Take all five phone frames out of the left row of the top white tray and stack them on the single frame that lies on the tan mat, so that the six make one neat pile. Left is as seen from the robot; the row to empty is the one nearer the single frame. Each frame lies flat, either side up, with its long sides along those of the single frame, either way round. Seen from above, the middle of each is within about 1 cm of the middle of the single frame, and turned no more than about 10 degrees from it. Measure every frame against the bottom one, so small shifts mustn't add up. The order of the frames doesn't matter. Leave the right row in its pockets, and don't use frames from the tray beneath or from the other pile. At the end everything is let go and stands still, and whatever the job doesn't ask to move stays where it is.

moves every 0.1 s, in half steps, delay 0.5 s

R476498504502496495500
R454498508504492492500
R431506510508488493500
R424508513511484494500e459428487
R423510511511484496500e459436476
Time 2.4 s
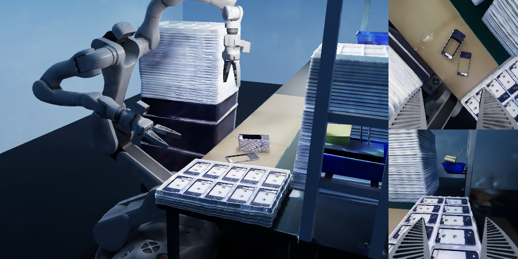C520 R479656630588534466465497406119e334616707 L545622737501600495542495410119e472518739

R458520513519482506500
R488528509525482516500
R528528513525484523500
R555526512525486527500
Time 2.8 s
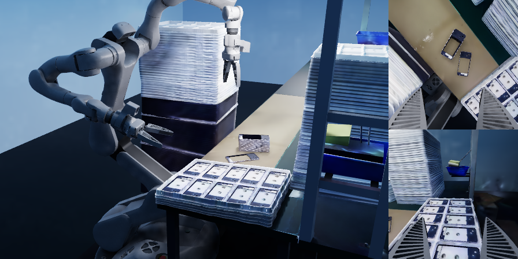C520 R470655632592529474472504404119e330608708 L545622737501600495542495410119e472518739

R570524511521488529500
R576524511517488528500
R555510505508490516500e565576357
R556508497505492515500e578548359
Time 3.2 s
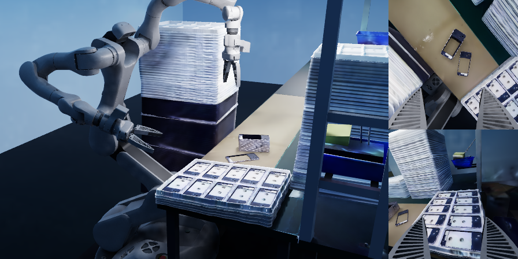C520 R463659632592538489482517403119e324606695 L545622737501600495542495410119e472518739

R561522499511494524500
R557514494505492519500
R559512491503494520460
R565522502507496525460
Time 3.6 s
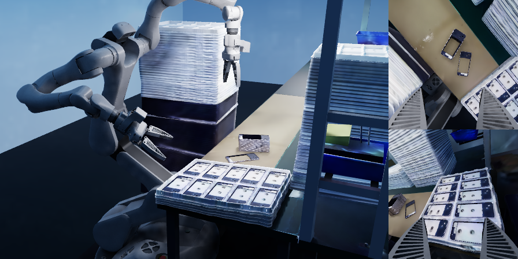C520 R474665634583556503483530406119e332626663 L545622737501600495542495410119e472518739

R560514491503496520460
R561514493503496520460
R565522504504498524462
R564514494499498522486
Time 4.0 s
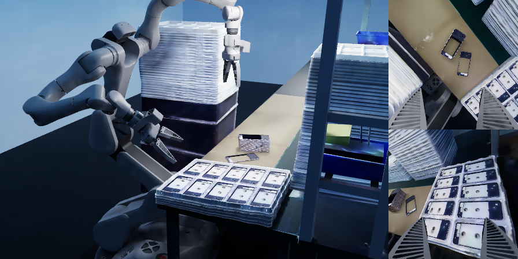C520 R484669636573567511481536408109e348631635 L545622737501600495542495410119e472518739

R561514499495500521500
R563520509494500524500e639526473
R577504506493502522500e654580497
R584502538489500523500e671562497
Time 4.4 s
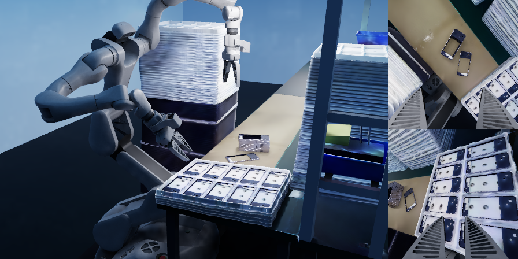C520 R495676639559578519477539411035e366620614 L545622737501600495542495410119e472518739

R583506570484496525500e687498483
R580506579479496525500e697436473
R561506580468500524500e698378470
R541510577460502523500e711334476
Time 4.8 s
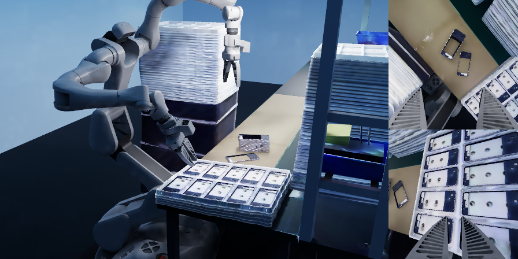C520 R499685640546587519470536412026e383609603 L545622737501600495542495410119e472518739

R520514567453504523500e724294491
R508510533450506520500e699298496
R491514499444508516500e689294510
R485512469441510513500e673300524
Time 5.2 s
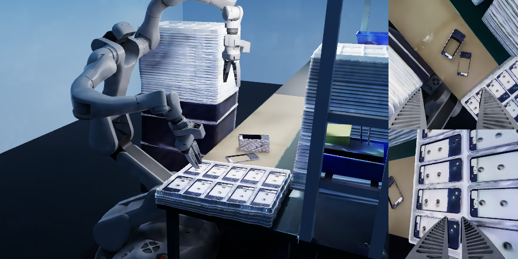C520 R505691649535591519465532412026e400614602 L545622737501600495542495410119e472518739

R488506449443512508500e651320534
R501494444451510501500e621356541
R519480465468506495500e583406540
R520484501488500496500
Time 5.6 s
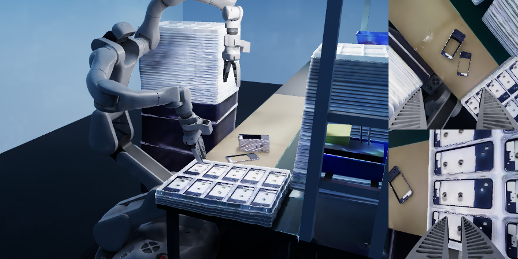C520 R508694669527595518464527411026e420605602 L545622737501600495542495410119e472518739

R504498511494500500500
R498502507e532472524
R497502510496502499500e530464525
R507496508
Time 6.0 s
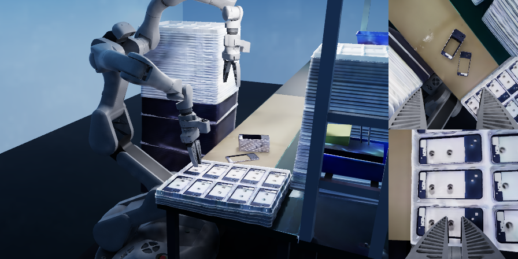C520 R504698666520598492458501409026e442584606 L545622737501600495542495410119e472518739

R502500510496500499500
R498502505e523476523
R499502504e517476517
R508494499
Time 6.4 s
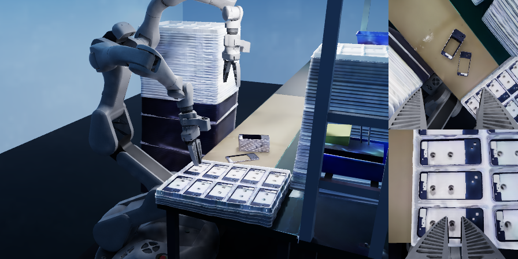C520 R504698668520597487457497410026e450578611 L545622737501600495542495410119e472518739

R504498499
hold
hold
R499508496
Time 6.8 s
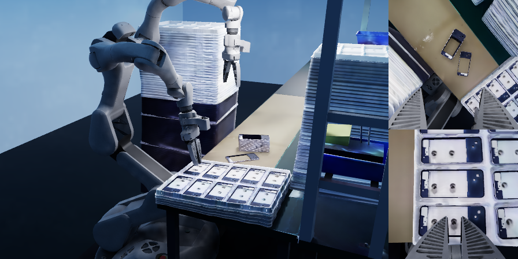C520 R503699670520597485457495410026e454574615 L545622737501600495542495410119e472518739

R497518492
R497524492
R494526494e507500508
R493524492e507498508
R499516492
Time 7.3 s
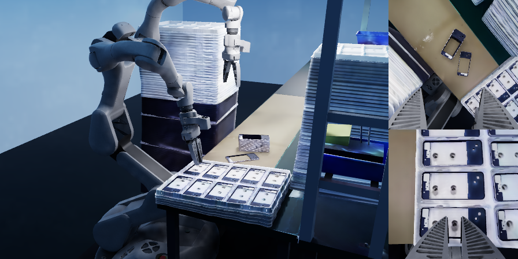C520 R504698669521597485457495410026e454573616 L545622737501600495542495410119e472518739

R500510494500502500500
R497506492
R492504490
R492502490
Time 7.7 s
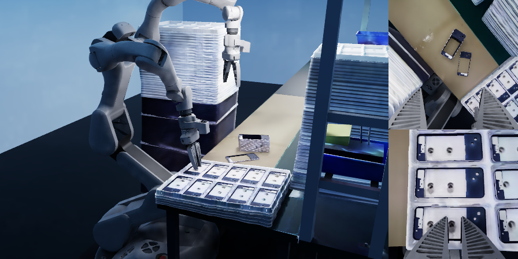C520 R503703668520597485457495410026e454574616 L545622737501600495542495410119e472518739

R498500494e501490502
R500498494e501488502
R499496492
R497498491
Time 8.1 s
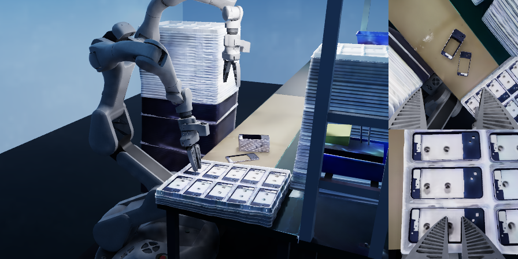C520 R502705666520597484456495410026e454573616 L545622737501600495542495410119e472518739

R497500492
hold
hold
hold
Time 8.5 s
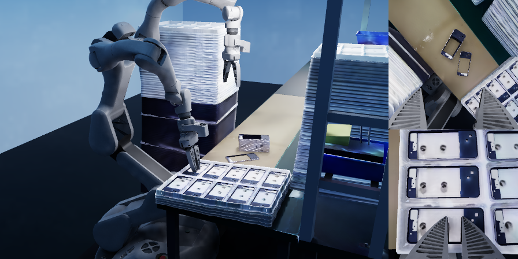C520 R502705664520597485456495410026e454572615 L545622737501600495542495410119e472518739

hold
R504496511
R508492523
R512490532
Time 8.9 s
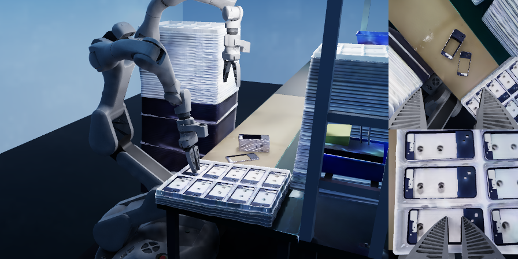C520 R501705663520597484456495410026e453571615 L545622737501600495542495410119e472518739

R512492534
R512494534
R510494535
R511496536
R513498536
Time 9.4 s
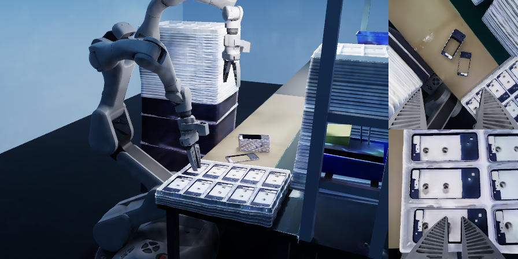C520 R503703666521597485457495410026e454571616 L545622737501600495542495410119e472518739

R510502533
R510504533
R509504531
R508504527
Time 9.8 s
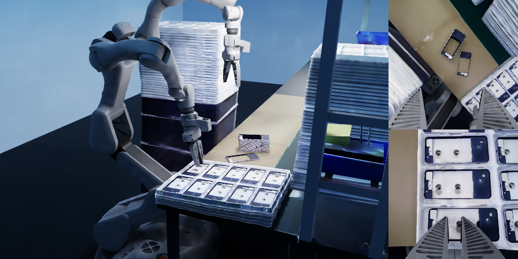C520 R506701673521597485457495410026e459572620 L545622737501600495542495410119e472518739

R506510523
R505514519
R500512513
R498512505e501520502
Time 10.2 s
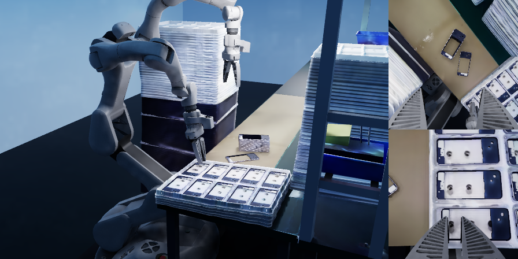C520 R509701679521597485457495410026e462574625 L545622737501600495542495410119e472518739

R497514503e500520500
R496516501
R498510501
R498510501
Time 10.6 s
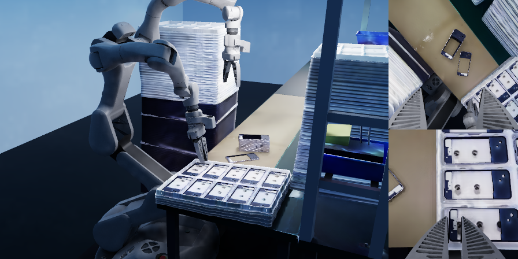C520 R511702683521597485457495410026e465576628 L545622737501600495542495410119e472518739

R500512500
R498514501
R498512501
R498508501
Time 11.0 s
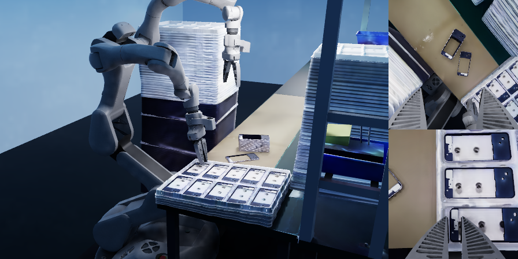C520 R511704684520597485456495410026e465579628 L545622737501600495542495410119e472518739

R499506503
R499504503
hold
hold
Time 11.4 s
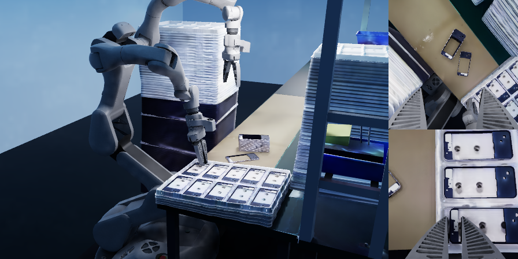C520 R511706683520597485456495410026e465580628 L545622737501600495542495410119e472518739

hold
hold
hold
R500500500500498500495
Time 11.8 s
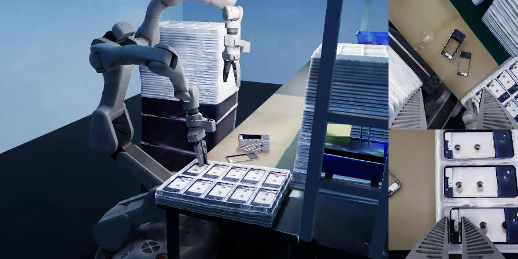C520 R510706683520597485456495410026e465580628 L545622737501600495542495410119e472518739

R500500500500498500495
R498500501500500500495
R497500499500500500495
R499500498500500500495
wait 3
R501488502498500501495
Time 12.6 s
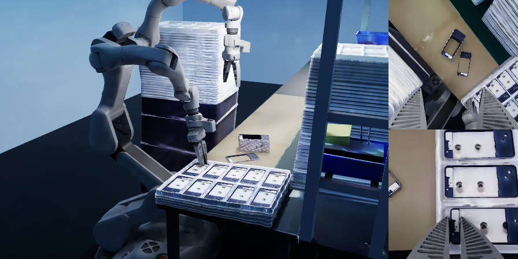C520 R511706684520597485457495410020e465580629 L545622737501600495542495410119e472518739

R504476505498500501508
R505466507500490500500
R501462504500482500500
R509462507500472500500
R517466511500462500500
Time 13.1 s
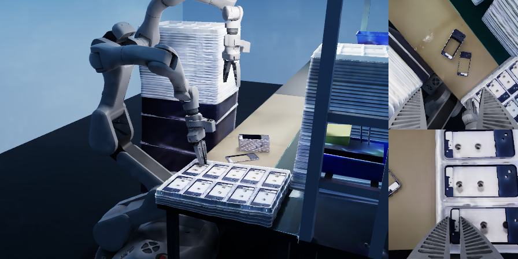C520 R510706683520597485456495410018e465580628 L545622737501600495542495410119e472518739

R523474517500460500500
R526482520500460500500
R527488522499460503500
R527492522499460503500
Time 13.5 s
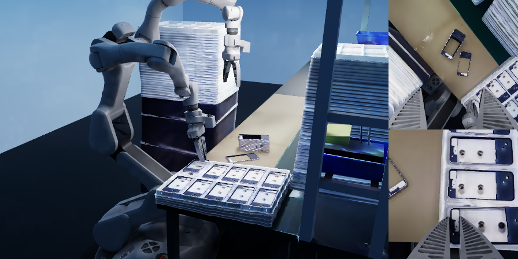C520 R510701685521597486465494407018e464575628 L545622737501600495542495410119e472518739

R529494526498458501500
R527496526498458501500
R524498525499460503500
R524498525499460503500
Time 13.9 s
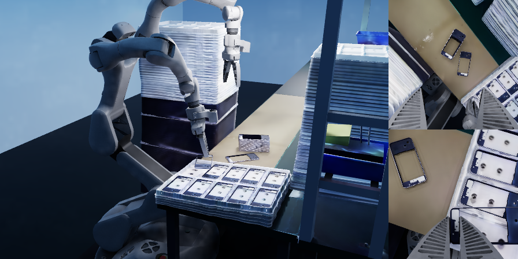C520 R515697688523597493493494400018e464570628 L545622737501600495542495410119e472518739

R527496526500460500500
R525496529500460500500
R525498529499460503500
R524500530499460503500
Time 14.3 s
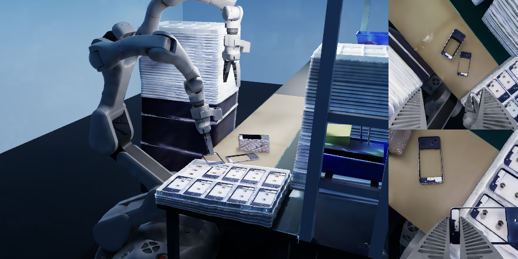C520 R520696693523597499523494403018e466568632 L545622737501600495542495410119e472518739

R520502531501460502500
R518502532501460504500e513520525
R520502531499460504500e512522528
R517506530499460504500
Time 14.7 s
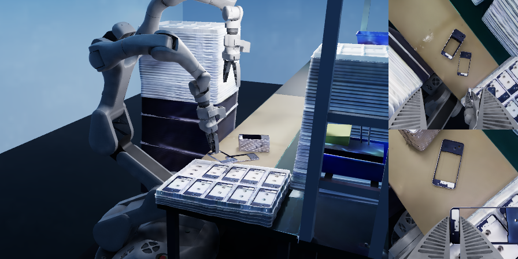C520 R526696697522597505550493414018e469568636 L545622737501600495542495410119e472518739

R517506534501460502500
R518506532501462502500
R521508533501460502500
R521508535501460502500
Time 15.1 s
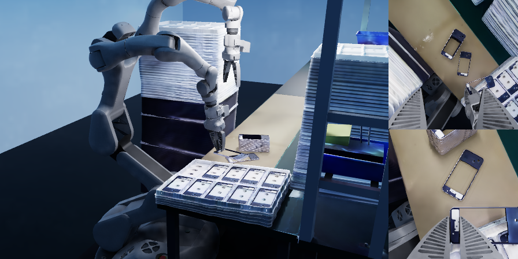C520 R532696702519598511573494432018e471569642 L545622737501600495542495410119e472518739

R519514534501460502500
R518518532501460502500e508544529
R514524531501460504500e505552526
R507530531504460505500
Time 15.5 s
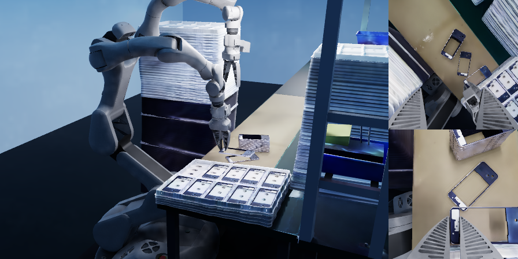C520 R537697706513598515590494457018e473572648 L545622737501600495542495410119e472518739

R504530524503460503500
R501528521503460501500
R498528518501460502500
R495526517501466504500e492568526
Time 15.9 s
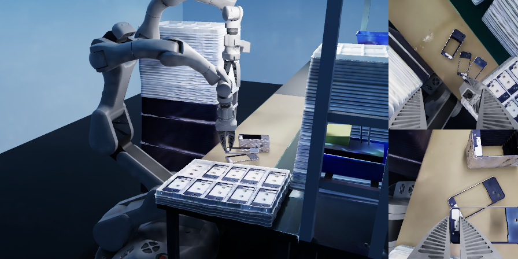C520 R542699710508598517599495485018e475577654 L545622737501600495542495410119e472518739

R495518517503480501500e493554515
R490520514503492503500
R492518507
R495514510503496501500
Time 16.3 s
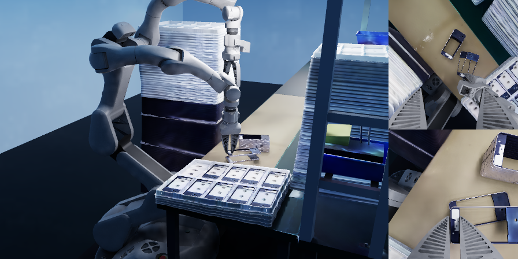C520 R544704713501598518599497514018e475587659 L545622737501600495542495410119e472518739

R495510508
R496510506
R498510505
R496512506
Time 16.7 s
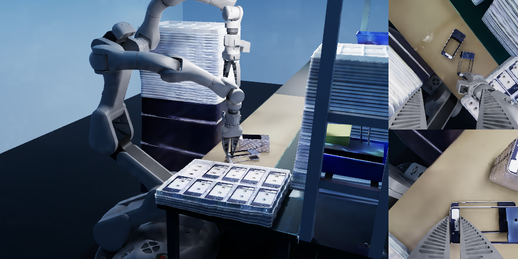C520 R544708713497598518596498526018e474596662 L545622737501600495542495410119e472518739

R496510506
R496506506
R496504506
R495502504
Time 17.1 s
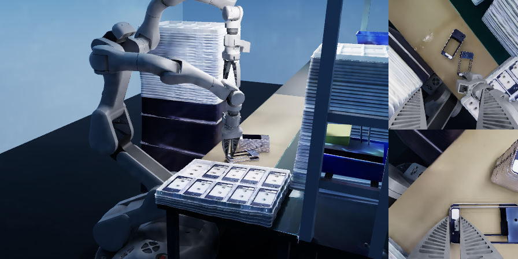C520 R544709714497598519596497527018e474598663 L545622737501600495542495410119e472518739

R497502503
hold
hold
R497502503
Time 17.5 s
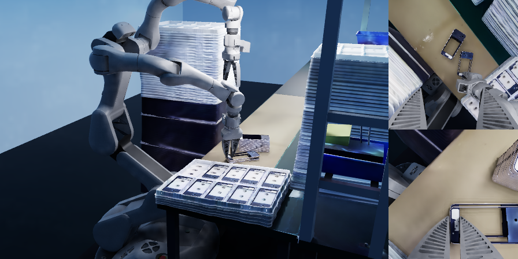C520 R544711714497598519596498527018e473600664 L545622737501600495542495410119e472518739

R497500503
hold
hold
hold
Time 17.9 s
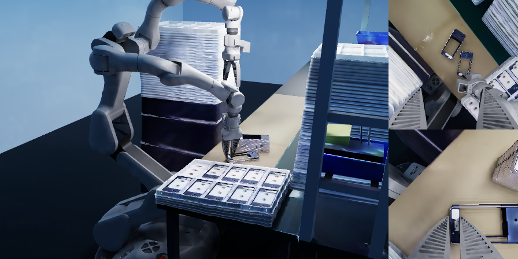C520 R544711714497598519596498528018e473600664 L545622737501600495542495410119e472518739

hold
R502498499499500498514
R502498499499500498509
R503498497
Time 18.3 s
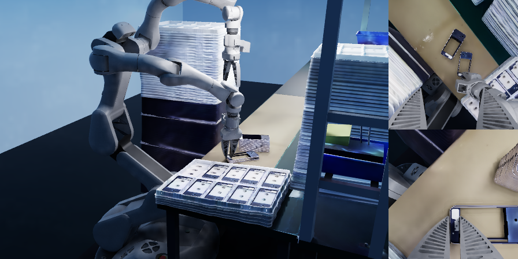C520 R543711715497598519596498528018e473600664 L545622737501600495542495410119e472518739

hold
hold
hold
R500488500
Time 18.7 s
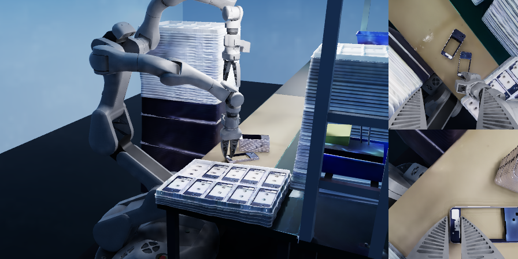C520 R543711715497598519596498529026e473599664 L545622737501600495542495410119e472518739

R500474500500504500500
R503462497500516500500
R503456497500528500500
R502456487500534500500
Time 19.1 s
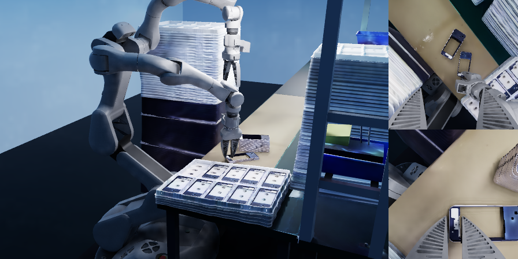C520 R543711715497598519596497528028e474598663 L545622737501600495542495410119e472518739

R499458481499536498500e500462460
R496464472497538499500e497470456
R492474460498540501500
R492480460500538500500
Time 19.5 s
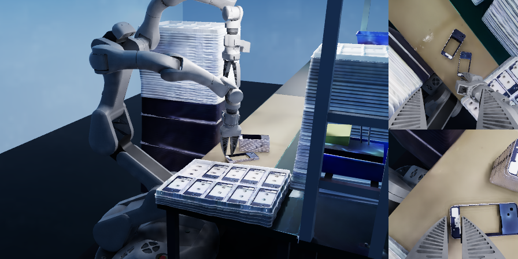C520 R543706715498598519598498520028e474593660 L545622737501600495542495410119e472518739

R491486457497538499500
R489492457497538499500
R487496458500538500500
R486500456500538500500
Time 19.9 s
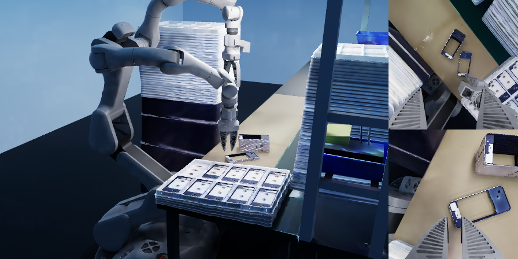C520 R542699711503598519600498493028e474585653 L545622737501600495542495410119e472518739

R482506457499538503500
R481508460499538503500e485538469
R483510459500538500500e482540468
R475516454501538502500
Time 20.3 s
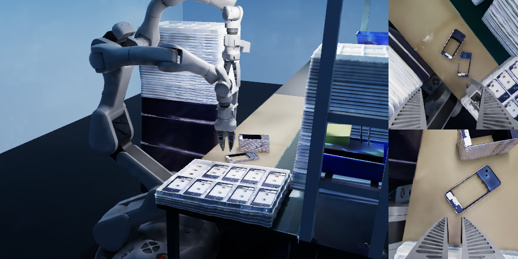C520 R540696703509598516594497466028e473583645 L545622737501600495542495410119e472518739

R480510456501538502500
R482510457501538502500
R482510457498538501500
R485508459498538501500e482498468
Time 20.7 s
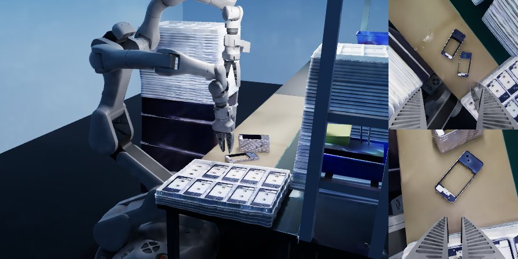C520 R538695695514598513580496441028e470586639 L545622737501600495542495410119e472518739

R491506463500538500500e481494466
R499496458499538496500
R495498457499538498500
R493502458501538497500
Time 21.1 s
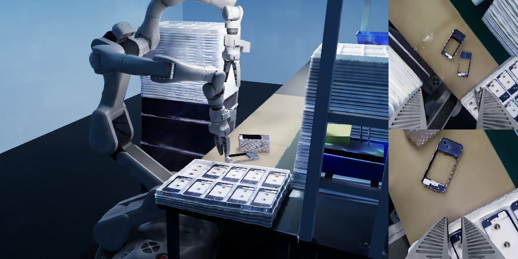C520 R535697686516598508561497421028e466592632 L545622737501600495542495410119e472518739

R493502458499538498500
R489504459500540500500
R488506460499540498500e480480473
R486510461499540498500e482474475
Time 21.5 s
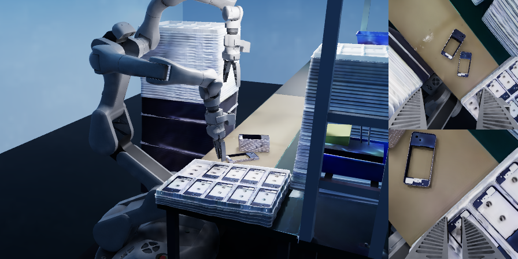C520 R531698678517598503536496407028e462592626 L545622737501600495542495410119e472518739

R502494463499538496500
R498500467499538498500
R493510469499538498500
R489518474500538500500e493488492
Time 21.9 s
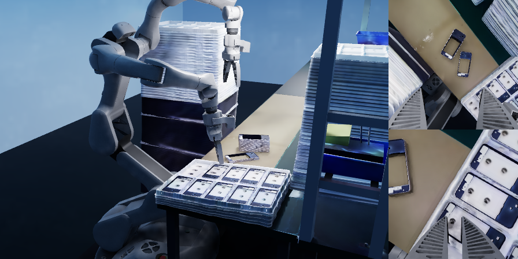C520 R528699670517598498509496400028e458592620 L545622737501600495542495410119e472518739

R485520478500538500500e499482496
R505504483501526496500
R499506485499514498500
R496508489500508500500e505476502
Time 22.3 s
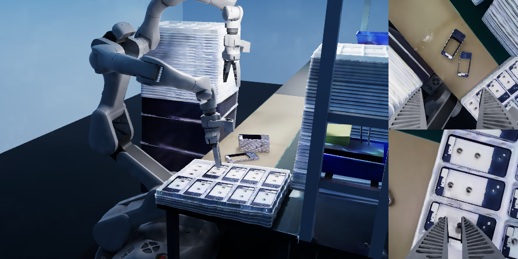C520 R527699663517598492481495402028e455589616 L545622737501600495542495410119e472518739

R493508492e507468502
R509492495
R504496494
R501500496
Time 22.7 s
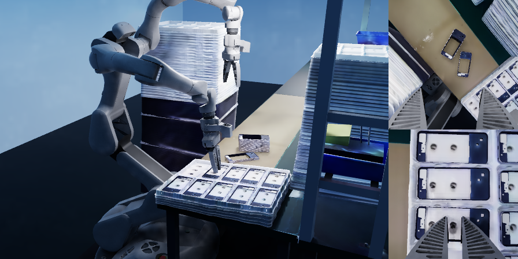C520 R525702658515598489460496408028e453588615 L545622737501600495542495410119e472518739

R500500494e503476503
R499498492e505470502
R504492492
R503496497
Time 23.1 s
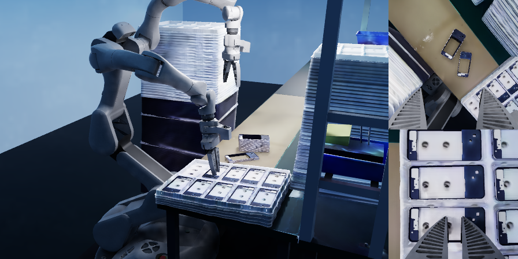C520 R524704656514598488458495409028e454584615 L545622737501600495542495410119e472518739

hold
hold
hold
hold
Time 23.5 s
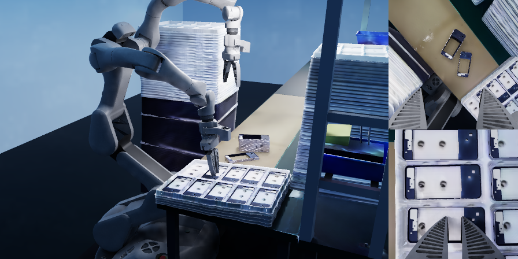C520 R523704654514598488458495409027e454581615 L545622737501600495542495410119e472518739

hold
R506494511
R510490522
R514488531
R515488535
R514488538
R512492538
R512496538e523496528
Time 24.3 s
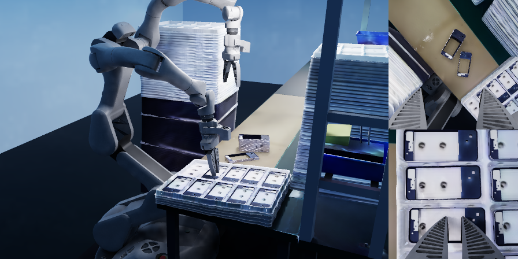C520 R523703655515598488458496409027e454580615 L545622737501600495542495410119e472518739

R512498538e523498528
R515498535
R515498535
R508504533
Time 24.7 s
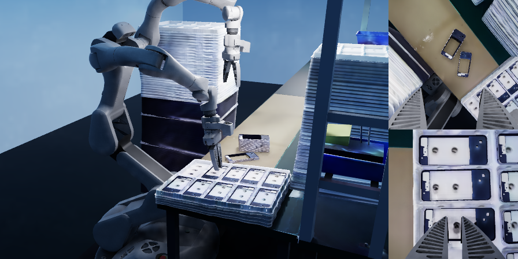C520 R527700661515598488458496409027e458580619 L545622737501600495542495410119e472518739

R507504531
R506510528
R504514522
R499512515
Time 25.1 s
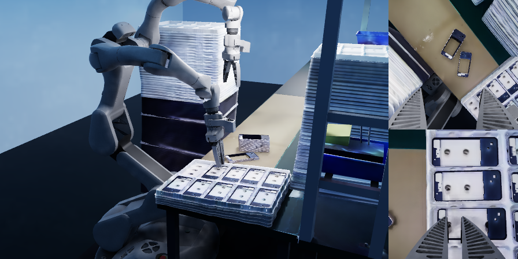C520 R530699668515598488458496409027e462580624 L545622737501600495542495410119e472518739

R497512510
R496514508
R498516505
R498512505
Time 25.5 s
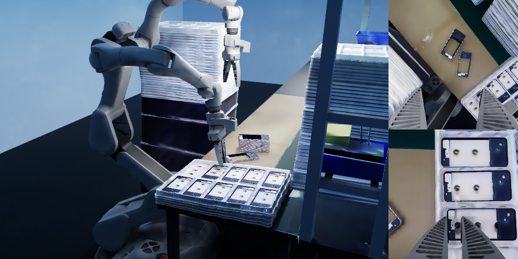C520 R532700673516598488458496409027e464581627 L545622737501600495542495410119e472518739

R497512503
R497514503
R496516501
R496514501
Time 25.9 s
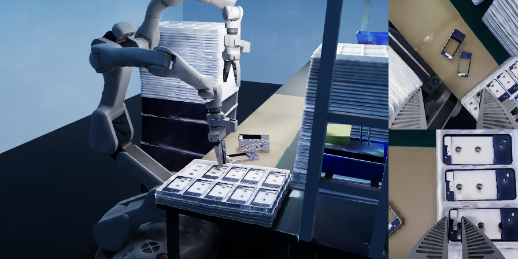C520 R532702674515598488458496409027e465583629 L545622737501600495542495410119e472518739

R497510503
R497506503
R497504503
R497504503
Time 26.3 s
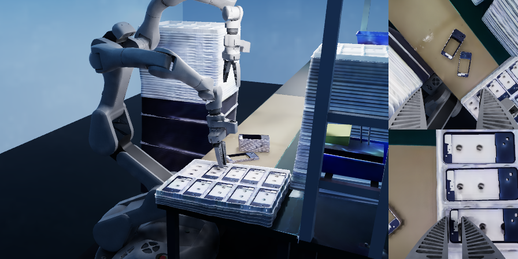C520 R533704674515598488458496409027e465584629 L545622737501600495542495410119e472518739

R497504503
R498504501
hold
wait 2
R498500501500498500495
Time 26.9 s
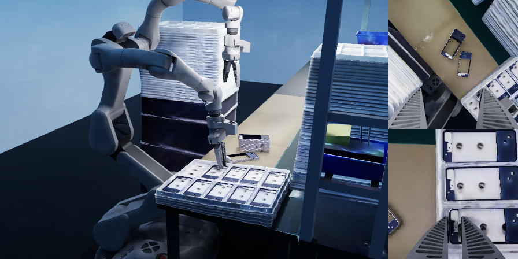C520 R532705674515598488458496409027e465585629 L545622737501600495542495410119e472518739

R500500500500498500495
R498500501500500500495
R500500500500500500495
R500500500500500500495
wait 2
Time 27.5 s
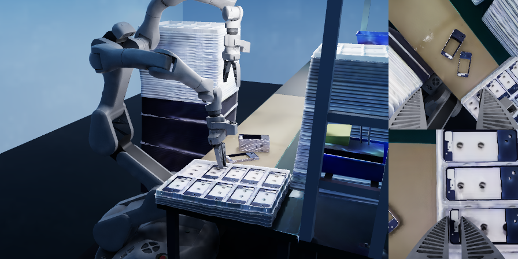C520 R532705674515598488458496409023e465585629 L545622737501600495542495410119e472518739

hold
R501488502500500500495
R502478506500500500508
R504466505500492500500
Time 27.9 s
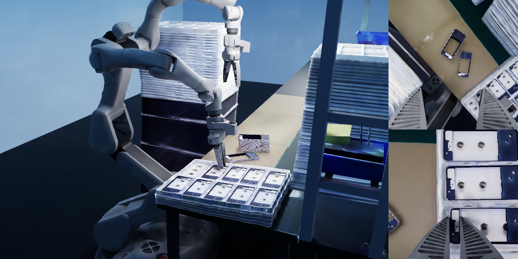C520 R532705674515598488458496409019e465585629 L545622737501600495542495410119e472518739

R505460502500482500500
R508460505500470500500
R509462514500462500500
R512472521500462500500
R513480529500460500500
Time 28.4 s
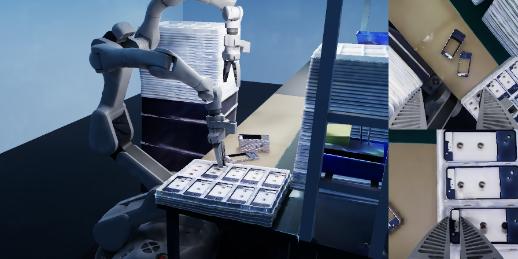C520 R532703674515598488459495409018e465583629 L545622737501600495542495410119e472518739

R513484536500460500500
R513488536501460502500
R513490536501460502500
R511494536498460501500
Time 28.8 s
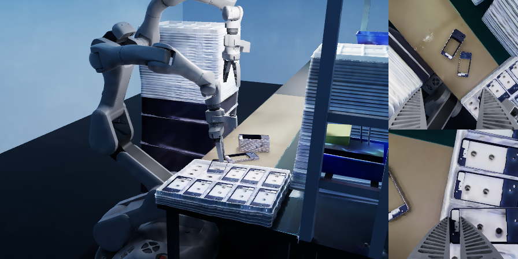C520 R532697676516598492480495402018e465579629 L545622737501600495542495410119e472518739

R507496538498458501500
R505498538501458502500
R503502537501460504500
R503504537501462504500
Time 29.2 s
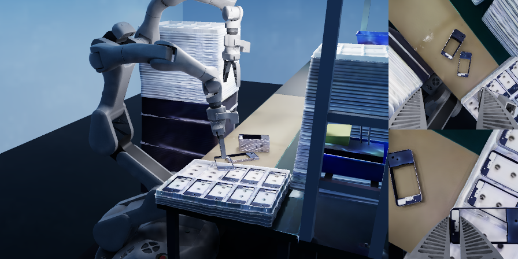C520 R534695682517599497509495401018e468578633 L545622737501600495542495410119e472518739

R504502539499460504500
R504502539499460503500
R502502542501460502500e509510531
R502502542501460504500e508508529
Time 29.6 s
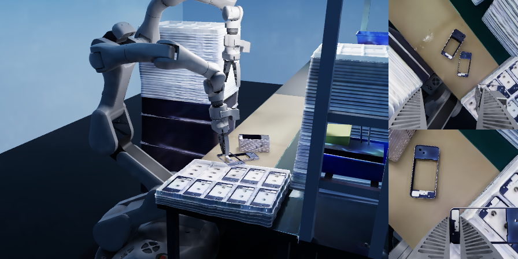C520 R537695688517599501538494408018e471578639 L545622737501600495542495410119e472518739

R500504540501462504500
R501504538501462502500
R509500537501460502500
R514496539500460500500
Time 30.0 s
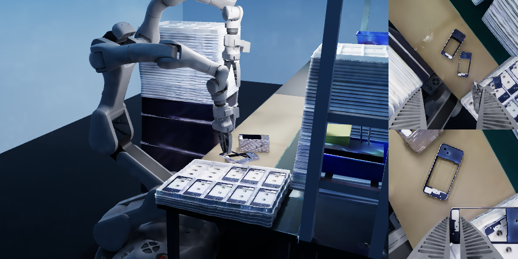C520 R539695694515599505564494423018e473579646 L545622737501600495542495410119e472518739

R513498542500460500500
R512500540500460500500
R512504538502460499500e502518523
R510506539503458501500e501528521
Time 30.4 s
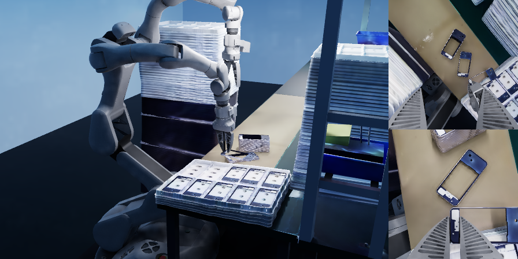C520 R539697701510599509583496444018e474579651 L545622737501600495542495410119e472518739

R501518538503460503500
R502524533501460502500
R501526527501460502500
R499526526501458502500
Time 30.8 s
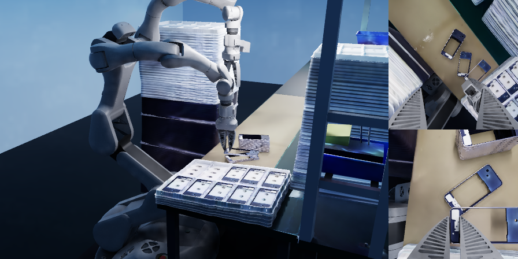C520 R542697707507599510595497471018e476580658 L545622737501600495542495410119e472518739

R497526520501462504500e493556522
R496524518503466503500e491560522
R493520515503480503500
R493516511503492501500
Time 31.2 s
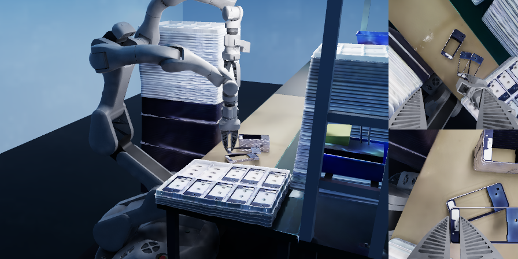C520 R544700712503599512600498499018e476585662 L545622737501600495542495410119e472518739

R497514510
R498514505500496500500
R499510504
R498508505
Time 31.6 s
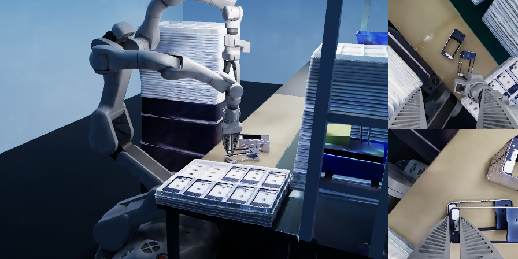C520 R545705714498599511597499524018e475594666 L545622737501600495542495410119e472518739

R497510503
R497512503
R499510503e495522504
R497506503e496516501
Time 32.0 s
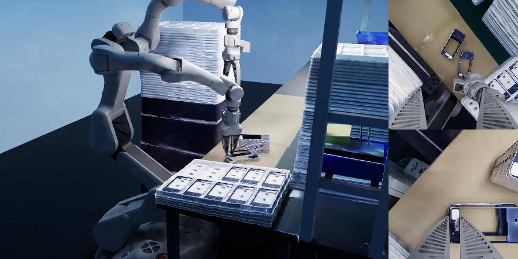C520 R544707715498599512596499527018e474597668 L545622737501600495542495410119e472518739

R494506500
hold
hold
hold
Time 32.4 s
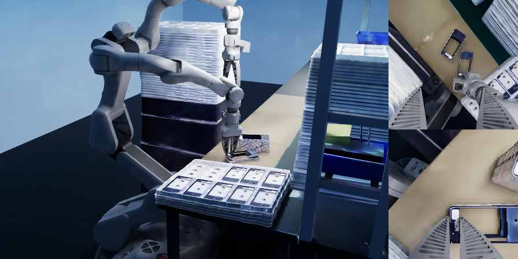C520 R544709715498599511596499528018e473599669 L545622737501600495542495410119e472518739

R501500502502500499514
R501500502500500500509
hold
hold
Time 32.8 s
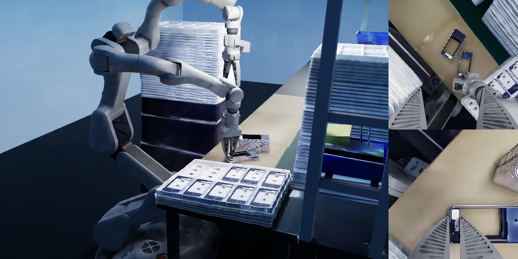C520 R544709715498599511596499528018e473601669 L545622737501600495542495410119e472518739

hold
hold
R500486500
R500472500500502500500
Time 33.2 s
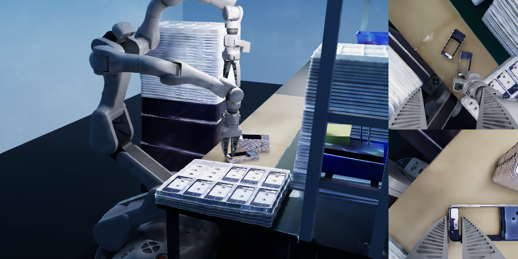C520 R544709715498599512596499528028e473601669 L545622737501600495542495410119e472518739

R506456494502516499500
R510450488501528497500
R511452472499536496500
R511456466499538496500
R511466455499540496500e499480458
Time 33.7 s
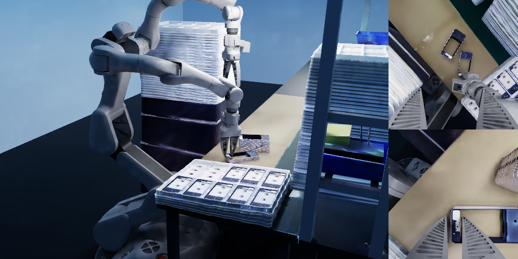C520 R543708716497599512596500528028e473600668 L545622737501600495542495410119e472518739

R511474449499540498500e496492459
R504492441500540500500
R502498448500540500500
R502500448499540498500
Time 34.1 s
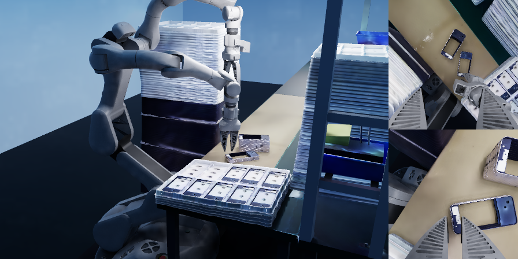C520 R543700714500599513600499509028e475591661 L545622737501600495542495410119e472518739

R502502448500540500500
R500504447500540500500
R500506449500538500500
R498508448500538500500
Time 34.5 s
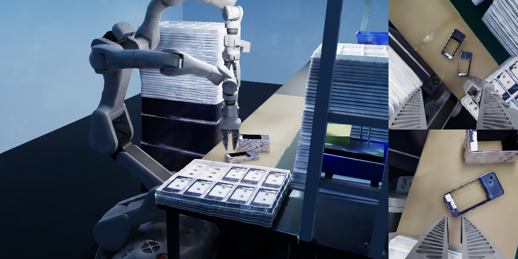C520 R545696705505599512598497481028e474589653 L545622737501600495542495410119e472518739

R499506449500540500500
R495508446501540502500
R495510446501540502500
R495510446498540501500
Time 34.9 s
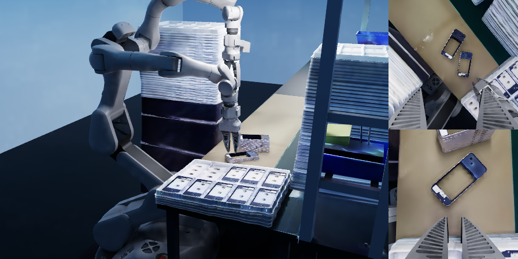C520 R546695695510599510589496454028e473590648 L545622737501600495542495410119e472518739

R493512445499538503500e491518486
R491514446501538502500e491512482
R507502442499540498500
R504506445500540500500
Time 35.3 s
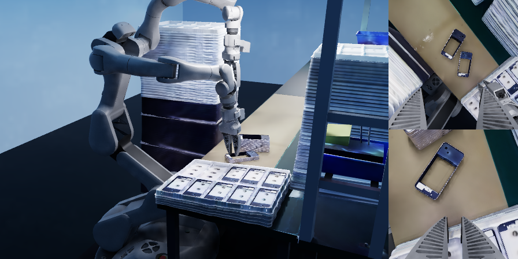C520 R547695686514599508572495431028e471595645 L545622737501600495542495410119e472518739

R495512446500538500500
R496510448500538500500e487504471
R500510447500540500500e488492468
R515494441499540496500
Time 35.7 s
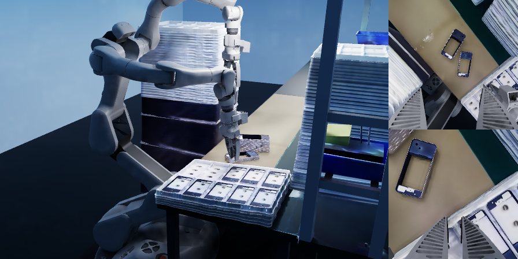C520 R547696677516599504550496414028e469600642 L545622737501600495542495410119e472518739

R514494444499540496500
R505502449499540498500
R499508458500538500500e487492471
R497510463500538500500e487486471
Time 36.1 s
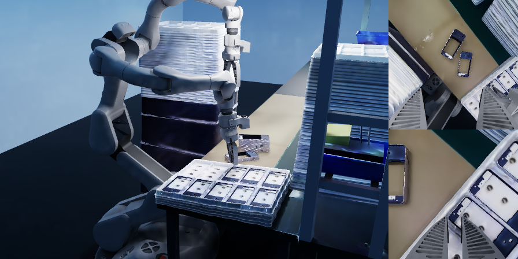C520 R545698668516599501525497403028e466603638 L545622737501600495542495410119e472518739

R509498461498540494500
R504504464499540496500
R493514470500538500500
R499508473499526498500
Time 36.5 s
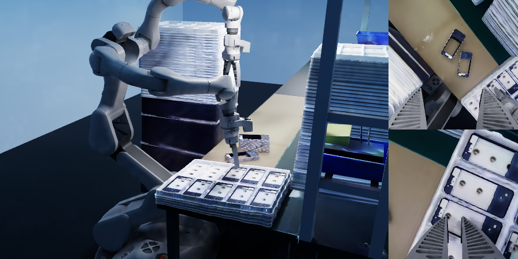C520 R546698658516599496497496400028e464603633 L545622737501600495542495410119e472518739

R506500476499516496500
R499502485499508498500e500472487
R500500487e502466487
R508490486
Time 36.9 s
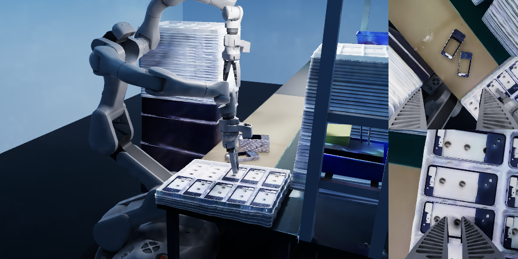C520 R545701652515599491470496405028e461602628 L545622737501600495542495410119e472518739

R505494490
R501498491
R500498489e504470494
R500498487e504464494
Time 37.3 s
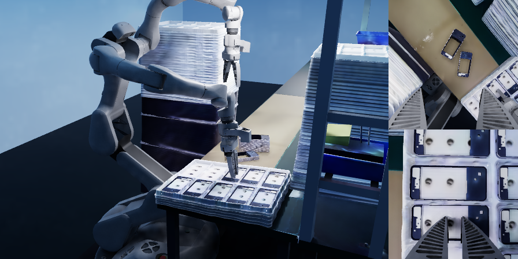C520 R544703648514598489460496408028e460599625 L545622737501600495542495410119e472518739

R503490486
R502494487
R502496493
R502496495
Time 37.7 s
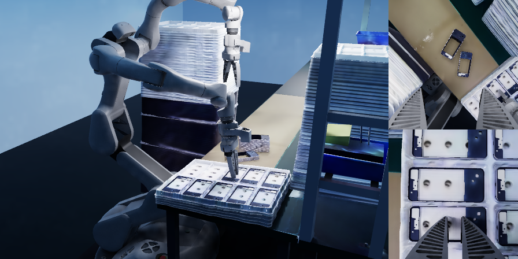C520 R544703647515598490460496408027e460596624 L545622737501600495542495410119e472518739

R505496496
R505496496
R503498497
hold
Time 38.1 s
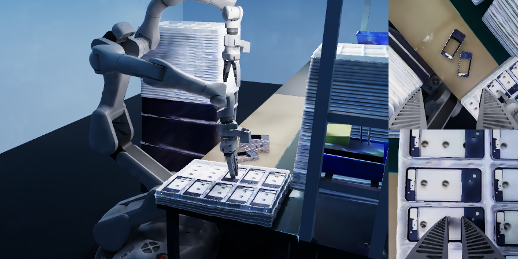C520 R544703646515598489460496408027e460593623 L545622737501600495542495410119e472518739

hold
hold
R506494511
R510492522
R513488529
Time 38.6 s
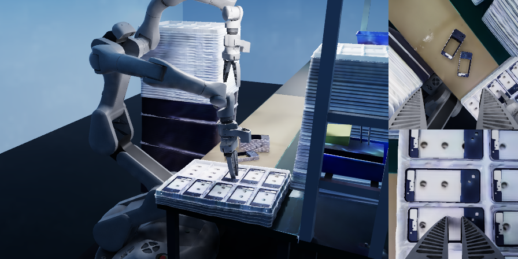C520 R544703645515598489460496408027e460592623 L545622737501600495542495410119e472518739

R515486535
R516486537e519484523
R516486537e520484525
R521486535
R517492534
R514496538
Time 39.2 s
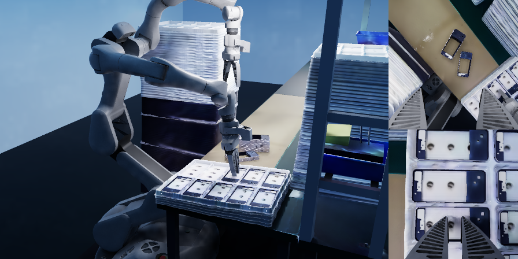C520 R546701649515598489460496408027e462592626 L545622737501600495542495410119e472518739

R511500536
R508504533
R505506532
R504512528
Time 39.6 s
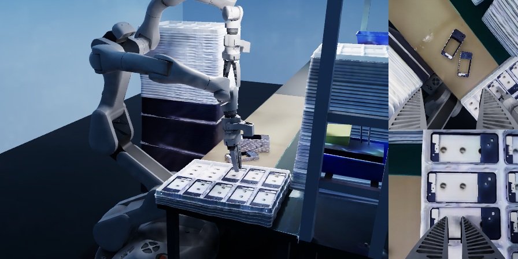C520 R549699656516598489460496408027e465590630 L545622737501600495542495410119e472518739

R502516523
R497512516
R496514512
R495516508
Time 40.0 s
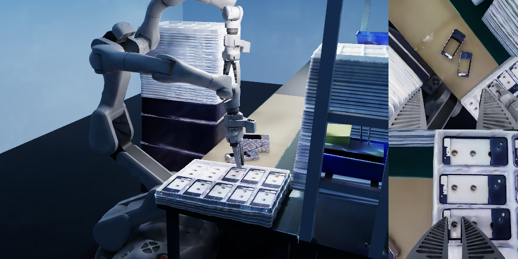C520 R552698662516598489460496408027e468591635 L545622737501600495542495410119e472518739

R494518506
R494514502
R494514502
R496514501
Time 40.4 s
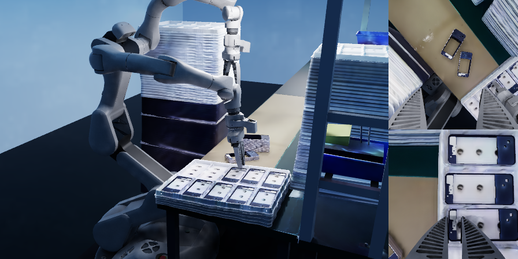C520 R553700664516598488460496409027e469593639 L545622737501600495542495410119e472518739

R494516500
R494516500
R492512503
R492508503
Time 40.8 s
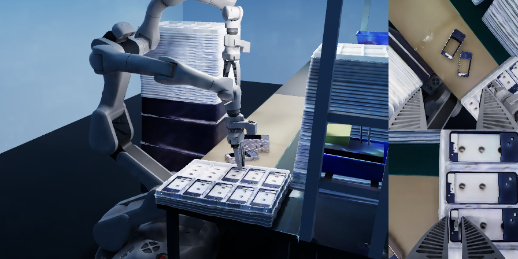C520 R553701665516598489460496409027e469594639 L545622737501600495542495410119e472518739

R492508503
R494506500
R494506500
R496506501
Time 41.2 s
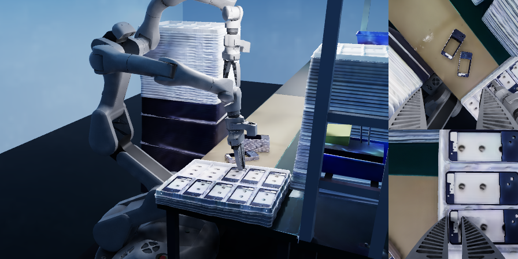C520 R554703665516598489460496409027e469595640 L545622737501600495542495410119e472518739

R496504501
hold
hold
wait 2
R499500498500498500495
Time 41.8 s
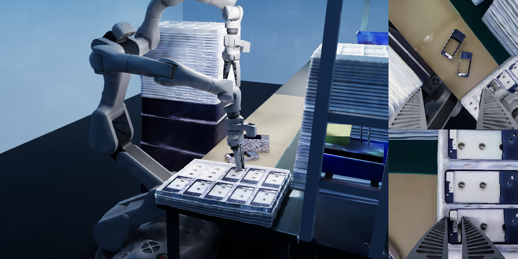C520 R553704665516598489460496408027e469595640 L545622737501600495542495410119e472518739

R499500498500498500495
R500500500500500500495
R502498499500500500495
R502498499500500500495
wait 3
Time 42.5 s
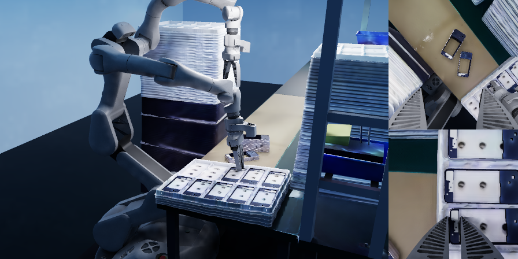C520 R553704665515598489461496408021e469596640 L545622737501600495542495410119e472518739

R501488504500500500495
R503474508500500500508
R505462507500492500500
R505456502500484500500
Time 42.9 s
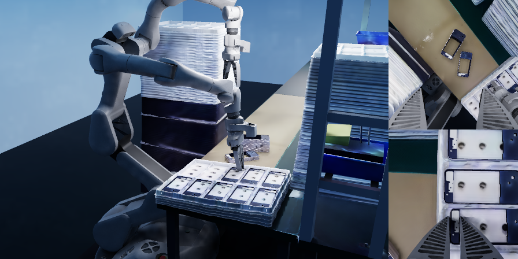C520 R553704665515598489461496408019e469595640 L545622737501600495542495410119e472518739

R503460509500472500500
R503464520500464500500
R500474530500460500500
R498482535500460500500
R495490538500460500500
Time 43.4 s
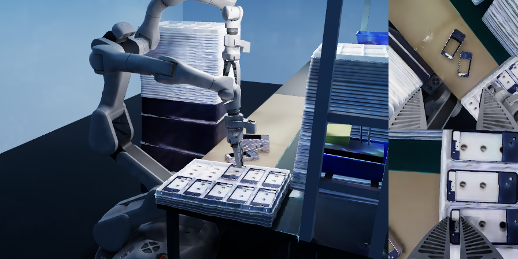C520 R552700666515598490464495407018e470593640 L545622737501600495542495410119e472518739

R497494537500460500500
R495496540501460502500
R494494543501462502500
R495494544501462502500
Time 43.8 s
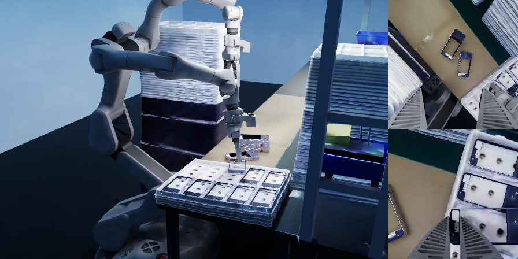C520 R552695671516598494490495401018e471589641 L545622737501600495542495410119e472518739

R495496544500460500500
R495498544500460500500
R493498545501460502500
R492498541501460502500
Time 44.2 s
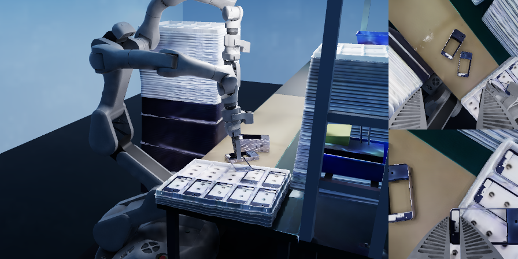C520 R550695677517599498519495402018e472587644 L545622737501600495542495410119e472518739

R494498541501460502500
R498498541500462500500
R497496546500460500500
R497496546500460500500
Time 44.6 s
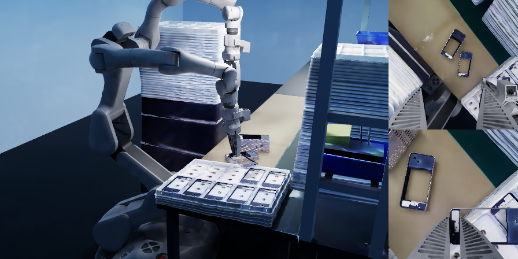C520 R549695686516599503546495411018e474586649 L545622737501600495542495410119e472518739

R497496546500460500500
R497498544500460500500
R497498544502460499500
R497498544502458499500
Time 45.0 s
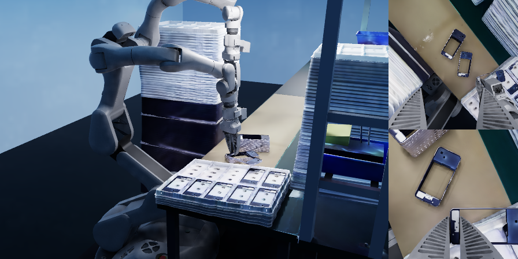C520 R547696693512599507569496428018e475583653 L545622737501600495542495410119e472518739

R497500544500458500500
R497502544500460500500e502520518
R496506542500460500500e501526515
R488518538503462503500
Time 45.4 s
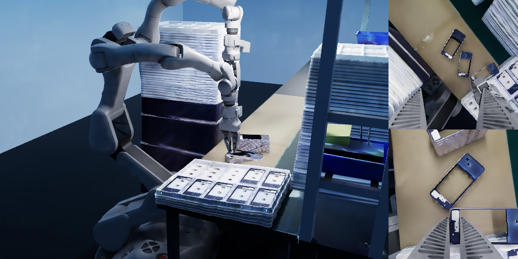C520 R546696701509599510587497451018e475581656 L545622737501600495542495410119e472518739

R490520536501460504500
R491522529501460502500
R493524528501458502500
R494524519501460502500e494550519
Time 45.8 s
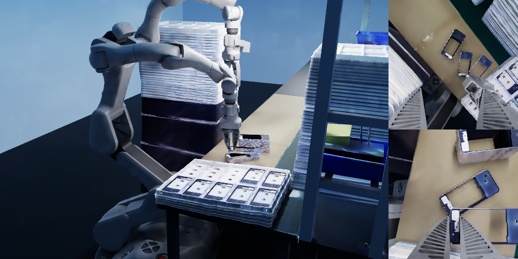C520 R546696708506599511598496479018e476582660 L545622737501600495542495410119e472518739

R494524517501466502500e492552518
R489520510503482503500
R493516509503492503500
R498512505
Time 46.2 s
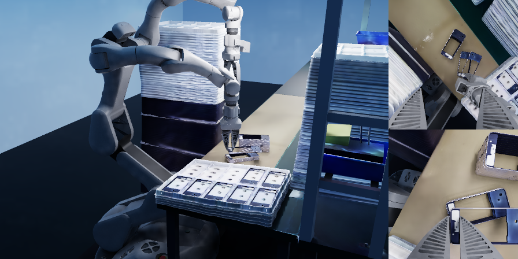C520 R545700713501599512600498507018e476587663 L545622737501600495542495410119e472518739

R496514506500496500500
R496512501
R499510503
R499510503
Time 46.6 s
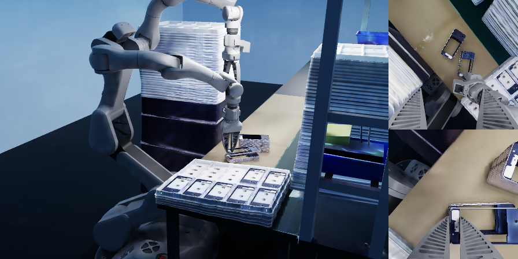C520 R544704715498599512597499526018e475594666 L545622737501600495542495410119e472518739

R498512501
R498510501e495522504
R499506503e495520504
R493508498
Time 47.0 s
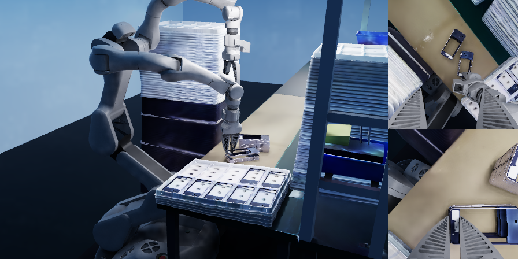C520 R544705716498599512596499527018e474596667 L545622737501600495542495410119e472518739

R497504499
hold
hold
hold
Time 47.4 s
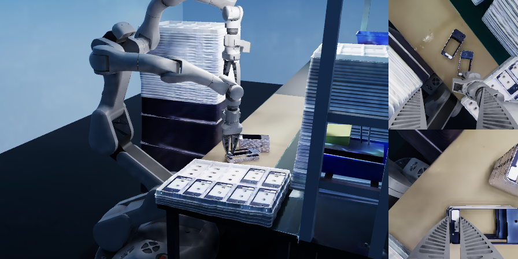C520 R545707716498599512596498528018e474599668 L545622737501600495542495410119e472518739

R500500500501500502514
R500500500500500500509
R498500505
R502496499
R506496498
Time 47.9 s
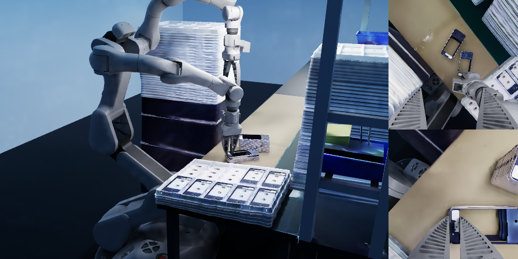C520 R544707716498599512596499528019e473600668 L545622737501600495542495410119e472518739

R504498499
R499486503
R497470503501502502500
R504456488502516499500
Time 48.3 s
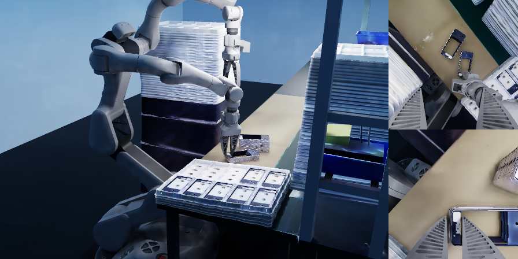C520 R543708716497599512596499528028e473600668 L545622737501600495542495410119e472518739

R509452478502528495500
R518458457500534494500
R521466446501536496500
R522480443502538495500
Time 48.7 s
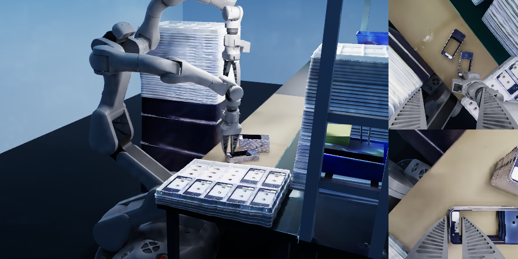C520 R544706716497599512596499528028e474598667 L545622737501600495542495410119e472518739

R521488441502540495500
R518494438502540495500e489510453
R520498437502538495500e487518458
R512512434501540497500
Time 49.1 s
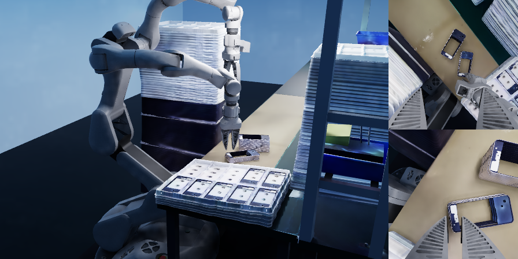C520 R545698712502599515600497508028e475590658 L545622737501600495542495410119e472518739

R510510441501540497500
R509508442501538497500
R510508441503538497500
R510510441503538497500
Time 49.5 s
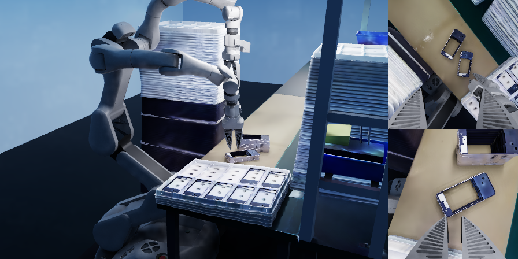C520 R550694702511598516598493481028e473588649 L545622737501600495542495410119e472518739

R508512440504538499500
R509512442502538499500
R510512439501540497500
R506512440503540497500
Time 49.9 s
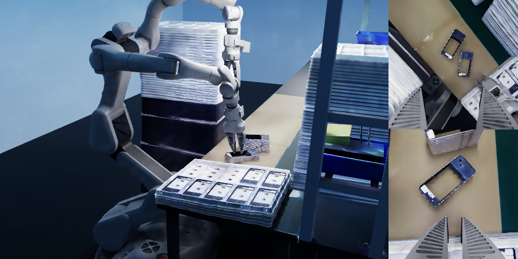C520 R553694691518597514588490454028e471591643 L545622737501600495542495410119e472518739

R503516437502538499500
R503516439502538499500
R507514442502538499500
R504516441502538499500e490514489
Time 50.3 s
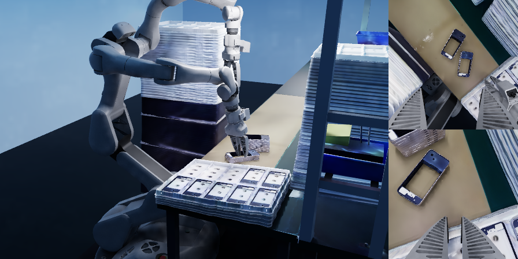C520 R557694681525596511572489431028e469596640 L545622737501600495542495410119e472518739

R505514443503538497500e490508484
R521502435500538494500
R517506441502538495500
R511510449503538497500
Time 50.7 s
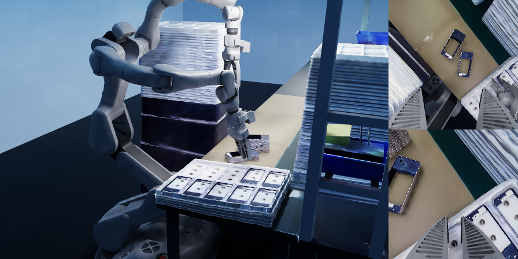C520 R561694670530595506549490414028e467602638 L545622737501600495542495410119e472518739

R507512449503538497500
R505514456503538497500
R501516457503540497500e489516493
R499518462503538497500e488516490
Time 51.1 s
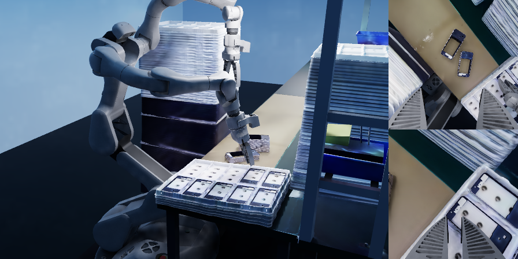C520 R564694659534594499524491403028e465605637 L545622737501600495542495410119e472518739

R498518460501538497500
R493522469503538497500
R489524474503538497500
R485524478501526497500
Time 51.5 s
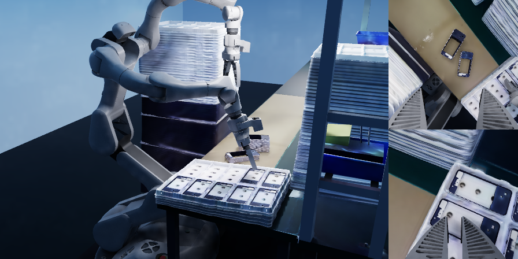C520 R566695651535593492496494400028e463609637 L545622737501600495542495410119e472518739

R490516478499514498500
R494508483500506500500
R496500484
R495500487e496480478
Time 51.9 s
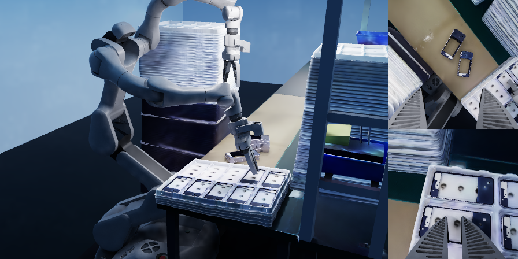C520 R566698644535593485468496405028e461613635 L545622737501600495542495410119e472518739

R493502488e496476476
R503492486
R502496487
R497498491
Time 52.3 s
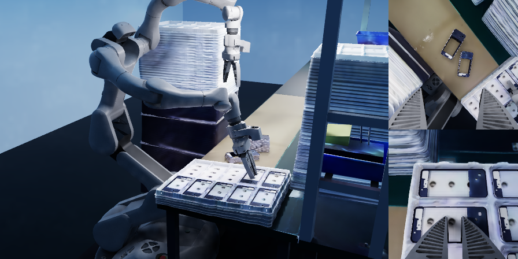C520 R564701641534592482459497409028e459613633 L545622737501600495542495410119e472518739

R493500488e497478480
R496500489e499472479
R503492490
R502494493
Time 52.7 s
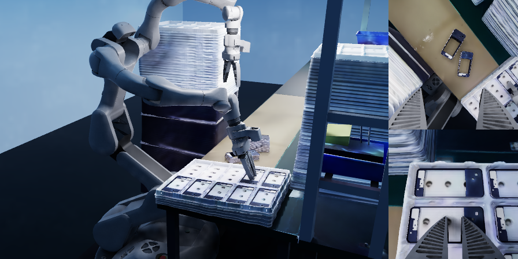C520 R563701639533593482459497409028e458610630 L545622737501600495542495410119e472518739

R501498497
R499500496
hold
hold
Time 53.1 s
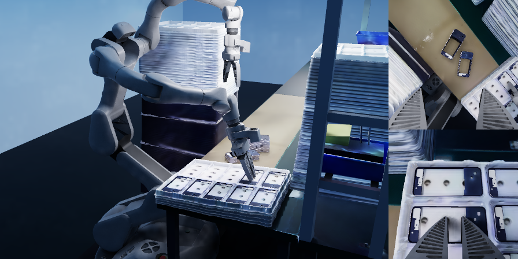C520 R562702638533593483460497409028e458608627 L545622737501600495542495410119e472518739

hold
R503496509
R508492521
R513488529
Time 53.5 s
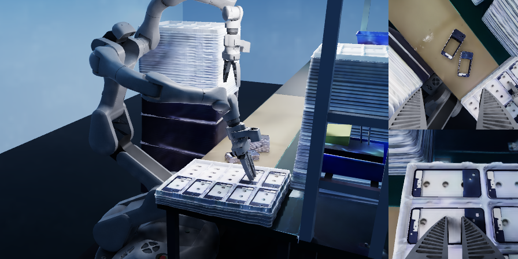C520 R563701638534593482459497409028e458607627 L545622737501600495542495410119e472518739

R514486533e517478513
R517484536e519472512
R526476535
R522484537
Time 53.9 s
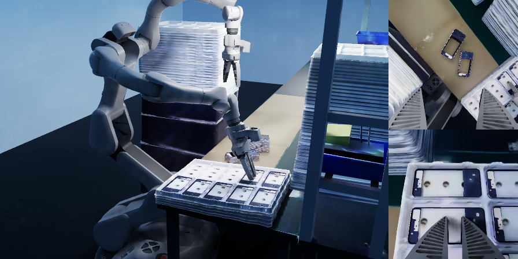C520 R563701639533593482459497409028e459607628 L545622737501600495542495410119e472518739

R515492535
R515494535e518480521
R515496535e518476521
R524486532
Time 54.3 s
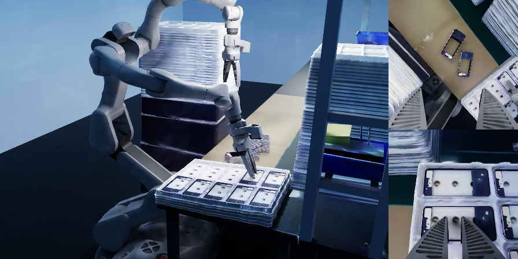C520 R565699645533593482459497409028e462604631 L545622737501600495542495410119e472518739

R520492531
R512506528
R506512523
R500514517e507486508
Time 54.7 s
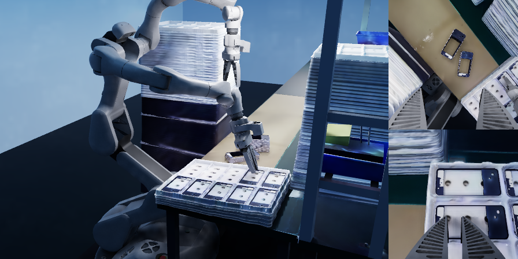C520 R567698651533593482459497409028e465602635 L545622737501600495542495410119e472518739

R496518508e505484502
R512498504
R506506504
R501508504
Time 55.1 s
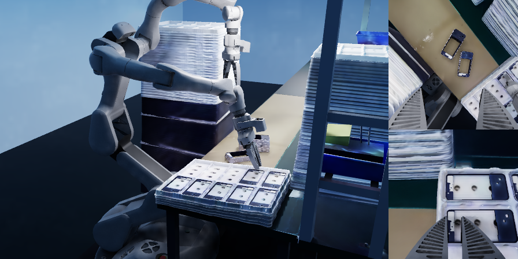C520 R571697656534592482459497409028e468600640 L545622737501600495542495410119e472518739

R499512503
R498516501e503490501
R498516501e503488501
R508498504
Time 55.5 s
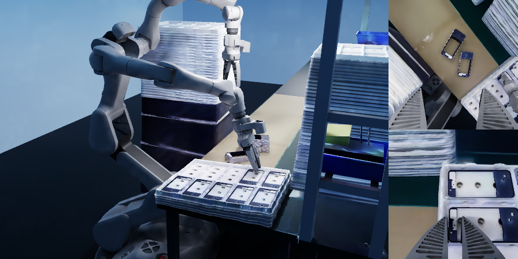C520 R571700657534592482459497409028e469599641 L545622737501600495542495410119e472518739

R503500503
hold
R499500504
R499502504
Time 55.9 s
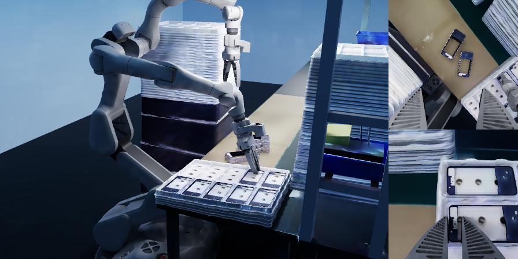C520 R570703657533593482459497409027e469599642 L545622737501600495542495410119e472518739

hold
hold
hold
hold
R499500503500498500495
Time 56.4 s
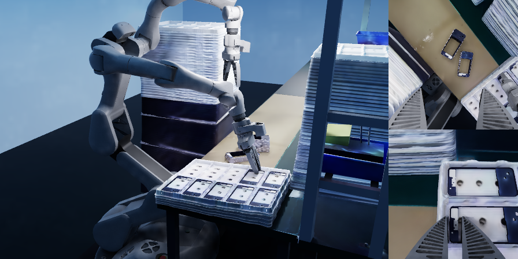C520 R571702657534592482459497409027e469598642 L545622737501600495542495410119e472518739

R498500501500500500495
R501500497500500500495
R502498495499500498495
R498500501500500500495
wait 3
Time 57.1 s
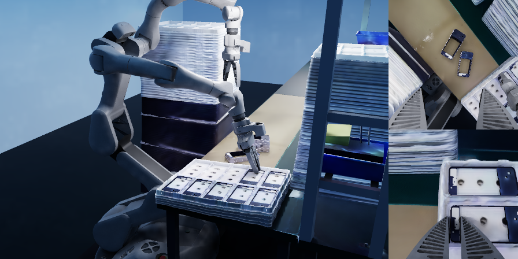C520 R571702658534593482460497409022e469598642 L545622737501600495542495410119e472518739

R499486504500500500495
R503472508500500500508
R505458507500492500500
R502454506500482500500
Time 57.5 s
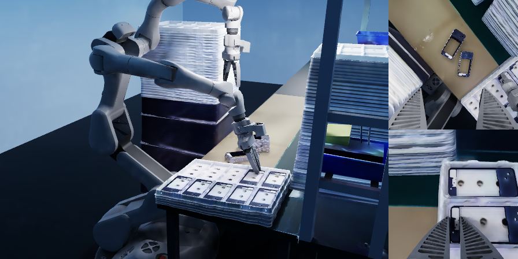C520 R571702657534592482459497409019e469598642 L545622737501600495542495410119e472518739

R497460516500472500500
R491470527497464499500
R483484534498460501500
R481490537498460501500
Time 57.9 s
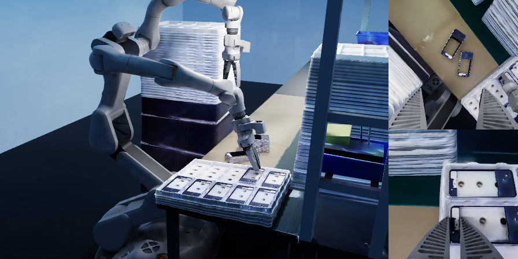C520 R571699658534593482460497408018e469596641 L545622737501600495542495410119e472518739

R482496538498460501500
R481498541500460500500
R480500539499460503500
R480502537499462503500
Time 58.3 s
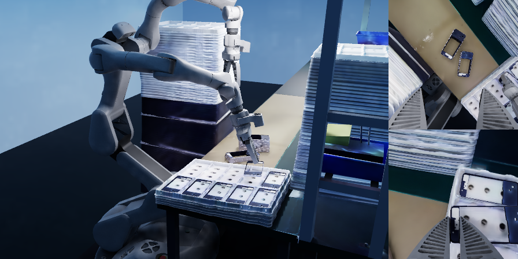C520 R569693663536592489481496402018e469589636 L545622737501600495542495410119e472518739

R479502542498460501500
R477502542498460501500
R479502542499460503500
R480502544499460503500
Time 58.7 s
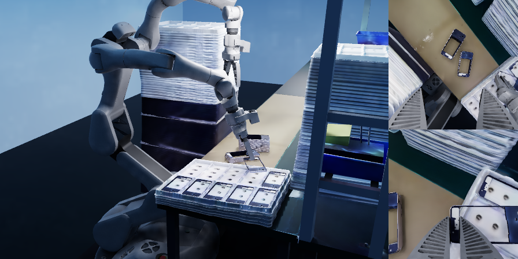C520 R565693671538593500511495401018e468585634 L545622737501600495542495410119e472518739

R480502544498460501500e501500504
R478502544498460501500e501502502
R474508546501462504500
R474510546501462504500
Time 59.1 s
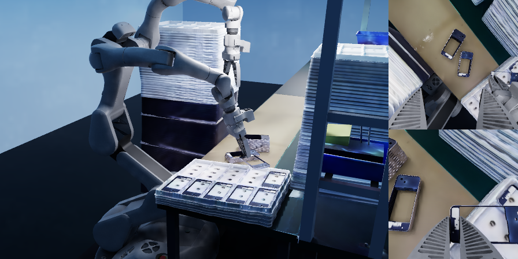C520 R561693679536593509539494408018e468582634 L545622737501600495542495410119e472518739

R480504545500460500500
R481500547500460500500
R482500549500460500500
R483500547500460500500
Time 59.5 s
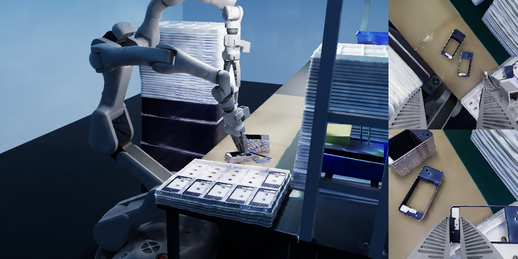C520 R557693688531593518564493423018e469581635 L545622737501600495542495410119e472518739

R483502547498460501500
R483502547498458501500
R484502544500458500500e508516521
R485504540500460500500e507522519
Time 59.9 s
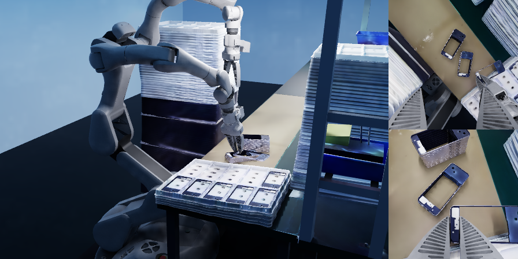C520 R553695696523594525583494445018e470580637 L545622737501600495542495410119e472518739

R478512540501460504500
R480514537501460502500
R483520530501460502500
R482520528499458503500
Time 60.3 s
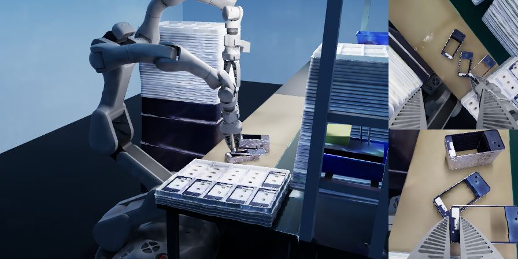C520 R549696704515595529596494472018e472580642 L545622737501600495542495410119e472518739

R485524524499460503500
R487524522501466502500
R488520513501480502500
R490520508501490502500
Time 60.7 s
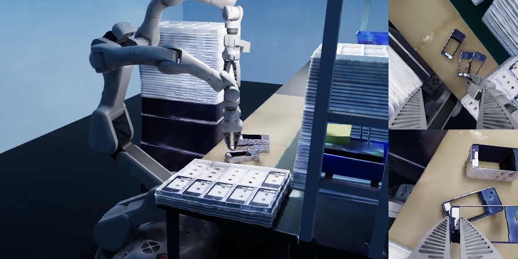C520 R547697710506595531600494500018e473584647 L545622737501600495542495410119e472518739

R492520503501494502500
R491518503
R490514502
R494514500
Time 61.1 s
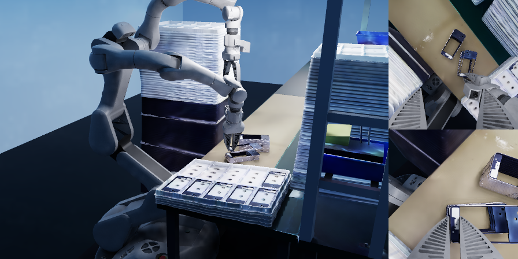C520 R546700714497595531597495524018e474592654 L545622737501600495542495410119e472518739

R496514499e496522508
R492516501
R491516499
R495510498
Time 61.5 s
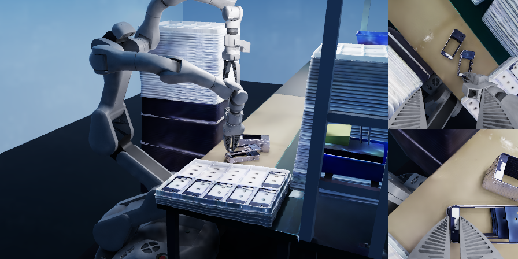C520 R545702715496595531596495527018e473596657 L545622737501600495542495410119e472518739

R496504499
R494504502
R496504501
R496502501
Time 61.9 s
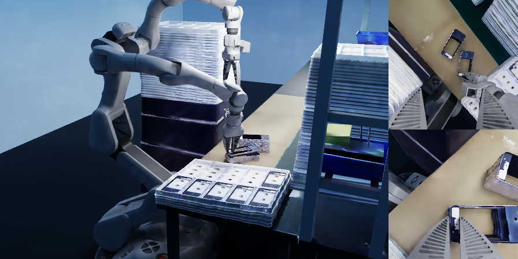C520 R545704715496595531596495528018e473598657 L545622737501600495542495410119e472518739

R494502502
hold
hold
hold
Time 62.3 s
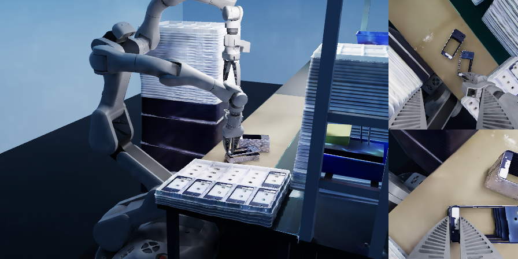C520 R545705714496595531596495528018e473599657 L545622737501600495542495410119e472518739

hold
R502500499500498500514
R502500499500498500509
R496502506
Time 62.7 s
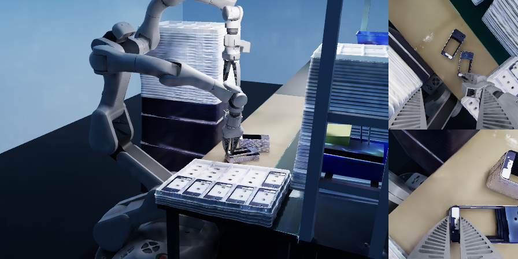C520 R544705715495595531596496528018e473599657 L545622737501600495542495410119e472518739

R497500503
hold
hold
R500486500500502500500
R500470500
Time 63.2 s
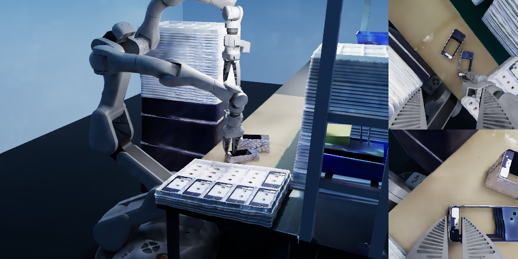C520 R545705714495595531596496528028e473599658 L545622737501600495542495410119e472518739

R518454479501516496500
R529448462502530495500
R536460442502536495500
R540474434502538495500
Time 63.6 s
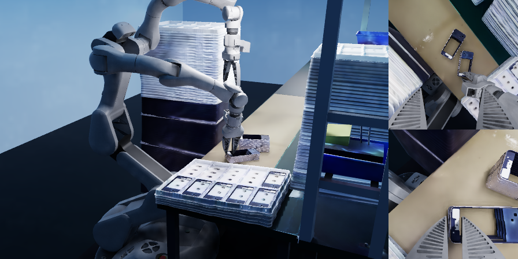C520 R544705715494595531596496529028e473599657 L545622737501600495542495410119e472518739

R537486433502540495500
R537490433502540495500
R537492433502540495500
R537492433504540494500e479508454
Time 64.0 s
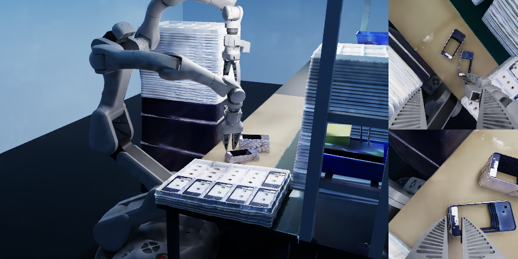C520 R546698712500594533599495516028e473590649 L545622737501600495542495410119e472518739

R535494432504540494500e478514457
R526506427503542497500
R527504433504540499500
R529502434504538499500
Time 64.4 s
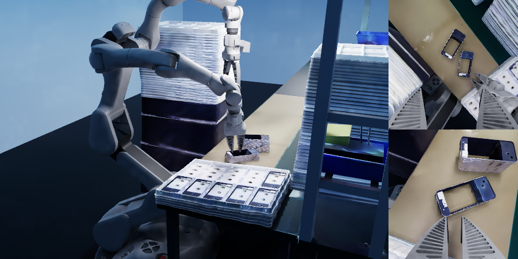C520 R552696700512593534599491489028e470586639 L545622737501600495542495410119e472518739

R529504434503540497500
R527504433503540497500
R525504434504540499500
R525504434503540497500e484530485
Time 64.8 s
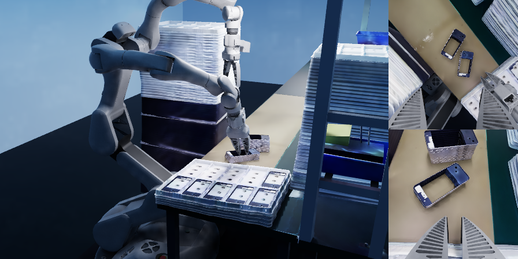C520 R560695688526591532591488461028e466587631 L545622737501600495542495410119e472518739

R527506433503538497500e484534487
R518516432504538501500
R522510432504540499500
R523508434503540497500
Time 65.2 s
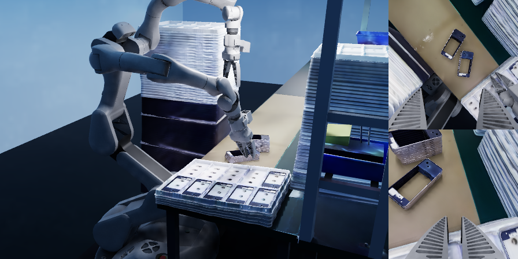C520 R566694676536590526577487437028e463590627 L545622737501600495542495410119e472518739

R521508435504540499500
R521508435506538498500
R521508441503538497500
R519508446503538497500
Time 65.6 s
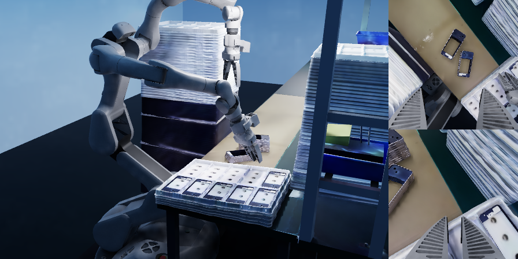C520 R573693664545587518556488418028e461595625 L545622737501600495542495410119e472518739

R517508453506538498500
R518506457505538496500e502536523
R515508460503538497500e503538525
R500522466504538501500
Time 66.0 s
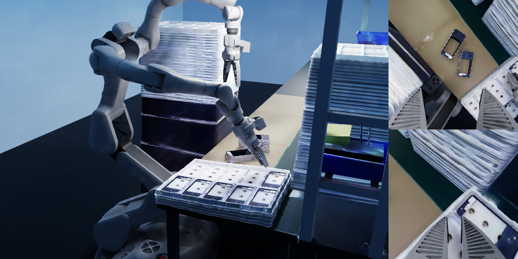C520 R579693652551586507531489405028e460599626 L545622737501600495542495410119e472518739

R504518469506538498500
R504516471505538496500
R499520473505538496500
R494522477505536496500
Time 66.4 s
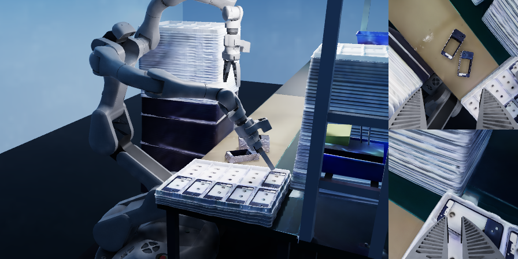C520 R584692642555583495503492400028e461605629 L545622737501600495542495410119e472518739

R491522480504526499500
R490520484502514499500
R494512489500506500500
R494510489
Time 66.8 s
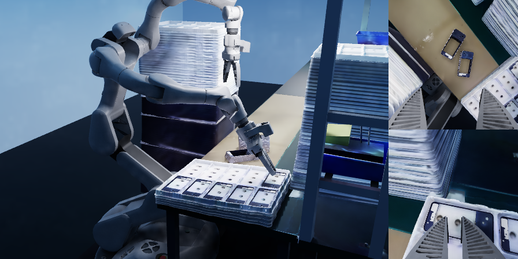C520 R585695636553583482475495403028e461610634 L545622737501600495542495410119e472518739

R493508488
R493508488
R497506491
R496504489
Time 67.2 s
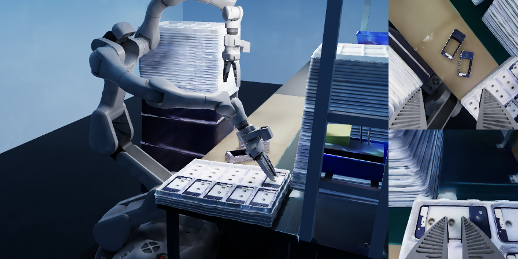C520 R584698632552582476461498408028e460614636 L545622737501600495542495410119e472518739

R495504487
R495504485
R494504489
R495504493
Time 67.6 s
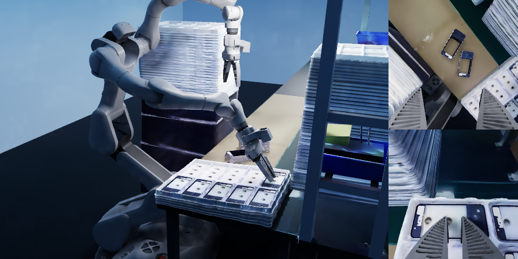C520 R583699631551582476460498408028e460614635 L545622737501600495542495410119e472518739

R498502494
R498502494
R499502496
R499502496
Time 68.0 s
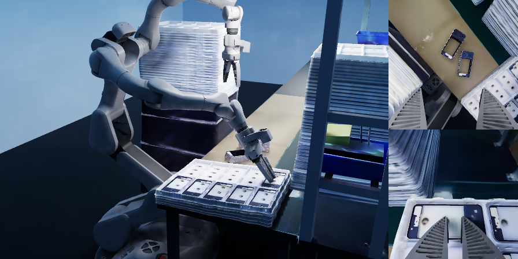C520 R582699629552582476460498408028e459614634 L545622737501600495542495410119e472518739

R499502496
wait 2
R503496509
R508492521
R512488532
R517482536
R519480540
R519480540
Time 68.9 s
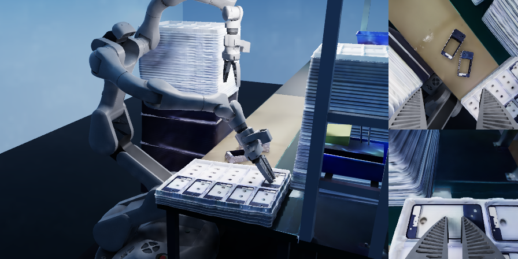C520 R582699629551582475460498409028e459615634 L545622737501600495542495410119e472518739

R521482539
R521484539
R519488540
R518490538
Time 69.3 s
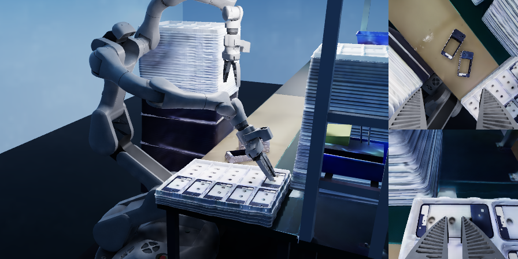C520 R584698634551582475460497408028e461614638 L545622737501600495542495410119e472518739

R517490534
R516492532
R514500527
R513504523
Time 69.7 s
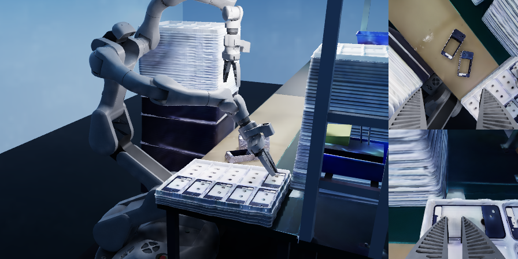C520 R587697641551582475460497408028e464613644 L545622737501600495542495410119e472518739

R511500513
R507502508
R506504504
R505506502
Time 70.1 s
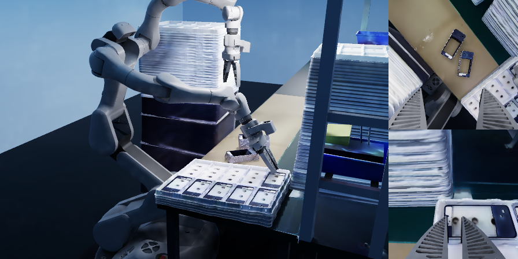C520 R589697646551583475460497409028e467612650 L545622737501600495542495410119e472518739

R503506503
R501506504
R501508504
R501512502
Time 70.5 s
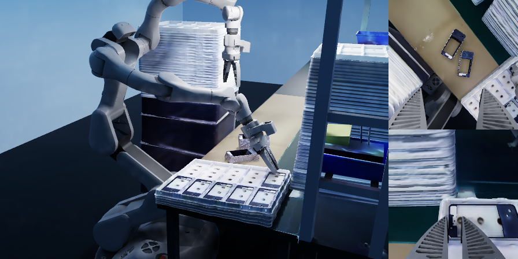C520 R590698648551582475460497409028e468612653 L545622737501600495542495410119e472518739

R499510504
R500506506
R500502506
R499502504
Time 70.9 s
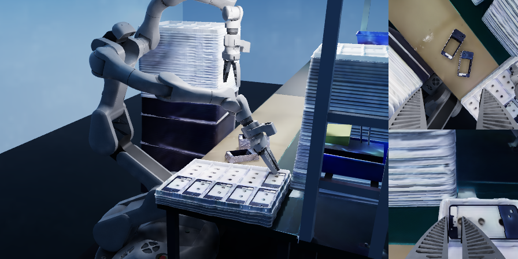C520 R591699648551582475460497409028e468613655 L545622737501600495542495410119e472518739

R499502504
hold
hold
R501500502502500499495
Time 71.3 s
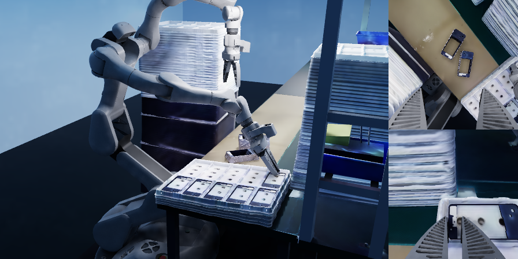C520 R591700648551582475460497409028e468613656 L545622737501600495542495410119e472518739

R501500502502500499495
R500500500500500500495
R500500500500500500495
R500500500500500500495
hold
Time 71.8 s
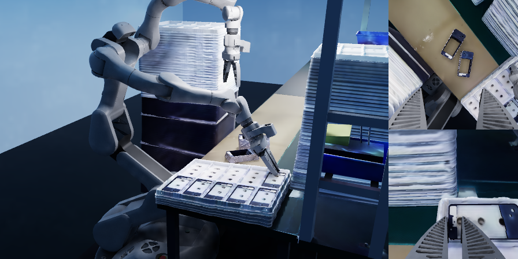C520 R591700649551582475460498408026e468613656 L545622737501600495542495410119e472518739

hold
hold
R501486502500500500495
R502470506500500500508
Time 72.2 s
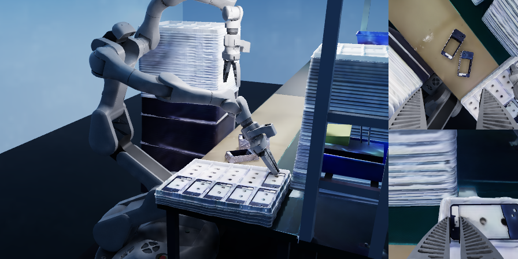C520 R591701649552582475460498408019e468613655 L545622737501600495542495410119e472518739

R499452509500492500500
R496440512498482501500
R484454521496472501500
R476468534496464499500
R469482539496460499500
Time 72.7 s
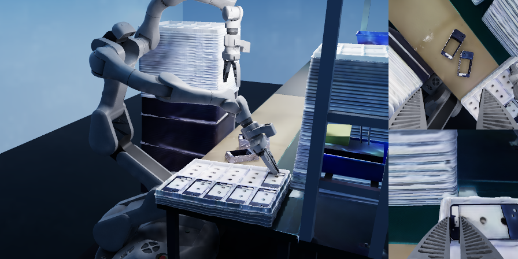C520 R591700649551582475460498408018e467613654 L545622737501600495542495410119e472518739

R465490538496460501500
R466494540496462501500
R468494539494460500500
R466496542494460500500
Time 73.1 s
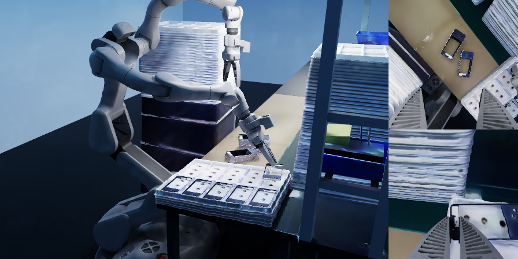C520 R588692655554583483474497403018e466611644 L545622737501600495542495410119e472518739

R466496542496460499500
R466496542496460499500
R466494542494462502500e491492482
R467494544494462502500e495492487
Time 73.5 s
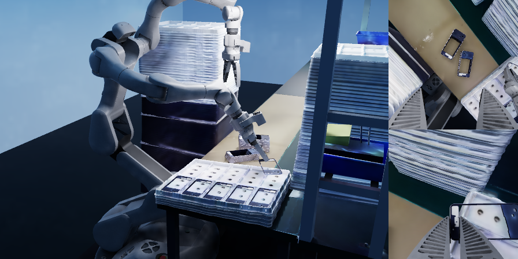C520 R581691665556583498503495400018e461609633 L545622737501600495542495410119e472518739

R464500547496460501500
R464500543496460501500
R469492543496462499500
R472490546497462499500
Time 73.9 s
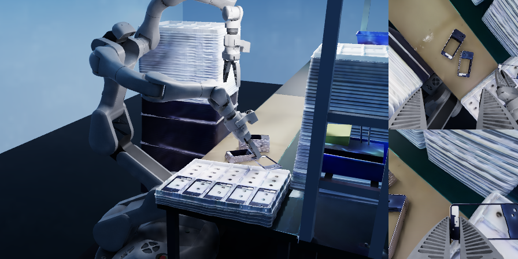C520 R573692675554583511532492406018e458607627 L545622737501600495542495410119e472518739

R473492548497460499500
R474490546496460499500
R472490551496460499500
R475490549497460497500e508490505
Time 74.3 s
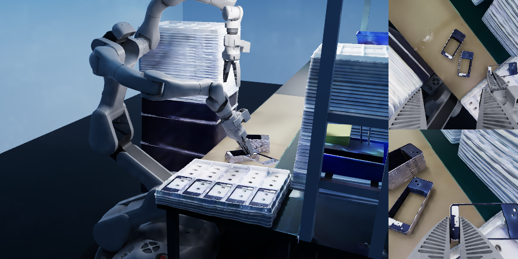C520 R565693685547585524558491419018e458604625 L545622737501600495542495410119e472518739

R477490547497460497500e510494509
R473496544498462501500
R476498539496460501500
R483494534496460499500
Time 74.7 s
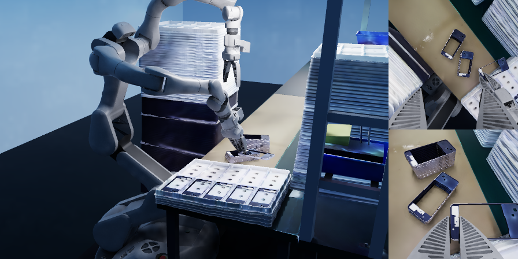C520 R557694694538586535579490439018e458600624 L545622737501600495542495410119e472518739

R485494535497460499500
R486496531497460499500
R487500528496460499500
R490504525496460499500
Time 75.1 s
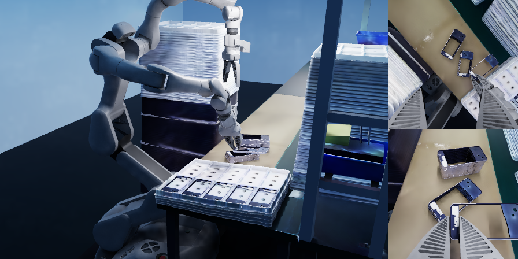C520 R551694703526587542593490464018e460599626 L545622737501600495542495410119e472518739

R489508523496460499500
R491518516497462499500
R495522510497466499500e515538565
R498516505498478501500
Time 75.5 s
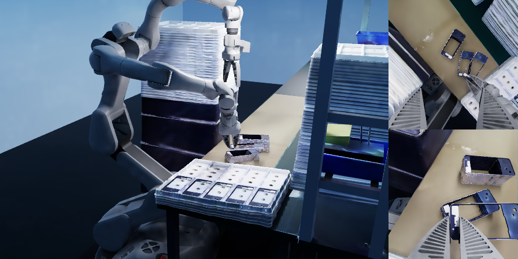C520 R546694710512588546599490492018e464598631 L545622737501600495542495410119e472518739

R497514510501490502500
R499514504
R499512504
R499508503500496500500
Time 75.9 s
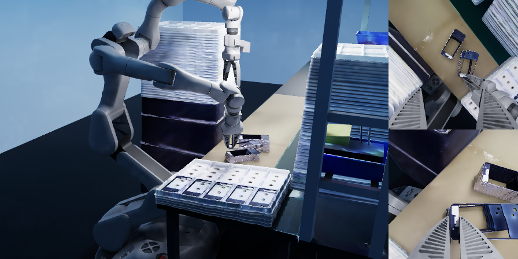C520 R545696712500589546597490520018e468600641 L545622737501600495542495410119e472518739

R498508501
R501508502e503494503
R501508502e503494501
R511496502
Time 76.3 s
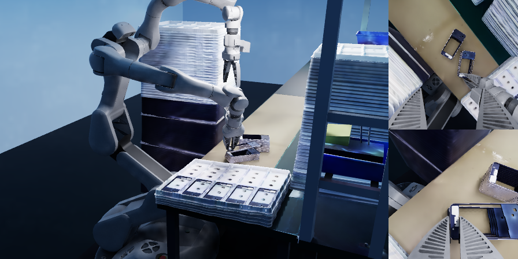C520 R545699713497589545596490526018e469605647 L545622737501600495542495410119e472518739

R507496502
R505496502
R505496502
R506496500
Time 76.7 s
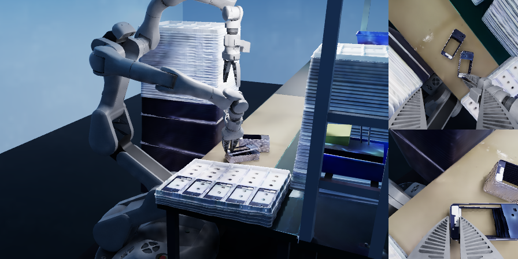C520 R543702713495589545596492528018e469606649 L545622737501600495542495410119e472518739

R506496500
hold
hold
hold
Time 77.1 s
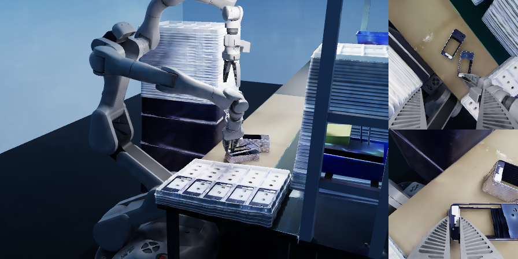C520 R544702713495589545596491528018e469606650 L545622737501600495542495410119e472518739

R502498499499500498514
R500500500499500498509
R501502496
R500502494
R501502496
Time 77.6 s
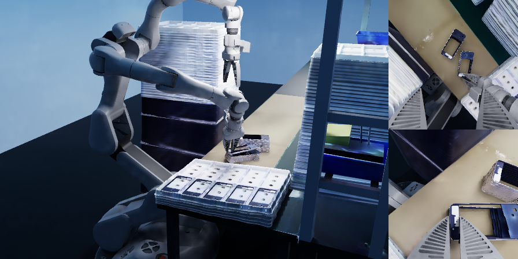C520 R544702713496589545596491528018e469606650 L545622737501600495542495410119e472518739

hold
R500488500
R500472500
R502444495500502500540
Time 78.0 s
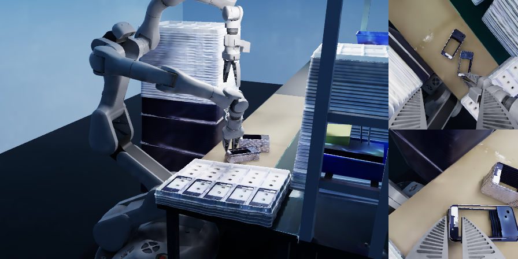C520 R545701714496589546595490528028e469605649 L545622737501600495542495410119e472518739

R504422494500502500540
R509410484500500500540
R511410477500500500540
R510426475502500499540
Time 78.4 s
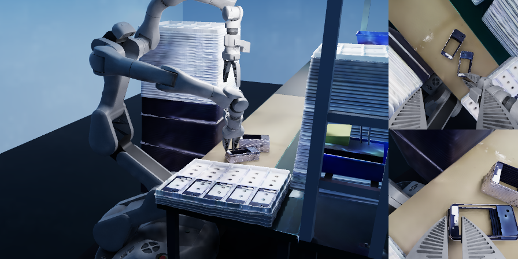C520 R544700713496589545595490528028e470603648 L545622737501600495542495410119e472518739

R509442478502500499527
R505468490502500499512
R501484502
R498492507
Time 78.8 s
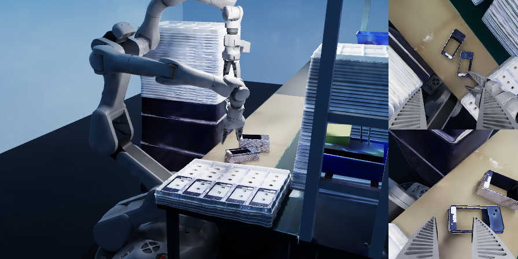C520 R545686711496590544596491528084e470595643 L545622737501600495542495410119e472518739

R500494506
R500494506
R500494506
R499496504
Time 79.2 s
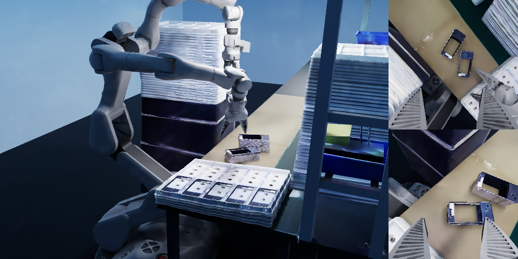C520 R547678706496590544596490528118e470590640 L545622737501600495542495410119e472518739

hold
hold
hold
hold
hold
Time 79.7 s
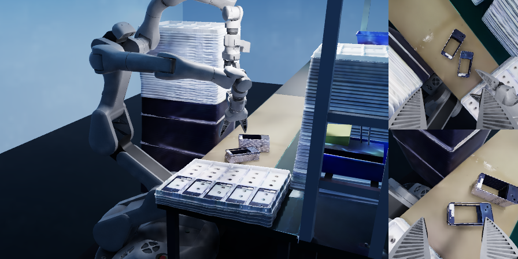C520 R547677707496589545596490528119e470590640 L545622737501600495542495410119e472518739

hold
hold
hold
hold
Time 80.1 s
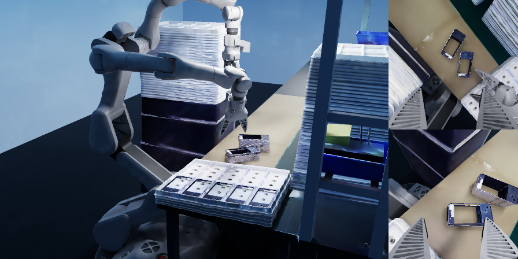C520 R547677707496589545596490528119e470590640 L545622737501600495542495410119e472518739

hold
hold
hold
hold
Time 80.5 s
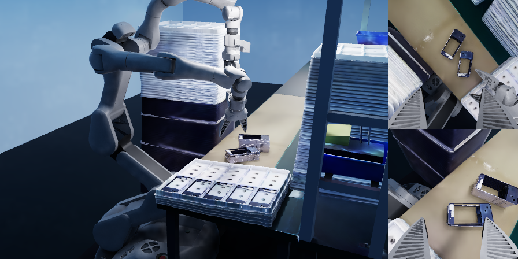C520 R546677707496589545596490528119e470590640 L545622737501600495542495410119e472518739

hold
hold
hold
hold
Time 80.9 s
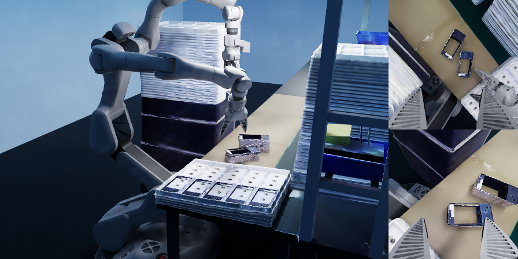C520 R546677707496589545596490528119e470590640 L545622737501600495542495410119e472518739

done
